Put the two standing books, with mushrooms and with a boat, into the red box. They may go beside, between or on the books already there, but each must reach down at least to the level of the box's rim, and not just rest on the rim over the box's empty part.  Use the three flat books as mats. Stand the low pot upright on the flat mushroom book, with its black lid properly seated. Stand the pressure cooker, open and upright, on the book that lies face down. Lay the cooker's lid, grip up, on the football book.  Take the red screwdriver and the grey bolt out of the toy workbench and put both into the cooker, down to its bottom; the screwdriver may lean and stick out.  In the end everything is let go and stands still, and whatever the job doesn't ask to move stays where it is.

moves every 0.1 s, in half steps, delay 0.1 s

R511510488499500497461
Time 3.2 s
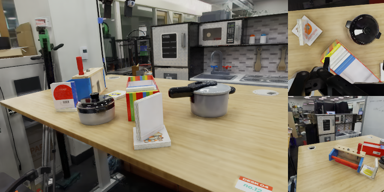C516 R482489399485599498429491570089e414417310

R520520474498500495461
R541544442498500490464
R561564412500498487475
R573582384502496483485
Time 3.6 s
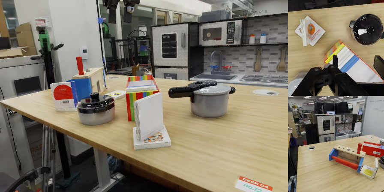C516 R485492396487599497429493570059e413417309

R577592367505496482500
R566604372507496481500
R554614382507494481500
R531614413506494483500
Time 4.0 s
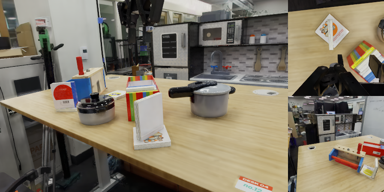C516 R498507379494600497429497570050e412417305

R514610438506494488500
R499588462505494491500
R493566474504494493500
R496536482501494494500
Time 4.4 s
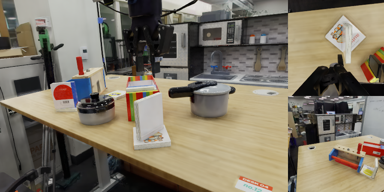C516 R501523370498600500429498570050e411417303

R500516487501496494500
R504504488501496494500
R505500489501496494500
R505500489500496496500
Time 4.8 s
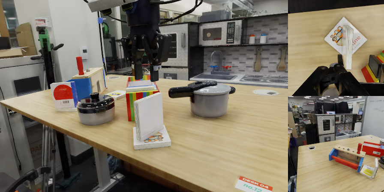C516 R500526369498600500428499569050e411417303

R504500488
R503500490
R500498491
R498498495
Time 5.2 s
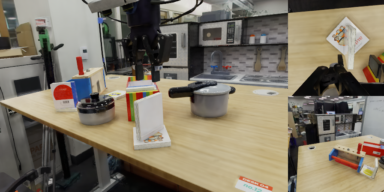C516 R501526368500600499427500569050e410418302

hold
hold
hold
hold
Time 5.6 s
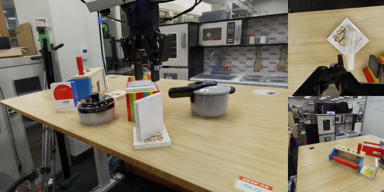C516 R500526368500600500427500568050e409418301

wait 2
R504518505
R506536505
R504558505
R504576505
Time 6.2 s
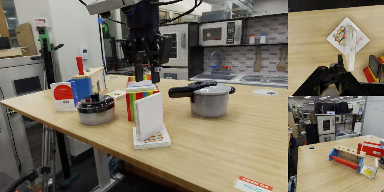C516 R501528368501600501427500568050e410418302

R503576504
R500570504
R500554504
R498542504
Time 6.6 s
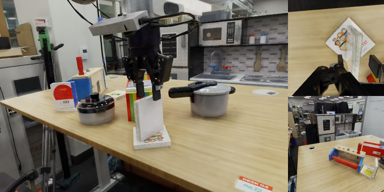C516 R501539368501600500427501568050e414417306

R500526504
R500514504
R501506507
R501504507
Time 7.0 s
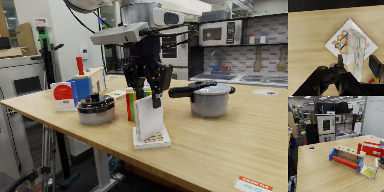C516 R500542367501600500427501568050e415417308

R501504507
R501504507
R501504507
R501502507
R501502507
R501500507
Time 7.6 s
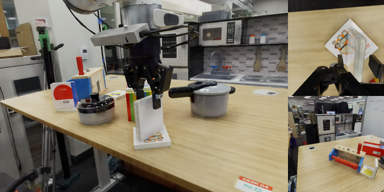C516 R500543368501600499427501568050e416417308

R502498505
R500496504
R501498503
hold
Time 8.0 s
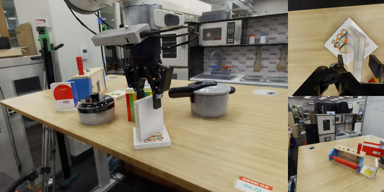C516 R501542368500600500427500568050e416417308

hold
R498500499500498500460
R498500499500498500460
R498498499500498500460
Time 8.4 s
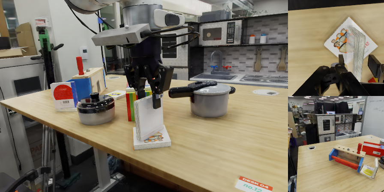C516 R501542369500600500427500568041e416417309

R498498499500500500464
R498498499500500500474
R498498499500500500484
R499498497500500500487
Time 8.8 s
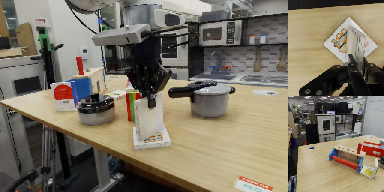C516 R501542369500600500427500568013e416417309

R499498497500500500487
R498498499500500500487
R499498497
R499498497
R498498499
R498498499
R498498499
R498498499
R498498499
R498498499
R498498499
R498500499
R497500496
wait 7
R500482500
R502462501
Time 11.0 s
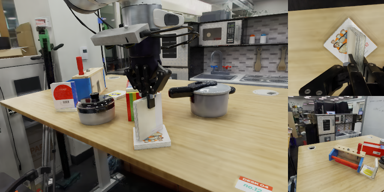C516 R500542368500600500427500568013e416417308

R503422508500498500490
R504388518501496498490
R505364547501486498490
R502354575499476497490
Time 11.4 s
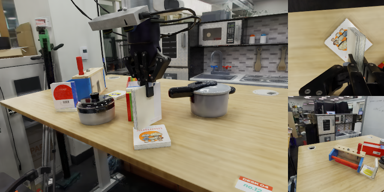C516 R500532369499600501426499567013e413417304

R500374614499466497490
R499398643498458499490
R500434666497452501490
R505462680496448503490
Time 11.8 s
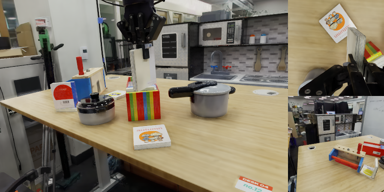C516 R498512382502600502415500553013e411418303

R510486687494446504490
R513500691494444504490
R513506695494446504490
R513508698494448504490
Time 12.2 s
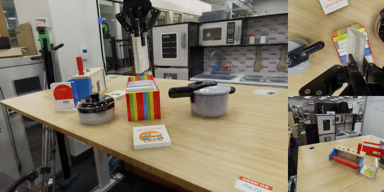C516 R497506406502600503404501527013e419417315

R511516694494454504490
R511522690495458504490
R509540666496468503490
R510552642496476503490
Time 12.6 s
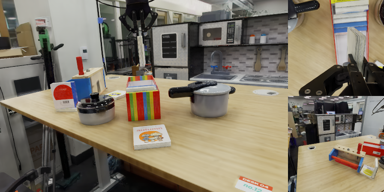C516 R497506434501600502400501502013e427420334

R508560603496486503490
R506560573498492504490
R503546547
R502530535
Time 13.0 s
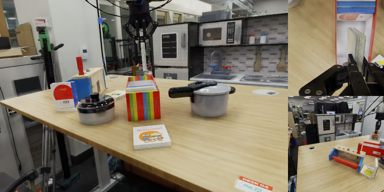C516 R498512443501600500400501496013e431424344

R501520530
R499516529
R500516527
R498518526
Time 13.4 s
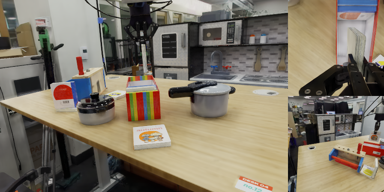C516 R498513444501600499400501496013e432425345

R499518524
R501516521
R503510515
R505504507
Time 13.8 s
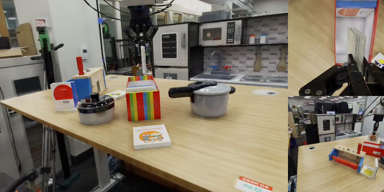C516 R497515447500600500400500495013e433426347

R504498502
R502496496
R500496496
R498498495
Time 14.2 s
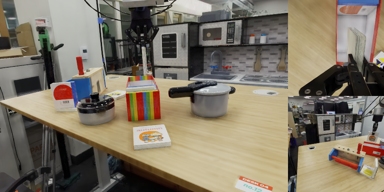C516 R498516448500600500400500495013e433426348

R497498496
R497498496
R497498496
R497498496
R497498496
R497498496
R497498496
R497500496
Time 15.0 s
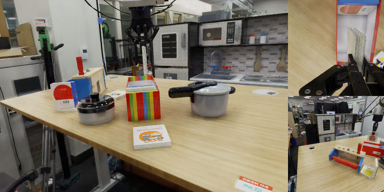C516 R498515448500600501400500495013e433426348

R497502496
R497502496
R497502496
hold
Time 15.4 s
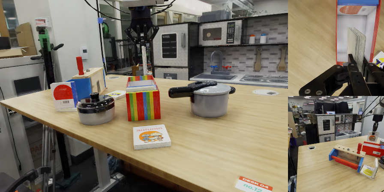C516 R498515447500600501400500495013e433426348

hold
hold
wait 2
R500518500
R500534500
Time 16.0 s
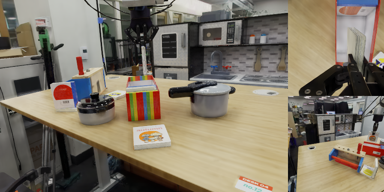C516 R498516447500600500400500495013e433426347

R499562502
R501584503
R502598505
R504604506
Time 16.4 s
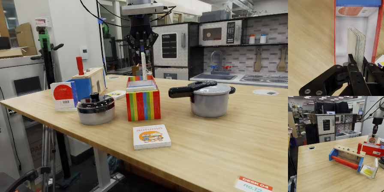C516 R497523446500600501400500495013e433427348

R505596507
R507586508
R507570508
R506560510
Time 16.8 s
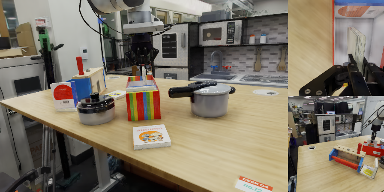C516 R497538446500600500400500495013e435429352

R506546510
R506538510
R506526510
R506516510
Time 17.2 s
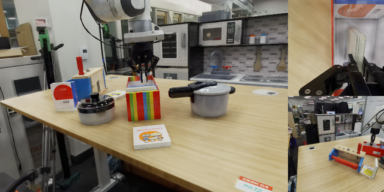C516 R497543446500600500400500496013e436430353

R506510510
R506508510
R507508508
R505506507
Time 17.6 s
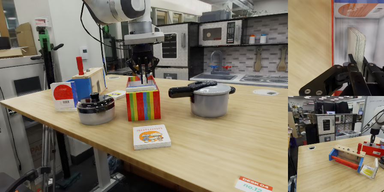C516 R497545446500600501400500495013e436431354

R505502507
R504500506
R503500504
hold
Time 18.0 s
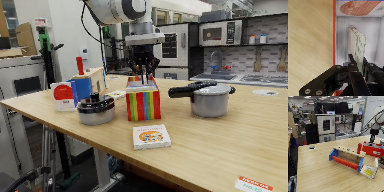C516 R498545447500600501400500495013e437431355

hold
hold
R499500497499500502514
R499500497499500502514
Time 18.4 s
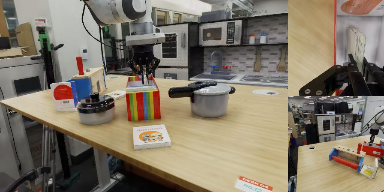C516 R498545447500600501400500495013e437431355

R499500497499500502514
R497500496497500501506
R496500498
R496498498
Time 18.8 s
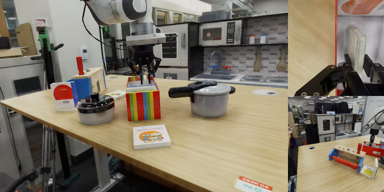C516 R498545447500600501400500495027e437431355

R497498496
hold
hold
hold
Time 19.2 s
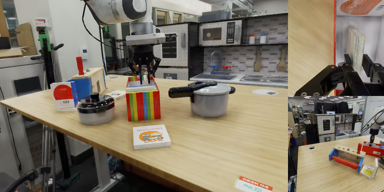C516 R498545447499600500400500495027e437431355

hold
R501478498
R501458498
R519418485501512498500
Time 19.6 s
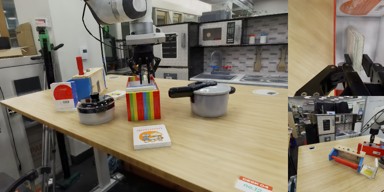C516 R498544447499600500400499495027e437431355

R534384468501526498500
R562382440501554498500
R585392418501578498500
R593424410501594498500
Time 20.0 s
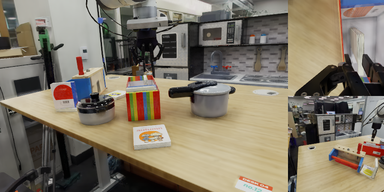C516 R504530444499600500401499510027e437429351

R590450411500600500500
R584470419500602500500
R578480427500604500500
R578484430502604501500
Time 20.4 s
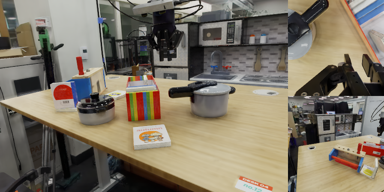C516 R520522430501600500417501556027e438427346

R580486431502606501500
R589492427502604501500
R598498422502602501500
R595516428501588503500
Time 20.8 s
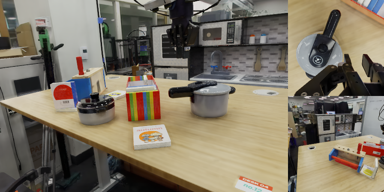C516 R533519418501600500456500590027e441427344

R590532434499574502500
R565544457499550502500
R542550479500530500500
R521536499501516498500
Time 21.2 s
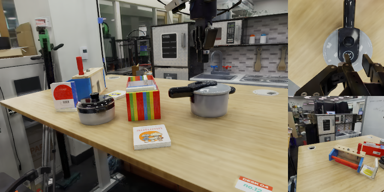C516 R545523406499600500488500599027e445429345

R513520509502510496500
R512508511502508496500
R511500510503506495500
R509500509503506495500
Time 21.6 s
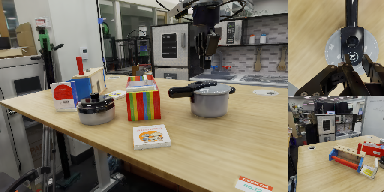C516 R546527406498600499491501600027e447431346

R507502508502506496500
R505502507502504496500
R504504505
R504504502
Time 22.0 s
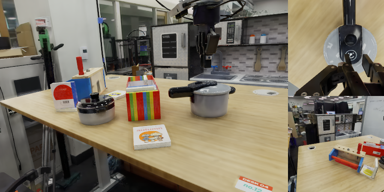C516 R547526407500600499493501600027e447431346

hold
hold
hold
hold
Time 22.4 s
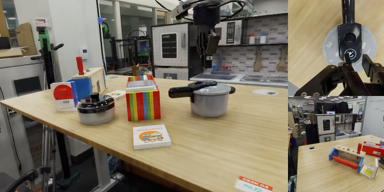C516 R547527407501600499494501600027e447431347

hold
R498516499502500501540
R496532498502498501540
R497552496500498500540
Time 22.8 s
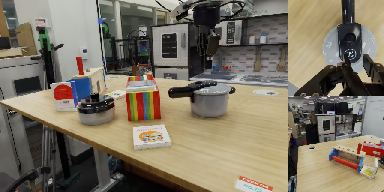C516 R547527407500600500494500600035e447431347

R497566496500496500535
R498564499500496500525
R497560501500496500515
R497544501502494501506
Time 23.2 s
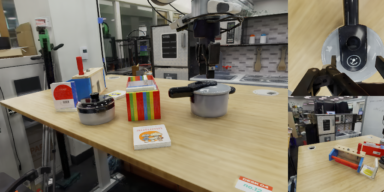C516 R547536406501600499495501600072e448433349

R496532503502494501500
R496518503502494501500
R496506503502494501500
R495502504502494501500
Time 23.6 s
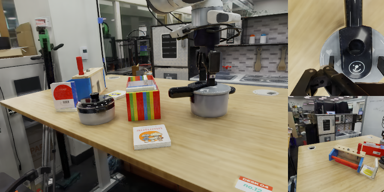C516 R548541406501600499496501600075e449434350

R495500504502494501500
R494500504502494501500
R495500502501494503500
R495500502501494503500
R496500500
hold
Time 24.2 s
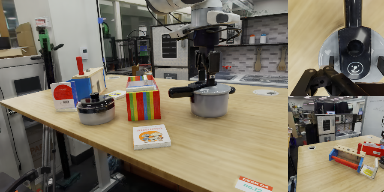C516 R547542407501600499494501600075e449434350

hold
R500498496
hold
hold
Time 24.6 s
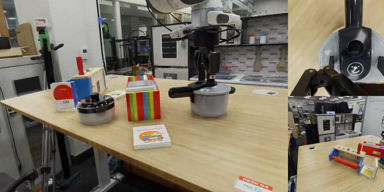C516 R547542407501600500493500600075e449434350

R497496501
R497496501
R497496501
R497496501
R498496499
R498496499
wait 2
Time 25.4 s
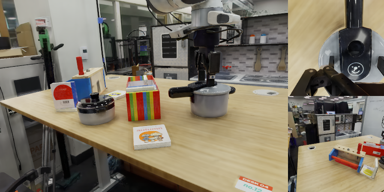C516 R547542407500600500493500600075e449434350

hold
R502500501500500500460
R502500501500500500460
R502502501500500500460
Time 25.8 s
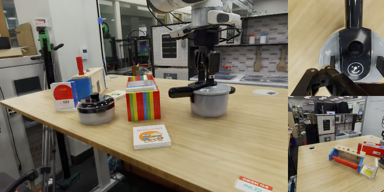C516 R547541407500600500493500600067e449434350

R502502501500500500460
R501504498500500500460
R501506498500500500460
R501506498500500500460
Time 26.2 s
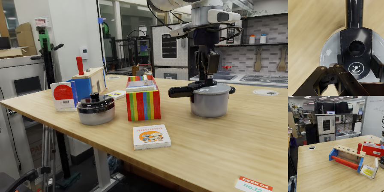C516 R547541407500600500493500600051e449434350

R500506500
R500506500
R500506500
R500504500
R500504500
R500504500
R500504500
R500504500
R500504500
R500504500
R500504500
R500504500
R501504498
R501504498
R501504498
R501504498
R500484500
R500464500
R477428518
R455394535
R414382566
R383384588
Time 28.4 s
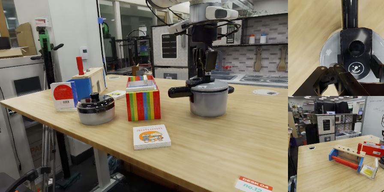C516 R544537410499600501491499600051e447433349

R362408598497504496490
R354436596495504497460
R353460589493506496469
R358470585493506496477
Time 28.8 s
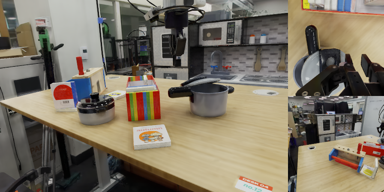C516 R524526428498600503490497599018e440429348

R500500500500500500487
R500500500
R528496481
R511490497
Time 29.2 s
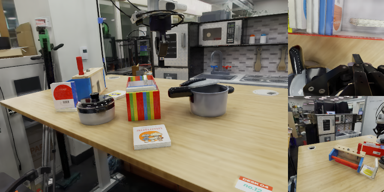C516 R515528434497600501490498599000e437428349

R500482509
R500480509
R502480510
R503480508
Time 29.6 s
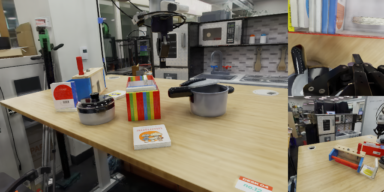C516 R516529434497600501490498599000e438428349

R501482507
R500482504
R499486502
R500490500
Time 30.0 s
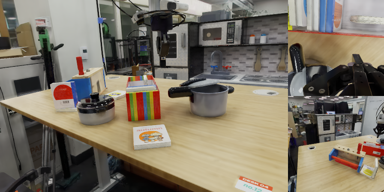C516 R516527435498600503489497599000e437428349

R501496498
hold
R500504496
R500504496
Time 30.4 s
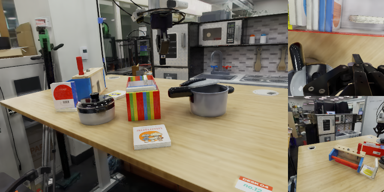C516 R516526435499600504489496599000e437428348

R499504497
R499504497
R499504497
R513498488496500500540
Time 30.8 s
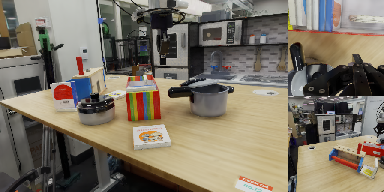C516 R516526435499600503490496599000e437428348

R526490480492502498540
R558476462483504494540
R585460447475504487540
R613454437466506483540
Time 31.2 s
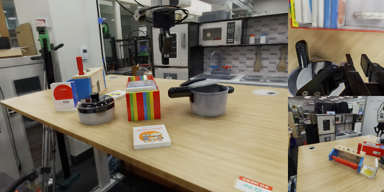C516 R519524431499600500492500600028e438428348

R627454432461506480540
R618484441464506482533
R605514453470504485523
R574536473479502489513
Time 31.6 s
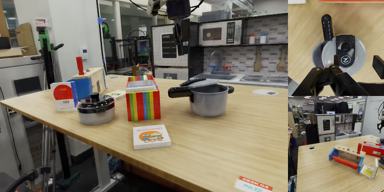C516 R534518421507599486496515599066e441431351

R550542485485500494500
R532528494489500495500
R524510497494500495500
R521498498496498495500
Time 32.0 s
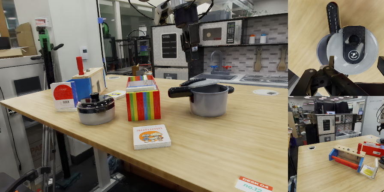C516 R539524419508597479497521598075e444435356

R520494497496498495500
R520494497496498495500
R518496496496498495500
R515498497
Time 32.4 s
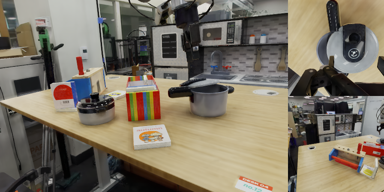C516 R541524419510597479497522598075e444435356

R509502500
R504502502
hold
hold
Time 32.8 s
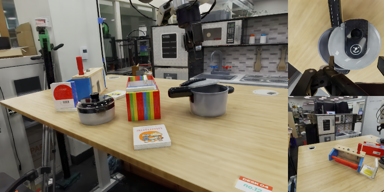C516 R543524418511597478497523597075e445436356

R496500500
R496498498
R496498498
hold
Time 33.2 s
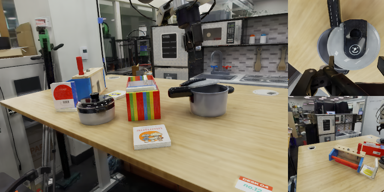C516 R542524419511597478497523597075e445436357

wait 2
R496516495501498498500
R495534493
R495558493502496496500
R497578496504496493500
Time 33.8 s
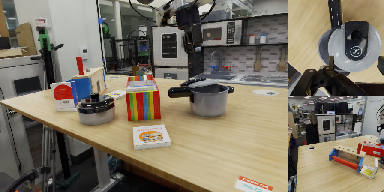C516 R542526418511597477497524597075e445436357

R500580500504496493500
R500576500503498495500
R501558503
R503544504
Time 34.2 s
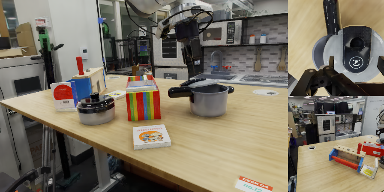C516 R541536417512596476496524597075e446437358

R503528504
R503516504
R503510504505498498500
R503506504505498498500
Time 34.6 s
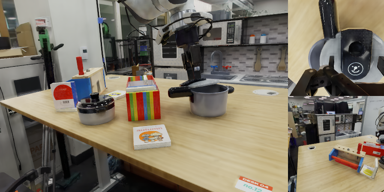C516 R541540417512596476496525597075e446438359

R503506504505498498500
R502506501
R500504500
hold
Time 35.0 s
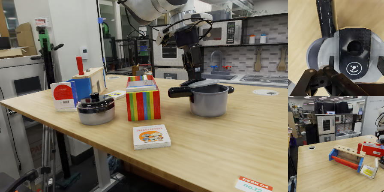C516 R542541418513596477496523597075e446438359

R499498497
R496496498
R496496498
R496496498
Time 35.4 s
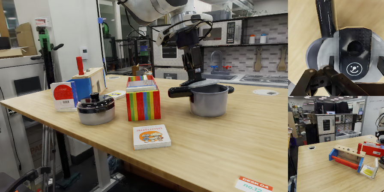C516 R542541418513597478496523597075e446438359

hold
hold
hold
R500502500500498500460
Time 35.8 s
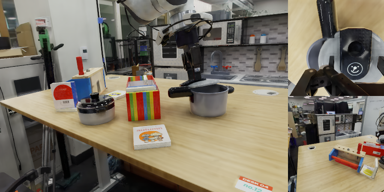C516 R541541418513597478496522597075e446437358

R500500500500498500460
R502500501500500500460
R501500503500500500460
R501500503498500499460
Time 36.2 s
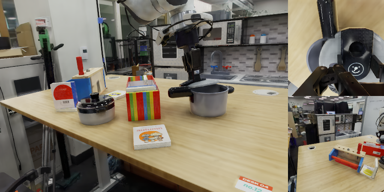C516 R541541418513597478495522597051e446437358

R501500503498500499460
R501500503498500499460
hold
hold
hold
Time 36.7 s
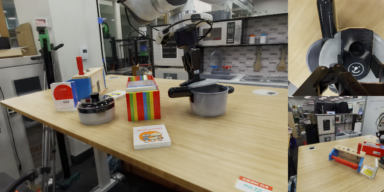C516 R541541418513597478495522597050e446437358

hold
hold
hold
hold
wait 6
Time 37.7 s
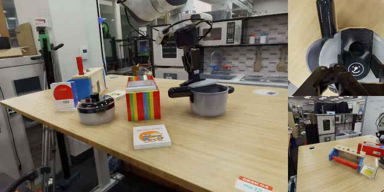C516 R541541418513597478495522597050e446438358

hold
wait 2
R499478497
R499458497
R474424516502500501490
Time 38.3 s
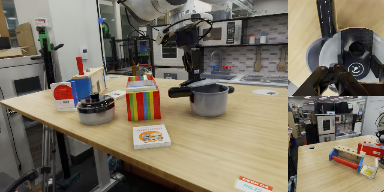C516 R542540418513597478495523597050e446437359

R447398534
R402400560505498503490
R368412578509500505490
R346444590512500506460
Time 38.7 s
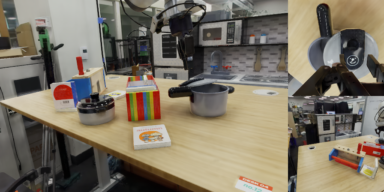C516 R533526427513597479495521598033e442435358

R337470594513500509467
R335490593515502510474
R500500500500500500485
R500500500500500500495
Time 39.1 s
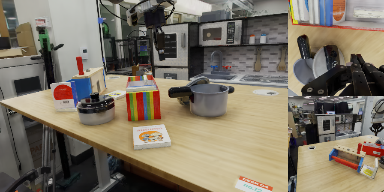C516 R515522441512598483493517598003e436432357

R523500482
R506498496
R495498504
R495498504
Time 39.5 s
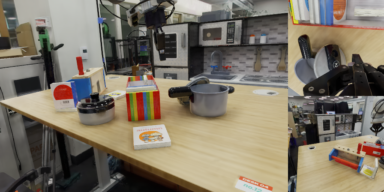C516 R517522439513598483495518598000e436432357

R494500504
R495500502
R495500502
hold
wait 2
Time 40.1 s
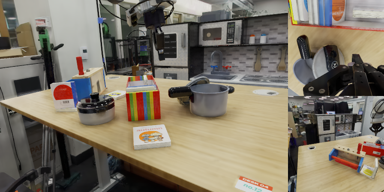C516 R516522440513598483494518598000e436432357

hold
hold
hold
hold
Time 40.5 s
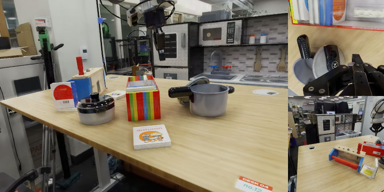C516 R516523439512598483493518598000e437432357

hold
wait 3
R479498498500500500540
R457496496502500501540
R409494494504502502540
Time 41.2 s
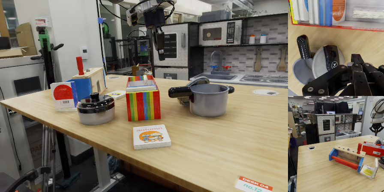C516 R515522440512598483493518598008e436432356

R369492489505504503537
R333490484507506504527
R312490480510506503518
R306490475512508504508
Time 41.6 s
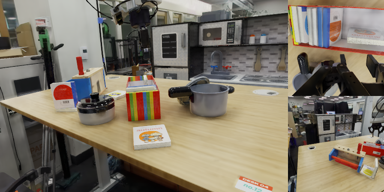C516 R498521441509598484492516598046e431427351

R309492474514508503500
R312496476517510502500
R314498477519510503500
R315500480520512506500
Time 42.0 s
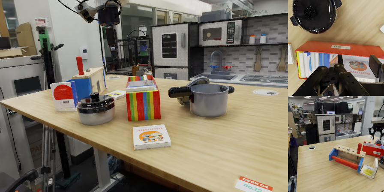C516 R468518439506599488493513599050e423421339

R314502481520512508500
R317508485520512510500
R320514487518512509500
R345532491516512508500
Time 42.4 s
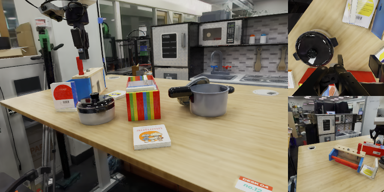C516 R440517437504600493494507600050e417418328

R369544493512510506500
R412554496511510505500
R445556497509510505500
R473542500508510506500
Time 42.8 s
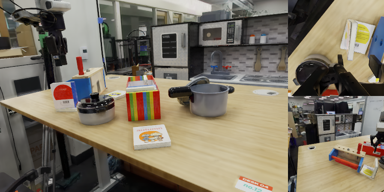C516 R421522435503600497494503600050e414417324

R487526503508510506500
R492514507508510506500
R491508509506510505500
R491508509506510505500
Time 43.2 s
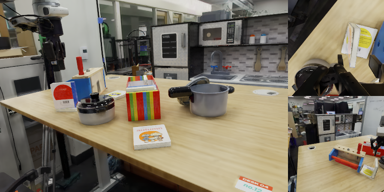C516 R420525434503600497495503600050e414417324

R491506509506510505500
R495506506504506505500
R496504503503504504500
hold
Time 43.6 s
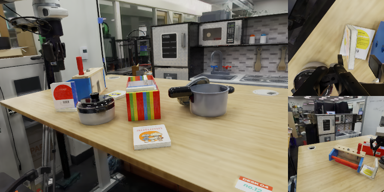C516 R419526435501600499498501600050e414417324

hold
hold
hold
hold
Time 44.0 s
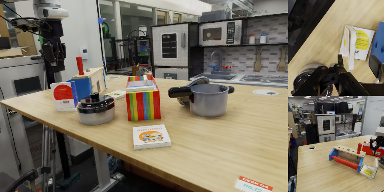C516 R419526436500600500499500600050e414417324

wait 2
R503516504
R504534506
R503558508
R503576508
R504580506
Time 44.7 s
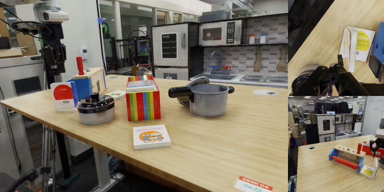C516 R419530436500600501499499600050e415417325

R502574505
R503558504
R503544504
R503528504
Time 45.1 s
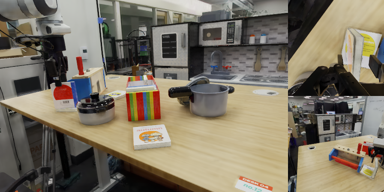C516 R419539435500600500499500600050e415418329

R503516504
R502510505
R504508506
R504508506
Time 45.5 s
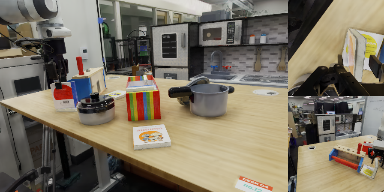C516 R419541435500600500499500600050e415418330

R504508506
R502508505
R502506505
R503502504
R503500504
R503498504
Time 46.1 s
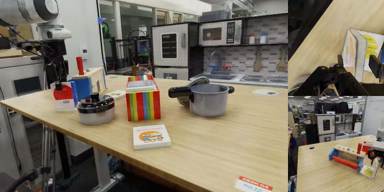C516 R419543435500600500499500600050e415418331

R503496504
R503498504
hold
hold
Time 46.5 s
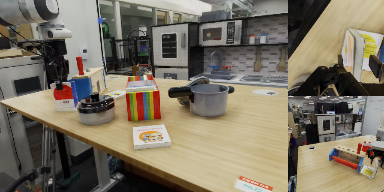C516 R419542436500600500499500600050e415418332

hold
R499500497501500498460
R499498497501500498460
R501498498501500498460
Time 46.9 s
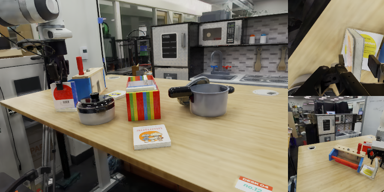C516 R419542436500600500499500600041e415419332

R501498498501500498464
R504498497501500498474
R504498497501500498484
R504498497501500498487
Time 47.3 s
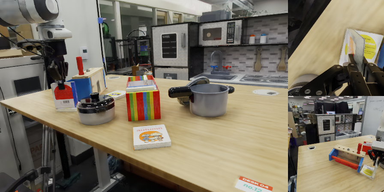C516 R419542436500600500499500600014e415419332

R504498497501500498487
R502498496500500500487
hold
hold
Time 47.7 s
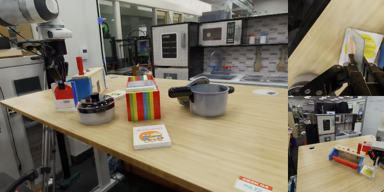C516 R419542436500600500499500600013e415418331

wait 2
R499480497
R499462497
R518428500500490500490
R537398499498480499490
R574386504497452501490
R603388510497432501490
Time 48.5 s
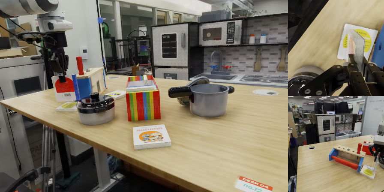C516 R422533437501600502493498600013e415418327

R620410512496416500490
R623432514493408501490
R617452517493404501490
R611462521493402501490
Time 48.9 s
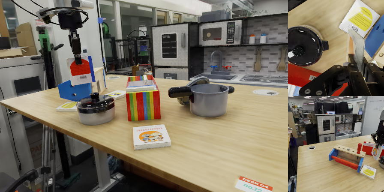C516 R440519438502600503455498589013e417417323

R609470524493402501490
R610476527493402501490
R615478530491402500490
R619478531493402501490
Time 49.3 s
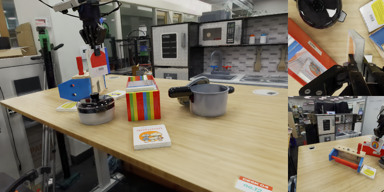C516 R457513440502600504419499558013e419418326

R627482533493406501490
R632486536492408503490
R620504537494424504490
R604520538495440506490
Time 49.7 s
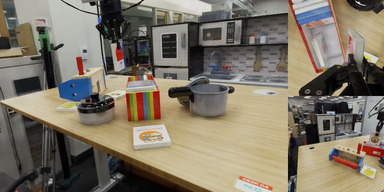C516 R477509441503600503401503517013e423419333

R566536534495462506490
R536544530496476507490
R510532528496486507490
R500518527499490506490
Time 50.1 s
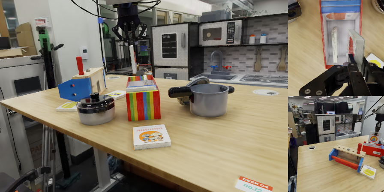C516 R488514443503600500400503499013e427422340

R497506523501492507490
R496502521502494505490
R494502520501494507490
R495502518501494507490
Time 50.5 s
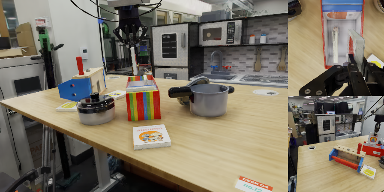C516 R488515444503600500400503497013e427423342

R497504514500496504490
R498504508
R498504504
R496500500
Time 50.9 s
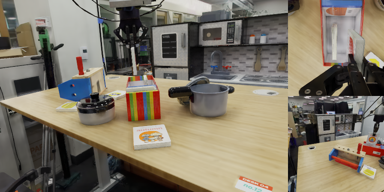C516 R488515446501600501400501495013e428423344

R496498500
R496498498
hold
hold
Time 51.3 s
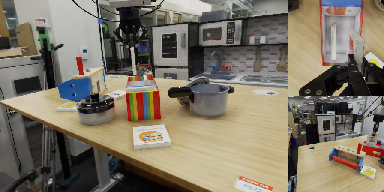C516 R488515446500600500400500495013e428424345

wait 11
R499516497
R500532500
R500560500
R504582506
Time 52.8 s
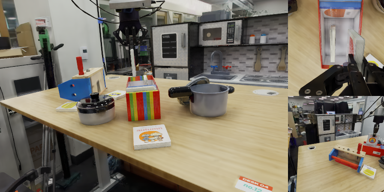C516 R487518445500600499400500495013e428424345

R505598512
R508604515
R507598517
R509588518
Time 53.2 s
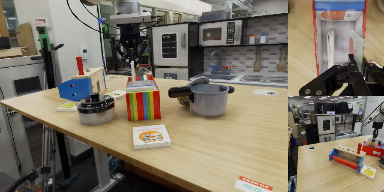C516 R487530444500600498400500496013e429425347

R507574517
R507562517505498498490
R506548519504496500490
R506538519504496500490
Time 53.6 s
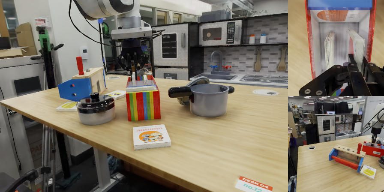C516 R487542444500600498400500497013e430427351

R506526519507496499490
R509518518507496499490
R508512515505496498490
R508510515505496498490
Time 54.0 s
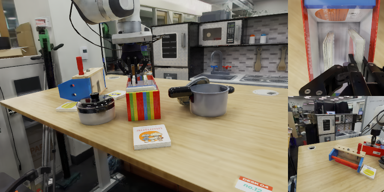C516 R487544444500600498400500497013e430428352

R508508515505496498490
R508508515505496498490
R507510513
R505508507
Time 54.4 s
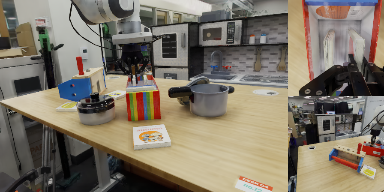C516 R487544445500600500400500496013e430428352

R504506505
R504502502
R502500501500500500514
R502500501500500500514
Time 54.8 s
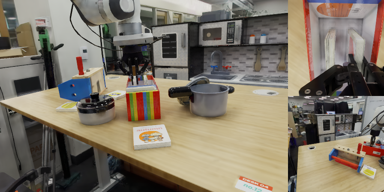C516 R488545446500600501400500495013e430428353

R502500501500500500514
R502500501500500500506
hold
hold
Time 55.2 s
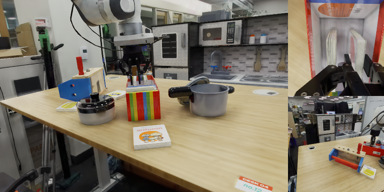C516 R488545446501600501400501495027e431428353

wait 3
R499482502
R499464502
R486426493499498502500
R469394482497494501500
R424392455496482503500
R386402433496470500500
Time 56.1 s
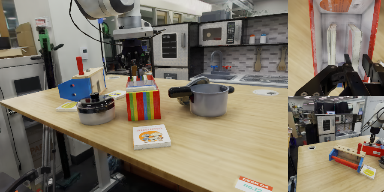C516 R487537448500600503400500493027e429426350

R357442411495460497500
R342478397493452496500
R344510391493452496500
R354528394496454495500
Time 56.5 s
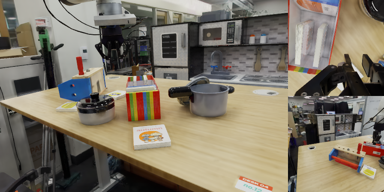C516 R467528441498600502403499474027e423420337

R388544411498464495500
R415556425501472494500
R451554441501482494500
R476548454501490494500
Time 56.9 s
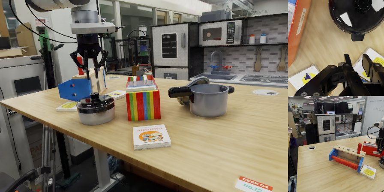C516 R448535431497600500409498458027e419418328

R491528469501494494500
R500510478501496494500
R501498485501496494500
R502494487501496494500
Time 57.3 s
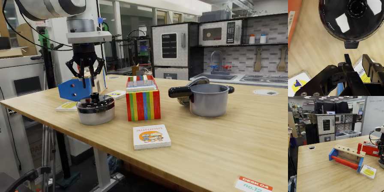C516 R446540428498600500410498456027e419418327

R502494487501496494500
R502494487501498494500
R500494487
R498496490
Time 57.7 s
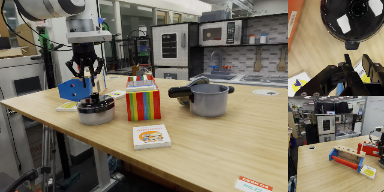C516 R446540427499600500411499454027e418418326

R499498493
hold
hold
R504502502
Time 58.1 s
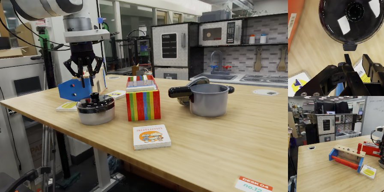C516 R446540426500600500411501454027e418417324

R504502502
R503502504
R501502503
hold
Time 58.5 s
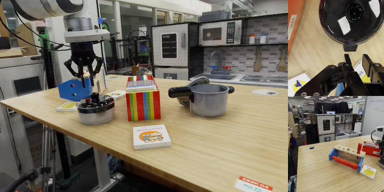C516 R446540426500600500410501455027e418417324

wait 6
R503500504
R503500504
R503498504
R501498503
hold
hold
hold
hold
R501520503499498502528
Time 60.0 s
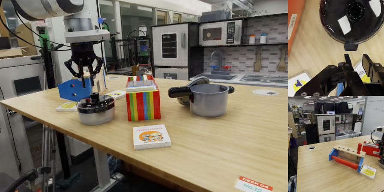C516 R446540426500600501410501455027e418417325

R502538505499498502528
R504564506499498502525
R502584505501498503515
R500588500501498503505
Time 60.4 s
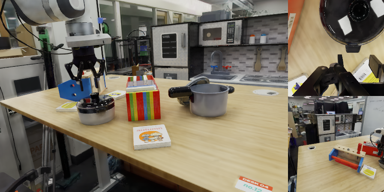C516 R447545427501600500410501456053e419418328

R496582495
R495562493
R493544492
R492524494
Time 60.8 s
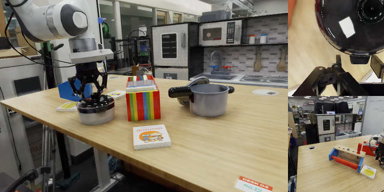C516 R447556427501600499411501455055e420420336

R492510494
R492502494
R492500494
R492500494
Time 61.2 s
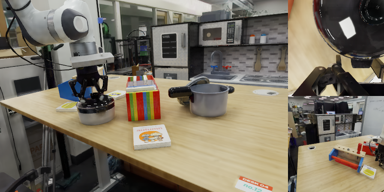C516 R447558427501600499411501455055e421420338

R492500494
R495498493
R496496494
R498494495
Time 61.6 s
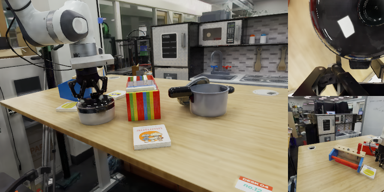C516 R447559427500600500411500455055e421420338

R499494497
R501496498
hold
hold
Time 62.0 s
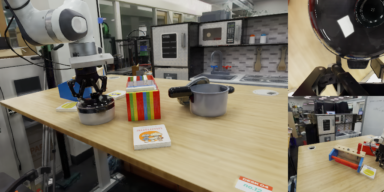C516 R446558427499600501411500455055e420420337

R502502501500500500460
R502502501500500500460
R502500501500500500460
R502500501500500500460
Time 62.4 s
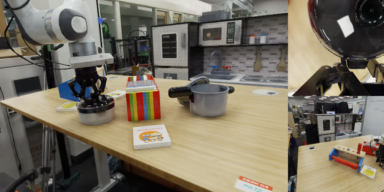C516 R446558426499600501411500455036e420420337

R502500501498500499469
R502502501498500499472
R502502501498500499472
R502502501498500499472
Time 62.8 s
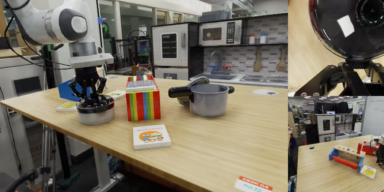C516 R446558427499600501411500455028e420420337

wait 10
R500494500
R501490498
R501484498
R498476499
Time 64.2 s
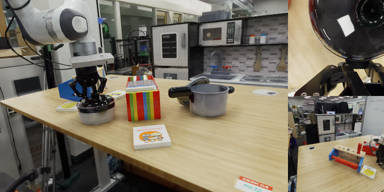C516 R447558427500600500411500454028e421420337

R497478501
R496480500
R495482497
R496484495
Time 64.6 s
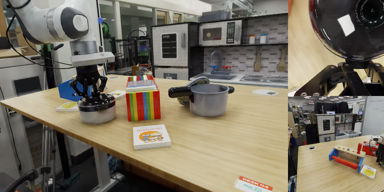C516 R447558427500600500411500454028e421420337

R496484495
R495484497
R495486497
R495490497
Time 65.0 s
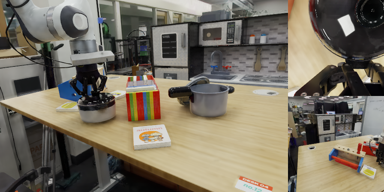C516 R447556427500600500411500454028e420420336

R496496495
R497502496
R498506495
R498506495
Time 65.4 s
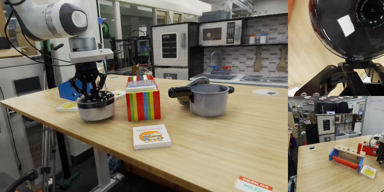C516 R447555427500600500411500455028e420420335

R499504497
hold
hold
R500500504
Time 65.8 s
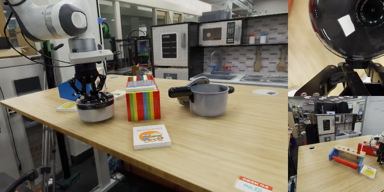C516 R446555426500600499411499455028e420420335

R500500504
R500500504
R503500504
R503500504
R503500504
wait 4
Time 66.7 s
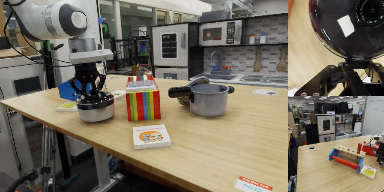C516 R446555427500600500411500455028e420419334

hold
R500482500
R501464498
R505422496
R507386490
R523354473497504501490
R536336460497506501490
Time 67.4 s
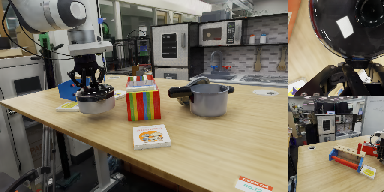C516 R448546427500600501411501455028e419418329

R561352434497508501490
R582372414496510503490
R603418395496510503490
R614452387495508504490
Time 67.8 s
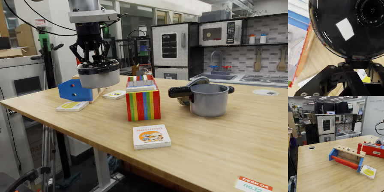C516 R458525419502600502408502460028e417417313

R619492386495508504490
R616518387495506504490
R606542395495504504490
R597558406497504505490
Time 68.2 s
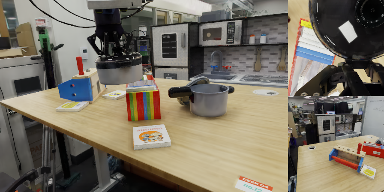C516 R478522402502600501405502468028e416417305

R582576427
R571590444501500503490
R555600463
R542604474497498501490
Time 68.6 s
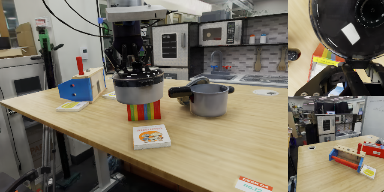C516 R490532390500600501404501472028e418417306

R528600485
R520592492
R514578498
R511568501
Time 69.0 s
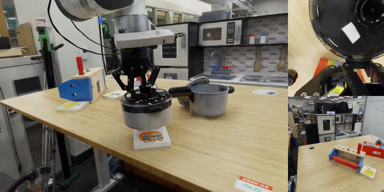C516 R493546386501600500404501473028e423417313

R507552504
R503542504
R504526505504498505490
R504516505504498505490
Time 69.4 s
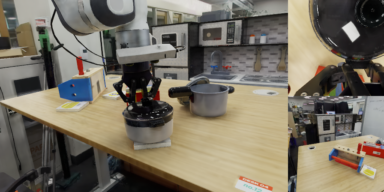C516 R494554385502600499404501472028e425418319

R504508506504498505490
R504504506
R504504506
R504504506
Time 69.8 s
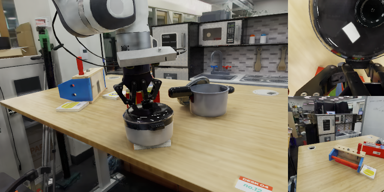C516 R494555385501600500404501472028e426418320

R504504506
R502502505
R502502505
R502502505
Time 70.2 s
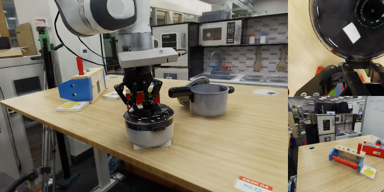C516 R494555385500600501404500472028e426418320

R503502504
hold
hold
hold
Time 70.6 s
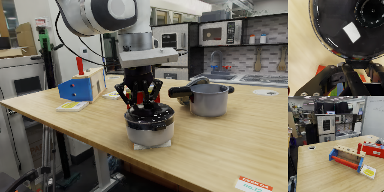C516 R494555386500600501404500471028e426418321

hold
R499502497498500499522
R499502497498500499522
R499502497498500499522
R501500498498500499514
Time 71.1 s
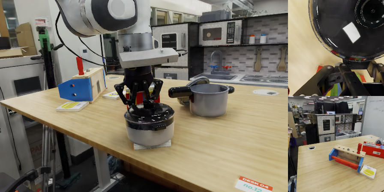C516 R494555386499600501404500471041e427418321

hold
R500494500
R500494500
R498496499
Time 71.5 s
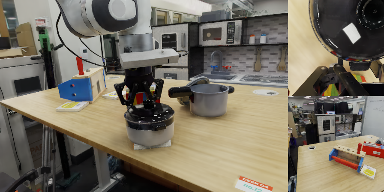C516 R494556386500600500404500471050e427418322

R498496499
R498496499
R498496499
R496496498
R496496500
R496496500
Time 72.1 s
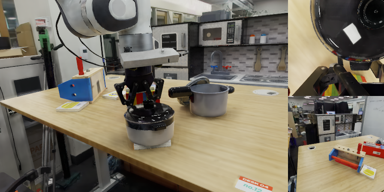C516 R495555386500600500404500471050e427418322

R496498500
R496500498
R497500496
R497502496
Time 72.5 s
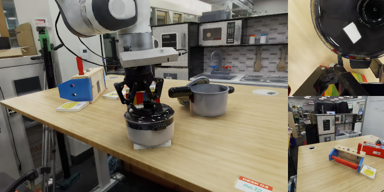C516 R494555386500600500404500471050e427418321

R497502496
R497500496
R497500496
R497500496
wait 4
R501482498500500500494
R501464498500500500494
R511424501500502500495
R521392504502506501500
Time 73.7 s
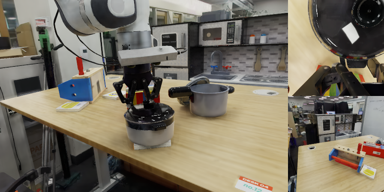C516 R494553386500600500404500471044e426418319

R556372513502520501500
R587366520502532501500
R621390526499548502500
R645418534498560504500
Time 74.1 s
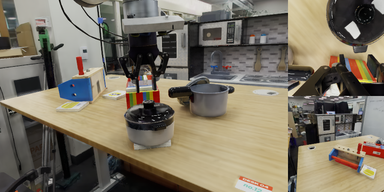C516 R503532387500600501401500485044e424417314

R661456542499570506500
R674484551498574508500
R683504555495576509500
R687514560495574509500
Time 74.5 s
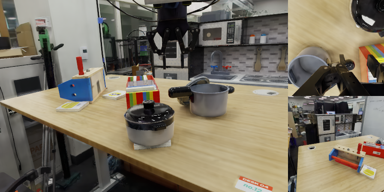C516 R522522389499600503402499518044e429419321

R685524563496566507500
R681532563497558505500
R657546558497544505500
R635558553498532504500
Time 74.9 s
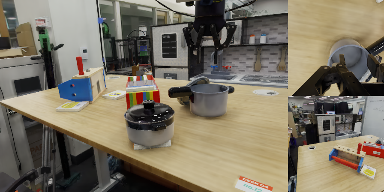C516 R546522393498600504414496550044e442426339

R595564546498518504500
R563564539498508504500
R536548534
R520532531
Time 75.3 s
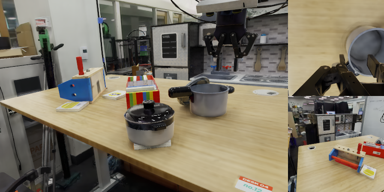C516 R559529396497600502420497560044e452435348

R512520529
R507514526
R505516525
R505518525
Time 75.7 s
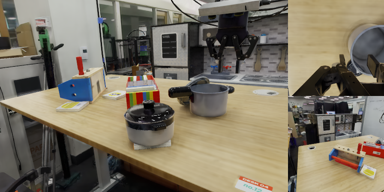C516 R560530397497600501420497560044e454437350

R505518521
R506516514
R505510507
R503502504
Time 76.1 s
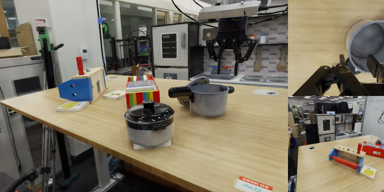C516 R561532399496600502421495561044e455439352

hold
R499494497
R498496495
R497498496
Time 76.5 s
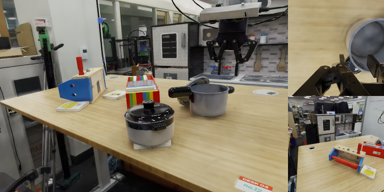C516 R562533400496600502420495560044e456439352

R495498497
R494498499
R494498499
R494498499
R494498499
R494498499
R494498499
R494500499
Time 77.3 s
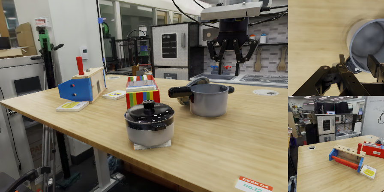C516 R562532400496600503420495560044e456439352

R496500500
hold
hold
hold
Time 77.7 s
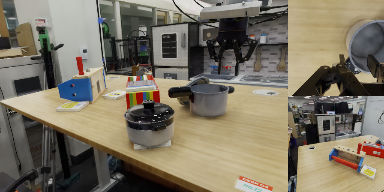C516 R561532399496600503420495560044e456439352

hold
hold
hold
hold
R503520499501500498488
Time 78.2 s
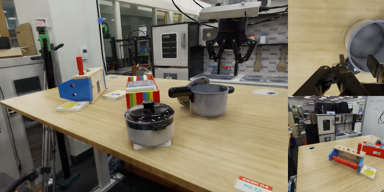C516 R561532400496600503420495559044e455439352

R503538499501498498488
R504562502501498498491
R507578504
R512582506
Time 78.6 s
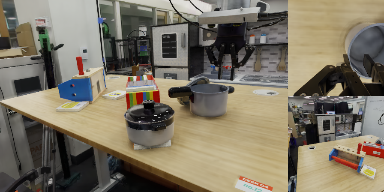C516 R559537399495600503419494559032e456439352

R516580504
R518564505
R521550504
R521532504
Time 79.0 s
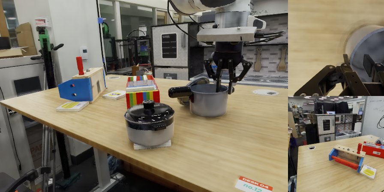C516 R559547399495600502419494559032e457441354

R521520504
R521512504
R521510504
R521510504
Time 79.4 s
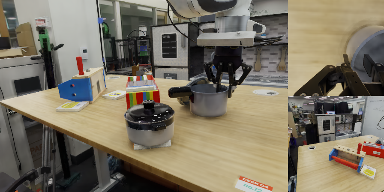C516 R559549399495600502419495559032e457442355

R517510502
R513510502
R509506505
R506502505
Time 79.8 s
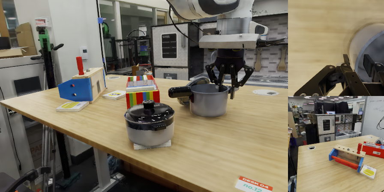C516 R560550399496600503419495559032e458443355

R504498505
R503496504
hold
hold
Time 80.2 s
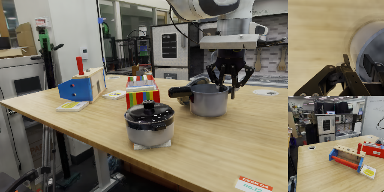C516 R561550400497600503419495559032e458443355

hold
hold
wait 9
R498500499500500500468
R498498499500500500468
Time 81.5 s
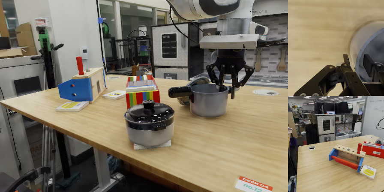C516 R561550400496600503419495559030e459443355

R498498499500500500471
R498498499500500500482
R498498499500500500492
R500498500
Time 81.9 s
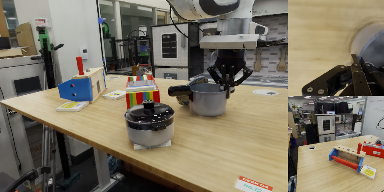C516 R561550400496600503419495559005e459443355

R500498500
R500498500
R500498500
R500498500
R500498500
R500498500
R500498500
R500498500
R500498500
R500498500
R500498500
R500498500
R504496493
R506494488
R509494482
R509494478
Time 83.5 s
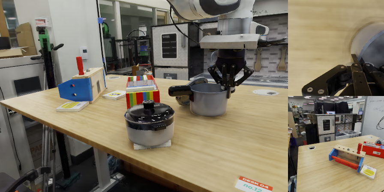C516 R562550399496600503419495559004e459443355

R510494476
R508494475
R507496477
R507496477
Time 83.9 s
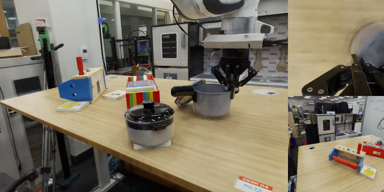C516 R563550396497600503420495560004e459443354

R507496477
R507496477
R510496476
R510496476
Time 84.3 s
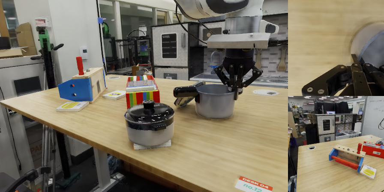C516 R565550394497600503420495560004e460443353

R510496476
R509496478
R509496478
R509496478
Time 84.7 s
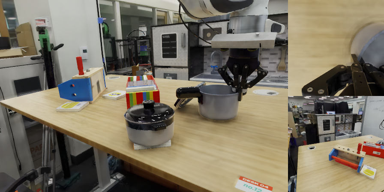C516 R566550390497600503420495560004e461443352

R509498478
R509498478
R509498478
R511498479
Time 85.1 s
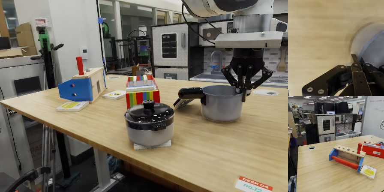C516 R568549387497600503420495560004e462443351

R511498479
R511498479
R511500479
R511500479
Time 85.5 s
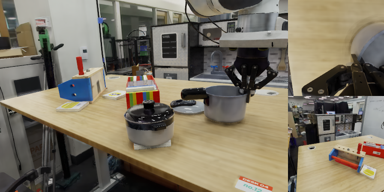C516 R569549384496600503420495560004e462443350

R513500480
R514500478
R514502478
R514502478
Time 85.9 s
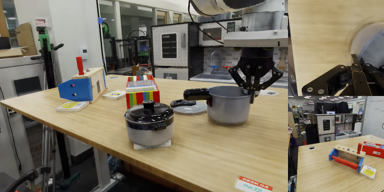C516 R571549382496600503420495560004e463443350

R514504478
R515504479
R514504480
R514504480
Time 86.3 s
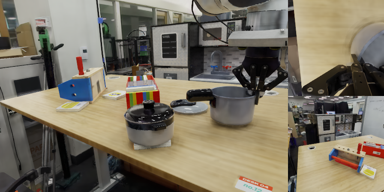C516 R572549378496600503420495560004e464443349

R514506487
R511506492
R508506497
R507508499
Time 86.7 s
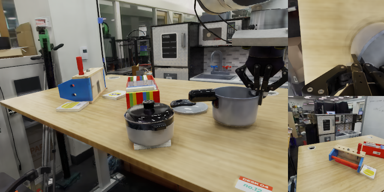C516 R573548377496600504420495560004e464443348

R507508499
R507508499
R505506498
R503502499
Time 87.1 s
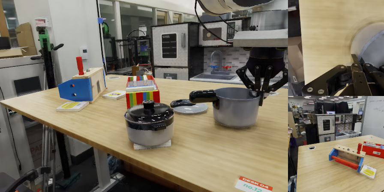C516 R573549376496600503419495559004e465444348

hold
hold
hold
hold
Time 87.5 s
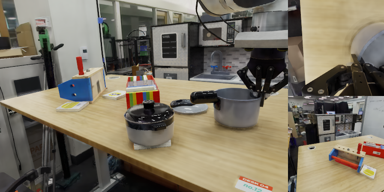C516 R574549376496600503419495558004e465444348

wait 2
R497480501
R497460501
R484420505
R470386510
R431368521
R398364529
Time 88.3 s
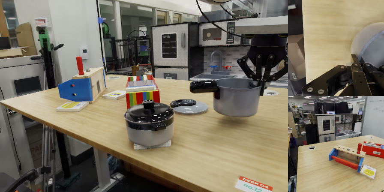C516 R573540378496600505419494558004e462441347

R362388537
R335414541
R319444542
R311462540
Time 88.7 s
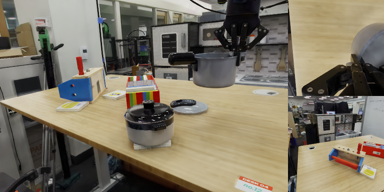C516 R558522386496600504418494557004e450431342

R312470539
R315472540
R320472545499502493496
R323472547500502491496
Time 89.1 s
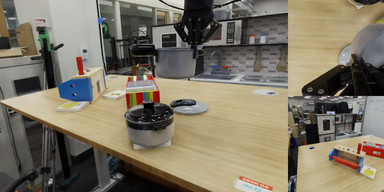C516 R531517394492600502419492557004e436422333

R328470547501502489496
R332470547502504487496
R335470546502504487496
R337470547504504488496
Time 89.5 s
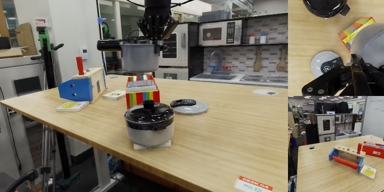C516 R505512404491600502418492557004e426418322

R339472546502504487496
R342472545501504489496
R343472543501504489496
R344472542501504489496
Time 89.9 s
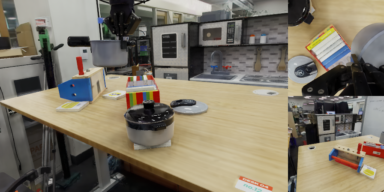C516 R480507413492600503418492557004e419417314

R344474542500504491496
R341478542499506493496
R344494546501506494496
R348508551500506496496
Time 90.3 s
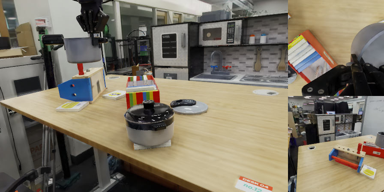C516 R456504422494600503417494556004e415417310

R378534541502506496496
R406556535502506496496
R447564525505508496496
R472564515505508496496
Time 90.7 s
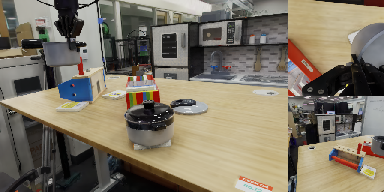C516 R436507427495600501417495556004e413417311

R490544511505506496496
R495524509506506496496
R495510511506506496496
R495504511508506497496
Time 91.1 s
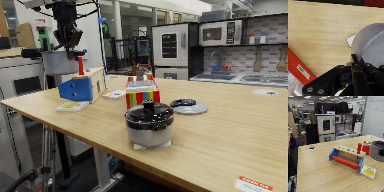C516 R435514427495600500418496556004e413417313

R495504511506506496496
R496504512506506496496
R496504507506504496496
R496502503
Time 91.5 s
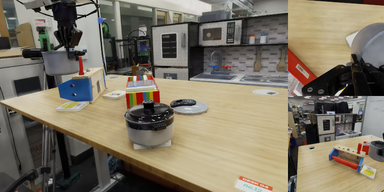C516 R434514428495600502419495558004e413417313

hold
R500496496
R502496496
R504496497
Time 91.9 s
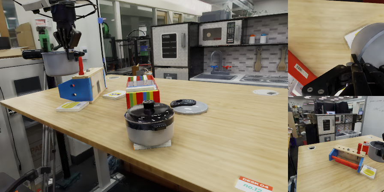C516 R434514429496600503419495558004e413417313

hold
hold
hold
hold
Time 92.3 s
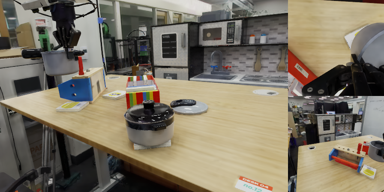C516 R434514428496600504419495559004e413417312

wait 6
R503518504
R504536506
R501558507
R501572507
R500578504
R500580504
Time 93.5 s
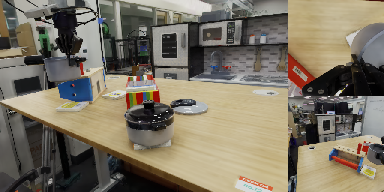C516 R434521429496600504419495559004e413417315

R498578504
R498578504
R498576504
R499576502
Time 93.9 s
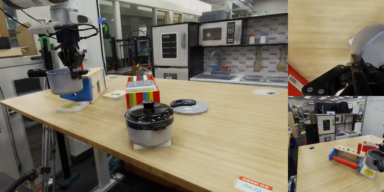C516 R434534429496600504419495559004e415417321

R499568502
R497560501
R497548501
R498536499
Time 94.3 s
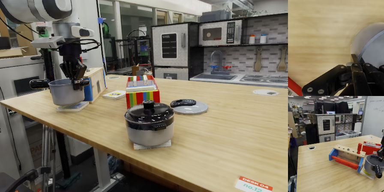C516 R434543428497600503420495559004e416417325

R498522499
R497512501
R499506502
hold
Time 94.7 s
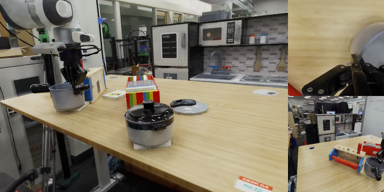C516 R434546428497600503420495559004e416418327

hold
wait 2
R499502502500498500520
R500502500500498500520
R500500500500500500519
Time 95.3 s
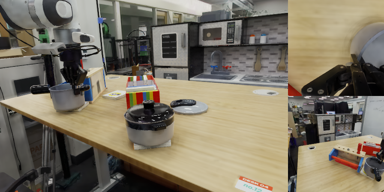C516 R434547428497600503419495558010e416418328

R500500500499500502508
hold
hold
hold
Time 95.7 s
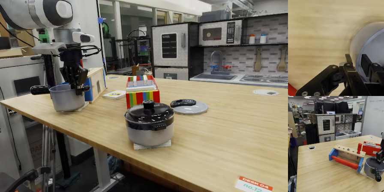C516 R434547428497600504419495558024e416418328

hold
hold
R497480501499500502540
R497458501499500502540
R521422498497492501539
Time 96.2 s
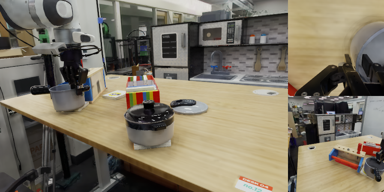C516 R434546429497600504419495558031e416418327

R543388491497484501530
R594390483497464501520
R636406475496446500510
R665442472494428499500
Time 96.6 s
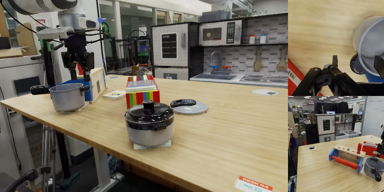C516 R442534429496600503412495548066e416417323

R676472473492416498500
R671494477489406495500
R666506484488402494500
R658510489488400494500
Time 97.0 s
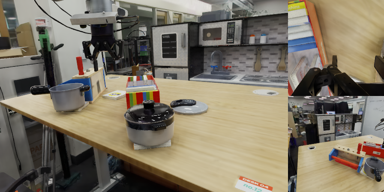C516 R467528425496600502400496507066e420417324

R656510490488400494500
R658508489488400492500
R661508488488400492500
R668510487491400491500
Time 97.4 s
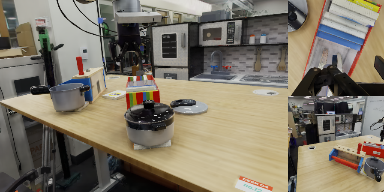C516 R490530423499600498410498457066e427420333

R675514486491402491500
R677530487493410492500
R677544492494416490500
R647564499496436491500
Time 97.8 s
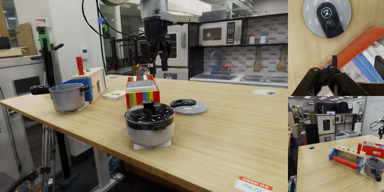C516 R514533420503600497441499419066e434424340

R616580506496452494500
R572574512500470496500
R543564517501484498500
R522536518501492498500
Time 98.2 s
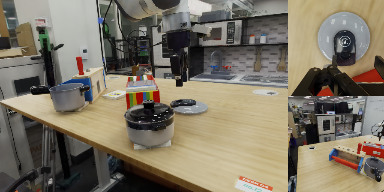C516 R530544417507600496462498407066e443430348

R511512517
R507496517
R504490513
R503492513
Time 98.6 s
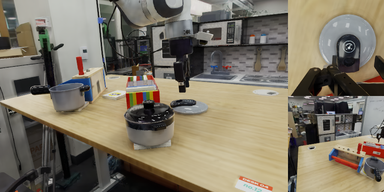C516 R532548418507600495465498406066e445432351

R500496509
R500498504
hold
hold
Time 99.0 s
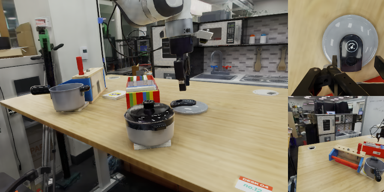C516 R532547420507600496465499406066e445432351

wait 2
R498516499500498500500
R499532497500496500500
R499550497
R500564496500494500500
R498564495
R497560496
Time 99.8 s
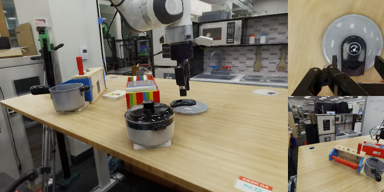C516 R533553420508600497467500406066e446434353

R497546496
R499536497
R500520496
R498510495
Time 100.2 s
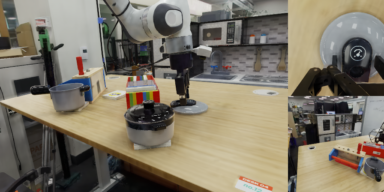C516 R532560420508600497468499405066e448436355

R498504495
R498502495
R498502495
R498502495
R498502495
R497502496
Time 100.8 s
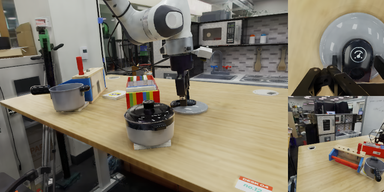C516 R533561420508600497468499405066e448437355

R497500496
hold
hold
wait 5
R498498499500500500460
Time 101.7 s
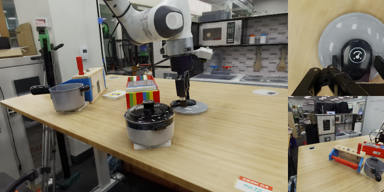C516 R533561419508600497468500405066e448436355

R498500499500500500460
R498500499500500500460
R500500500500500500460
R500506500500500500460
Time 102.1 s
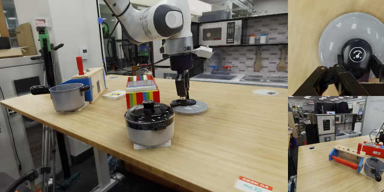C516 R532560419508600497468500405051e448436354

R502504501500500500460
R501502503500500500460
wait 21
R503496499
R503490499
R501486498
R501480498
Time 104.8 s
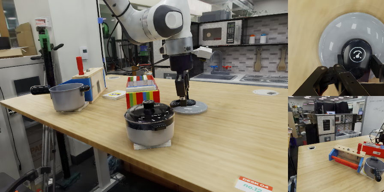C516 R532560419508600497468500405050e448436355

R500480496
R500480496
R498482495
R498484495
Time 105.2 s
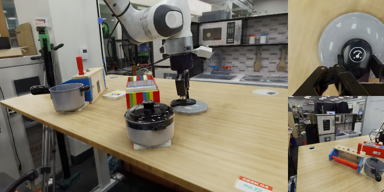C516 R533560420508600498468500405050e448436355

R497484492
R497484492
R497484492
R496486491
R496488491
R495490493
R496494494
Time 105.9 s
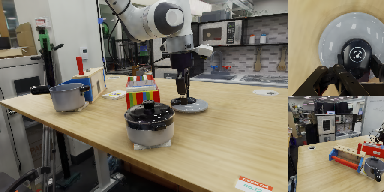C516 R533558420508600498468500405050e448436354

R497498496
R497502496
R499504497
R499504497
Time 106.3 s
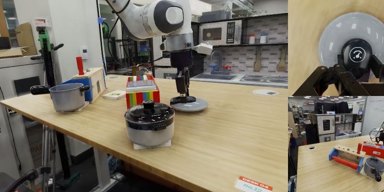C516 R532558419507600497468500405050e448435354

R499502497
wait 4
R500500509
R499500520
R497498537
R496498552
R495498572
R496500583
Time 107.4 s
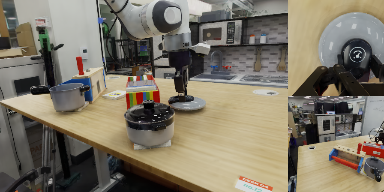C516 R531557423507600498469500405050e447436354

R498504591
R501508595
R503510596
R504512597496506498490
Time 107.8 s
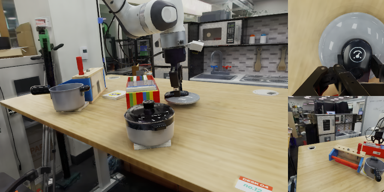C516 R528555434507600499470501405050e447438358

R504512597496506498490
R504510597
R504510597
R504510597
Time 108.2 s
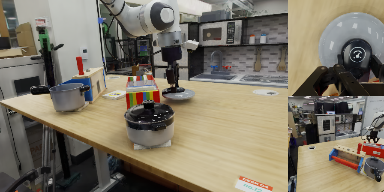C516 R527555446507600498469501405050e449444364

R504512597
R503512596
R498514596
R496514597
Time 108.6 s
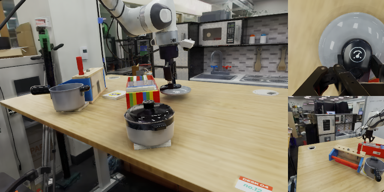C516 R526554458507600498469500405050e450450370

R488514595
R483514595
R474514590
R467516586
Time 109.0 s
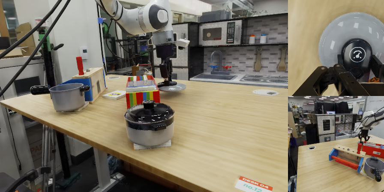C516 R523553469507600498469500405050e450458375

R459516580
R453516575
R446516567
R440514559
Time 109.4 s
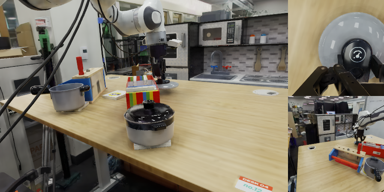C516 R516553480507600498469500405050e449465380

R434514549
R431514543
R426514534
R425514529
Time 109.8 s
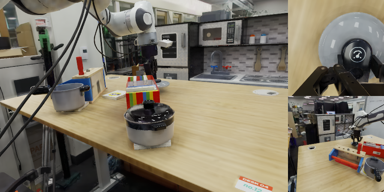C516 R506553487507600498469500405050e445467383

R422514521
R420514515
R418512512
R416508511
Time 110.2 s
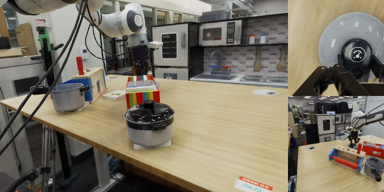C516 R495554491507600497469500405050e441466384

R415506508
R415506508
R416506502
R416506497
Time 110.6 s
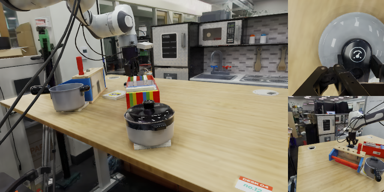C516 R482554493507600496469498405050e437463385

R418508485
R419506474
R425506457
R434504448
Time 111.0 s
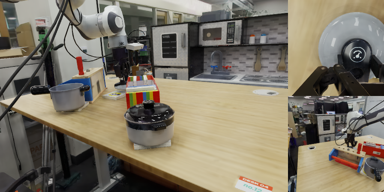C516 R471554492507600496469498405050e432458383

R452504453
R464504452
R471504456
R474504460
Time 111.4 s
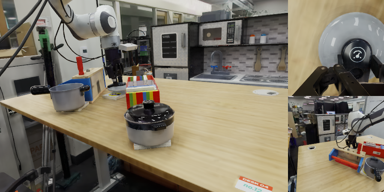C516 R464554486507600495469498405050e429451379

R475504465
R476504472
R479504476
R480504481
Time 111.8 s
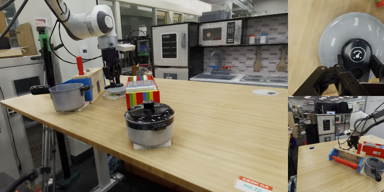C516 R462554481507600495468497405050e428446375

R481504484
R483504485
R486504488
R488504494
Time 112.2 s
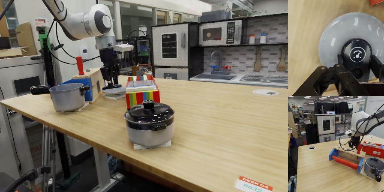C516 R460554478507600495469497405050e427444373

R492504498
R492504503
R493504505
R495504506
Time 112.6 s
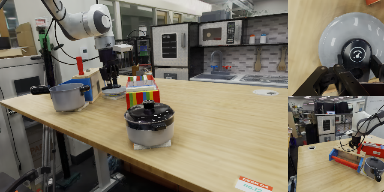C516 R459554477507600495468498405050e427442373

R495502504
R496502503
hold
hold
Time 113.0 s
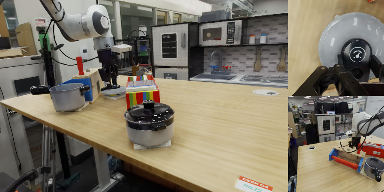C516 R458555477508600497467499405050e426442372

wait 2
R502506501
R502512501
R502516501
R502520501
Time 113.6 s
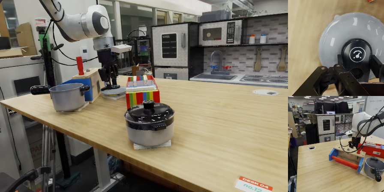C516 R458555477508600497467500406050e426442372

R503516504
R503514504
R504510506
R504510506
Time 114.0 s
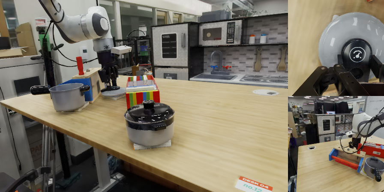C516 R458557477508600497467500406050e426442372

R504508506
R504508506
R504508506
R504508506
R504506506
R504502506
R504500506
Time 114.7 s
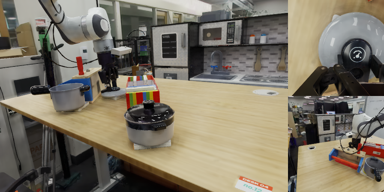C516 R458558477508600497467500405050e426443373

R504500506
R503500504
hold
hold
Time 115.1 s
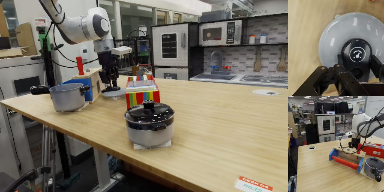C516 R459557478508600497467500406050e426443373

hold
hold
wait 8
R499500497499500502516
R499500497499500502516
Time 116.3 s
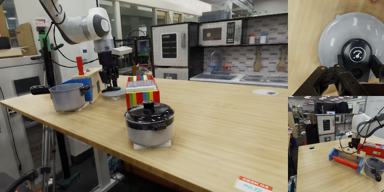C516 R459557478508600497467500406050e427443373

R499500497499500502516
R498500499500498500509
hold
R497498501
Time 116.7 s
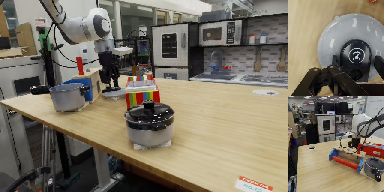C516 R459558477508600497467499406066e427443373

hold
hold
hold
hold
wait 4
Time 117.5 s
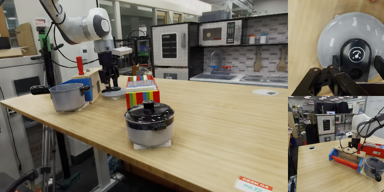C516 R459558477508600497468499405066e427443373

hold
R500480500
R500462500
R498422499
R496390495
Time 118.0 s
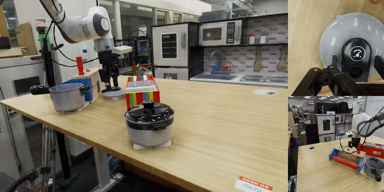C516 R459555478508600498468500405066e426442372

R487356495498518504500
R479338496498536504500
R460336500501560507500
R442346504502578510500
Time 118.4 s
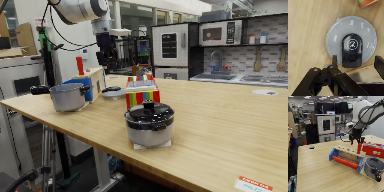C516 R459535479508600498460501408066e425437367

R411376515503588511500
R391402525505594512500
R369448532503590511500
R358484535503586511500
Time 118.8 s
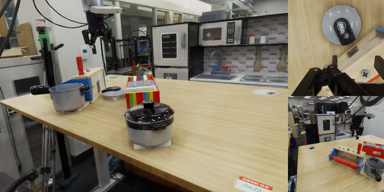C516 R448514481504600499426503432066e422434364

R387532528502566510500
R419566522501550507500
R459576515499532506500
R483574511500522504500
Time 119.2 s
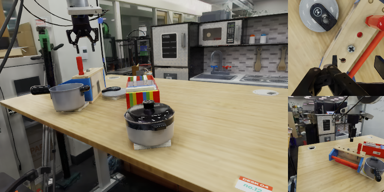C516 R431515485502600500410502457066e418435365

R493550510502514505500
R494528508502512505500
R490514506504510506500
R490508506504508505500
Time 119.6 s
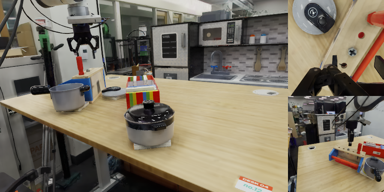C516 R431522485502600499408501461066e418436367

R490508506503508504500
R489508503503508504500
R490508502501506503500
R493508501
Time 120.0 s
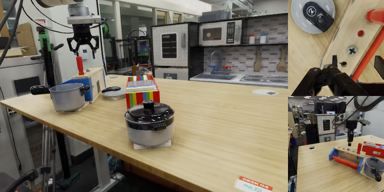C516 R430522486501600500407501463066e417436368

R496504500
hold
hold
hold
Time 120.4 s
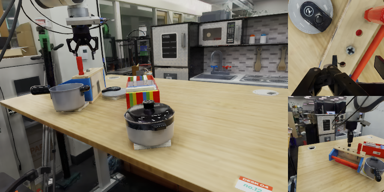C516 R429523486500600500407500464066e417436368

hold
R502518501500500500474
R502536501500500500474
R502552501500500500477
R500562500499500502488
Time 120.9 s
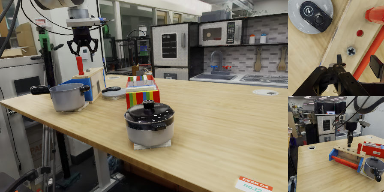C516 R429525486500600500407500464047e417437368

R500554500
R502544501
R502524501
R502510501
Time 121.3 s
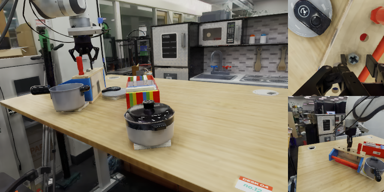C516 R429533486500600500407500464040e417438369

hold
hold
R502498501502498501460
R502498501500498500460
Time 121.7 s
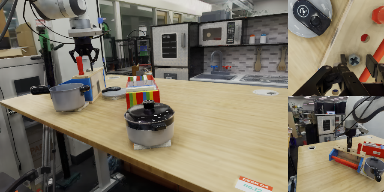C516 R429534486500600500407500464039e417438370

R500500500500498500463
R501500498500498500473
R501500498500498500483
R501500498500498500483
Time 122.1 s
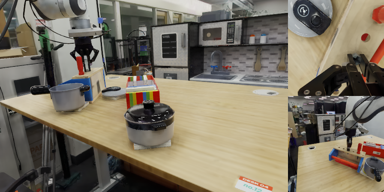C516 R430534486500600500407500465017e417438370

R501500498500498500483
hold
hold
hold
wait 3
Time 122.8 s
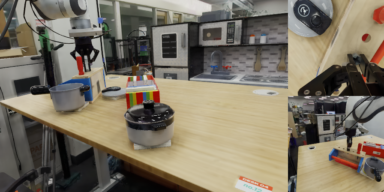C516 R430534486500600500407500464017e417438370

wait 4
R500480500
R500460500
R501418498
R502380496
R500346482
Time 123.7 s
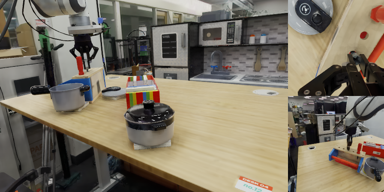C516 R429527486499600502407500464017e417436367

R499326470
R496334437
R495350410
R491400372495502497490
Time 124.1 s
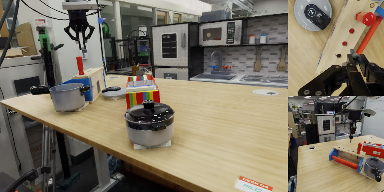C516 R428505482499600503407500463017e417431360

R489444342495504497490
R486498322494504499490
R484534316495504497490
R485574335
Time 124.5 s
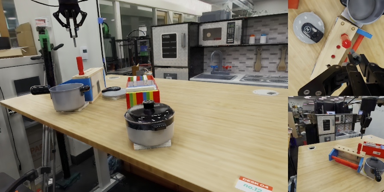C516 R426496463498600500408499462017e416422343

R488604352502506496490
R491626381502506496490
R495636405504506497490
R499632432504506497490
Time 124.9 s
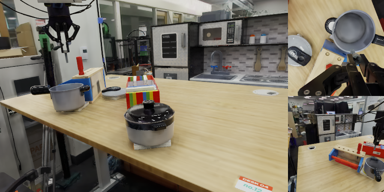C516 R424512442499600499408498461017e416417326

R501624453504508497490
R503608472504508497490
R506598485502508496490
R508584497501506498490
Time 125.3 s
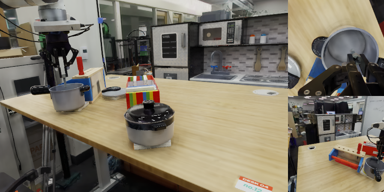C516 R423532433499600500408499461017e416417324

R508578506501506498490
R509566513501506498490
R509556518501506498490
R509542518501506498490
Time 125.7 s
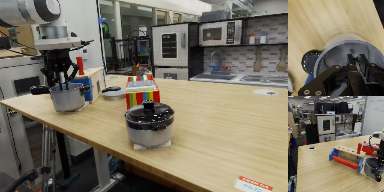C516 R422545430499600500408499462017e416418328

R509532518501506498490
R509518518501506498490
R508506520501506498490
R509498522501506498490
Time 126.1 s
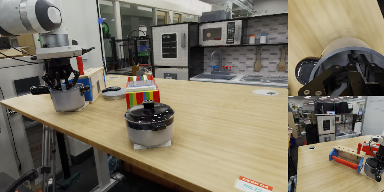C516 R422550429499600500408499462017e416418331

R509496522501506498490
R509496522501506498490
R509496522501506498490
R508496520501506498490
R507498517
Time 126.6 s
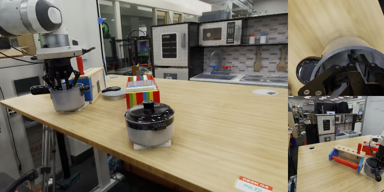C516 R423550430499600500407499463017e416418332

R505500512
R504500506
hold
hold
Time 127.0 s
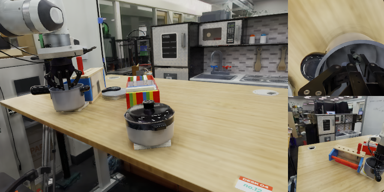C516 R424550432500600501407500464017e416419333

R500498496
R500498496
R500498496
R498498495
R498498495
R498498495
R498498495
R498498495
R498498495
R498498495
R500498496
R499498497
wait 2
R499498497500500500516
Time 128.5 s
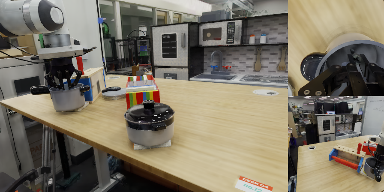C516 R424550432500600500407500464017e416419333

R499498497500500500516
R498500499500500500516
R498500499500500500507
hold
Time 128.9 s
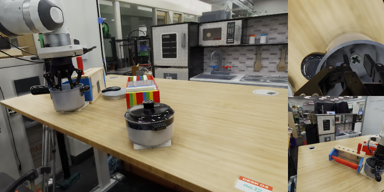C516 R424550432500600500407500464033e416419333

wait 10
R500480500
R500460500
R502416505500504500500
R503378513502508501500
R505348534502528501500
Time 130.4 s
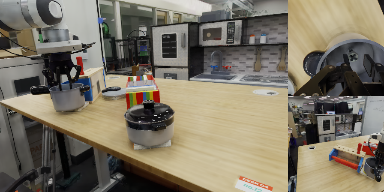C516 R423544432500600500406500465032e416418329

R508332551502544501500
R512342582500562500500
R516358609500574500500
R520384632497576501500
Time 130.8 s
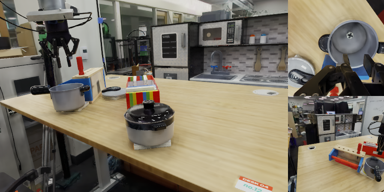C516 R424519438500600502401500488032e416417323

R523406649495574502500
R522450650495558502500
R519486647494544504500
R515526611494526504500
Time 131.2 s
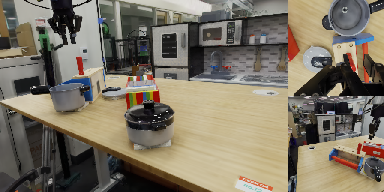C516 R427501454501600503403500524032e416419332

R509548579494514504500
R504544549494506504500
R501528532
R500514522
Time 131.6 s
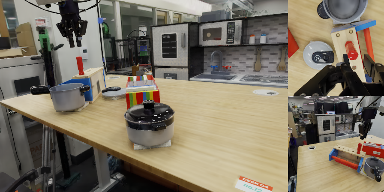C516 R428505464501600501405501532032e417422344

R500508518
R499508515
R499510515
R500512513
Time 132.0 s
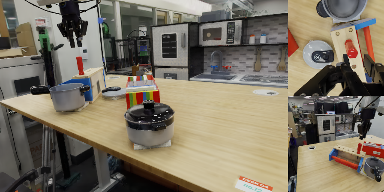C516 R429505465501600501406501533032e417423345

R498510513
R496508507
R495502504
R496498500
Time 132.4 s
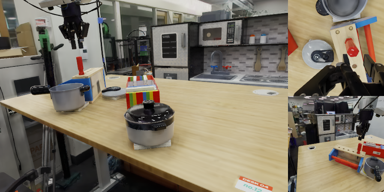C516 R429507466501600500406501533032e417424347

R496496498
R497496496
R500498496
R500500496
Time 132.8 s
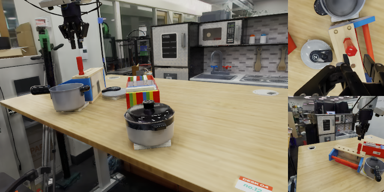C516 R428507467500600500406500533032e417424348

R500500496
R500500496
R500500496
R500500496
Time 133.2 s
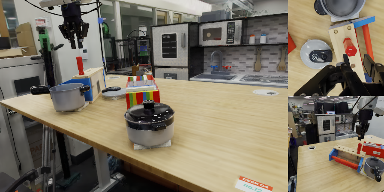C516 R428507467500600500405500532032e417424348

R500500496
R500500496
R500500496
R500500496
R500500496
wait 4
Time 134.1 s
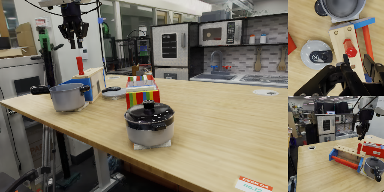C516 R428507466500600500405500532032e417424347

hold
hold
R501516503501500498518
R501532503501500498518
R502552505503500499515
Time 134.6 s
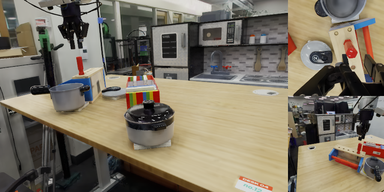C516 R428508465500600499405500532040e417424347

R502566510503500499505
R502568510
R503566513
R503552515
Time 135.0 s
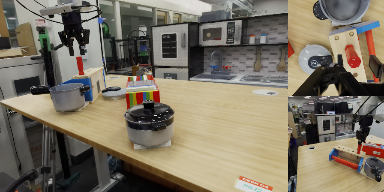C516 R428516464500600499405500532050e417424348

R503542517
R503526517
R502516519
R502508519
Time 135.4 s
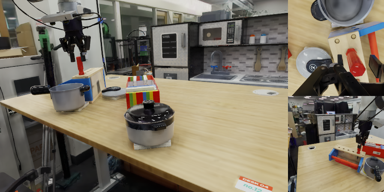C516 R428521464500600498405500532050e417424349

R502506519
R502506519
R502506519
R502508514
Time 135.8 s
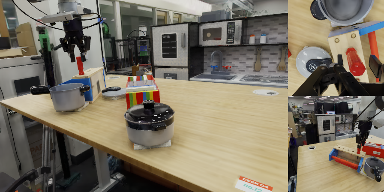C516 R428521465500600499405500532050e417424349

R501506512
R501504507
R502500505
R500498504
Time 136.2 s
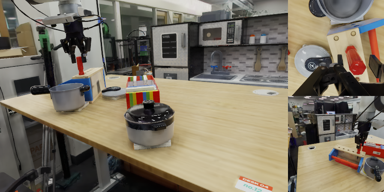C516 R428522466500600500405500532050e417425350

R501496503
R501496503
hold
hold
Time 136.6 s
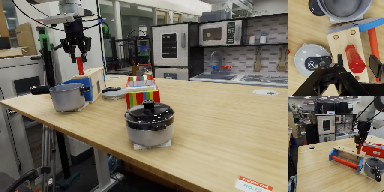C516 R428522466500600501405500532050e417425350

hold
R499502497500500500460
R499500497500500500460
R501500498500500500460
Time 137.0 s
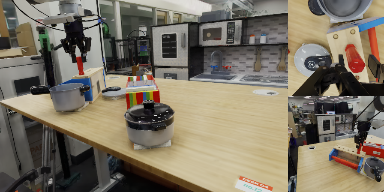C516 R428522467500600501405500532042e417425350

R501500498500500500464
R502500496500500500474
R499500497500500500475
R499500497500500500475
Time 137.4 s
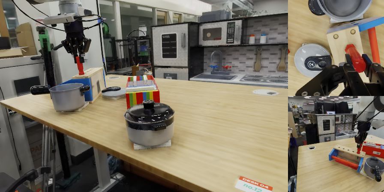C516 R428522467500600501405500532025e418425350

R499500497500500500475
R499480497
R501458498
R500412496
R499370493
R494338472504508497490
R488324453512516495490
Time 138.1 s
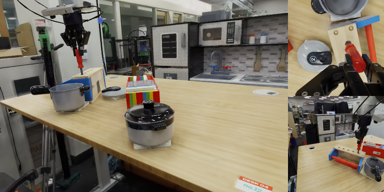C516 R429511467500600501405499533025e417424347

R471380407522534489490
R461438365529548483490
R458526350532556476490
R459588351537558472490
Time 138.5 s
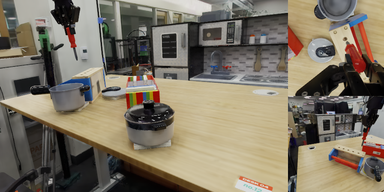C516 R425492459506599511412500547025e415419332

R471628377535552475490
R480644402532546478490
R496636433523532485490
R505624455516522490490
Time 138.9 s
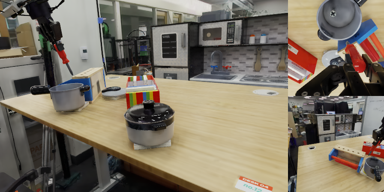C516 R419509443523595522426502567025e411417314

R508604475512512495490
R509590487508508497490
R505574496507506499490
R503566499506504501490
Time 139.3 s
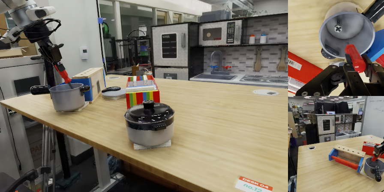C516 R420526438527593524430502572025e410417314

R500550500
R500538500
R499522502
R499510502
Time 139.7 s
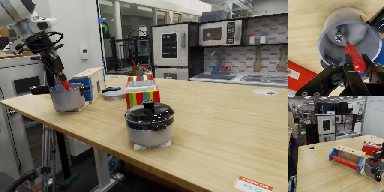C516 R420534437527593525430501572025e410417318

hold
hold
hold
R501500503504502500520
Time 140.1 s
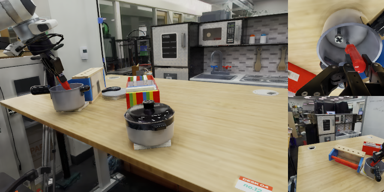C516 R420535438527593525430501572025e410417319

R502500501503502499520
R502500501502502501520
R500498500500502500512
hold
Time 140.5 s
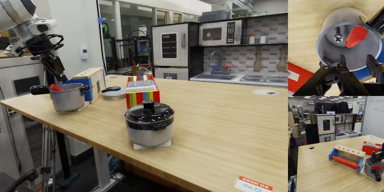C516 R420535438527593526431500573045e410417319

hold
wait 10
R496482495
R489464490
R484426483
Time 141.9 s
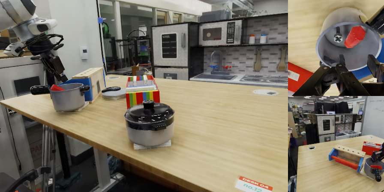C516 R420534438528592526432500573045e410417318

R478394477
R480380478
R483378480
R489406483
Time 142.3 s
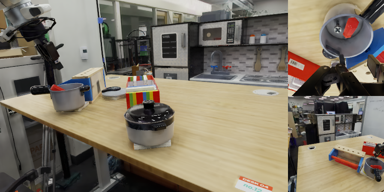C516 R418520437529592526433500574045e409417310

R490432488498494504500
R493468492497494505500
R494490495495494504500
R496502495495496506500
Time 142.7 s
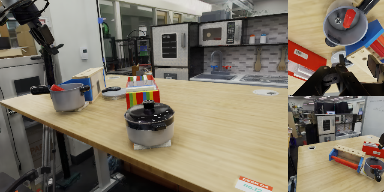C516 R418509435530591528433500574045e408418303

R495504497495496506500
R494504499495496506500
R494504499495494506500
R496502500495496504500
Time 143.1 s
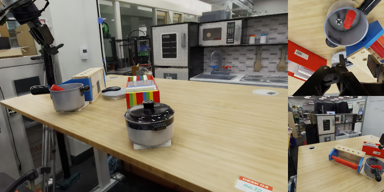C516 R417509435530592527433500574045e408418302

R497502501
R496502503
R496504503
R498504504
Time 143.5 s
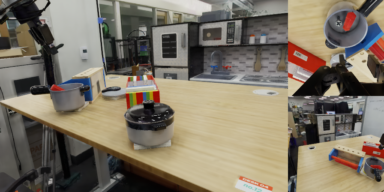C516 R417509435528593526431500573045e408418302

hold
hold
hold
hold
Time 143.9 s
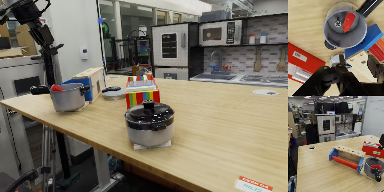C516 R417510435527593525431500573045e409417303

hold
hold
hold
hold
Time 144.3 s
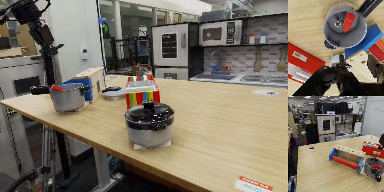C516 R417510435527593525431500573045e409417303

hold
hold
hold
hold
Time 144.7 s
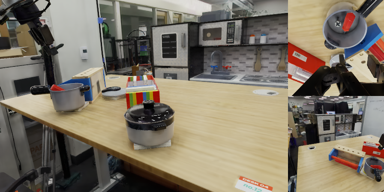C516 R417510435527593525431500573045e409417303

hold
hold
hold
hold
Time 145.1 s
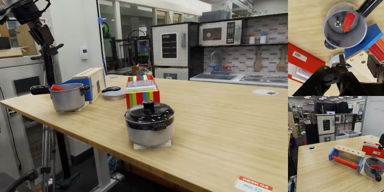C516 R417510435527593525431500573045e409417303

done
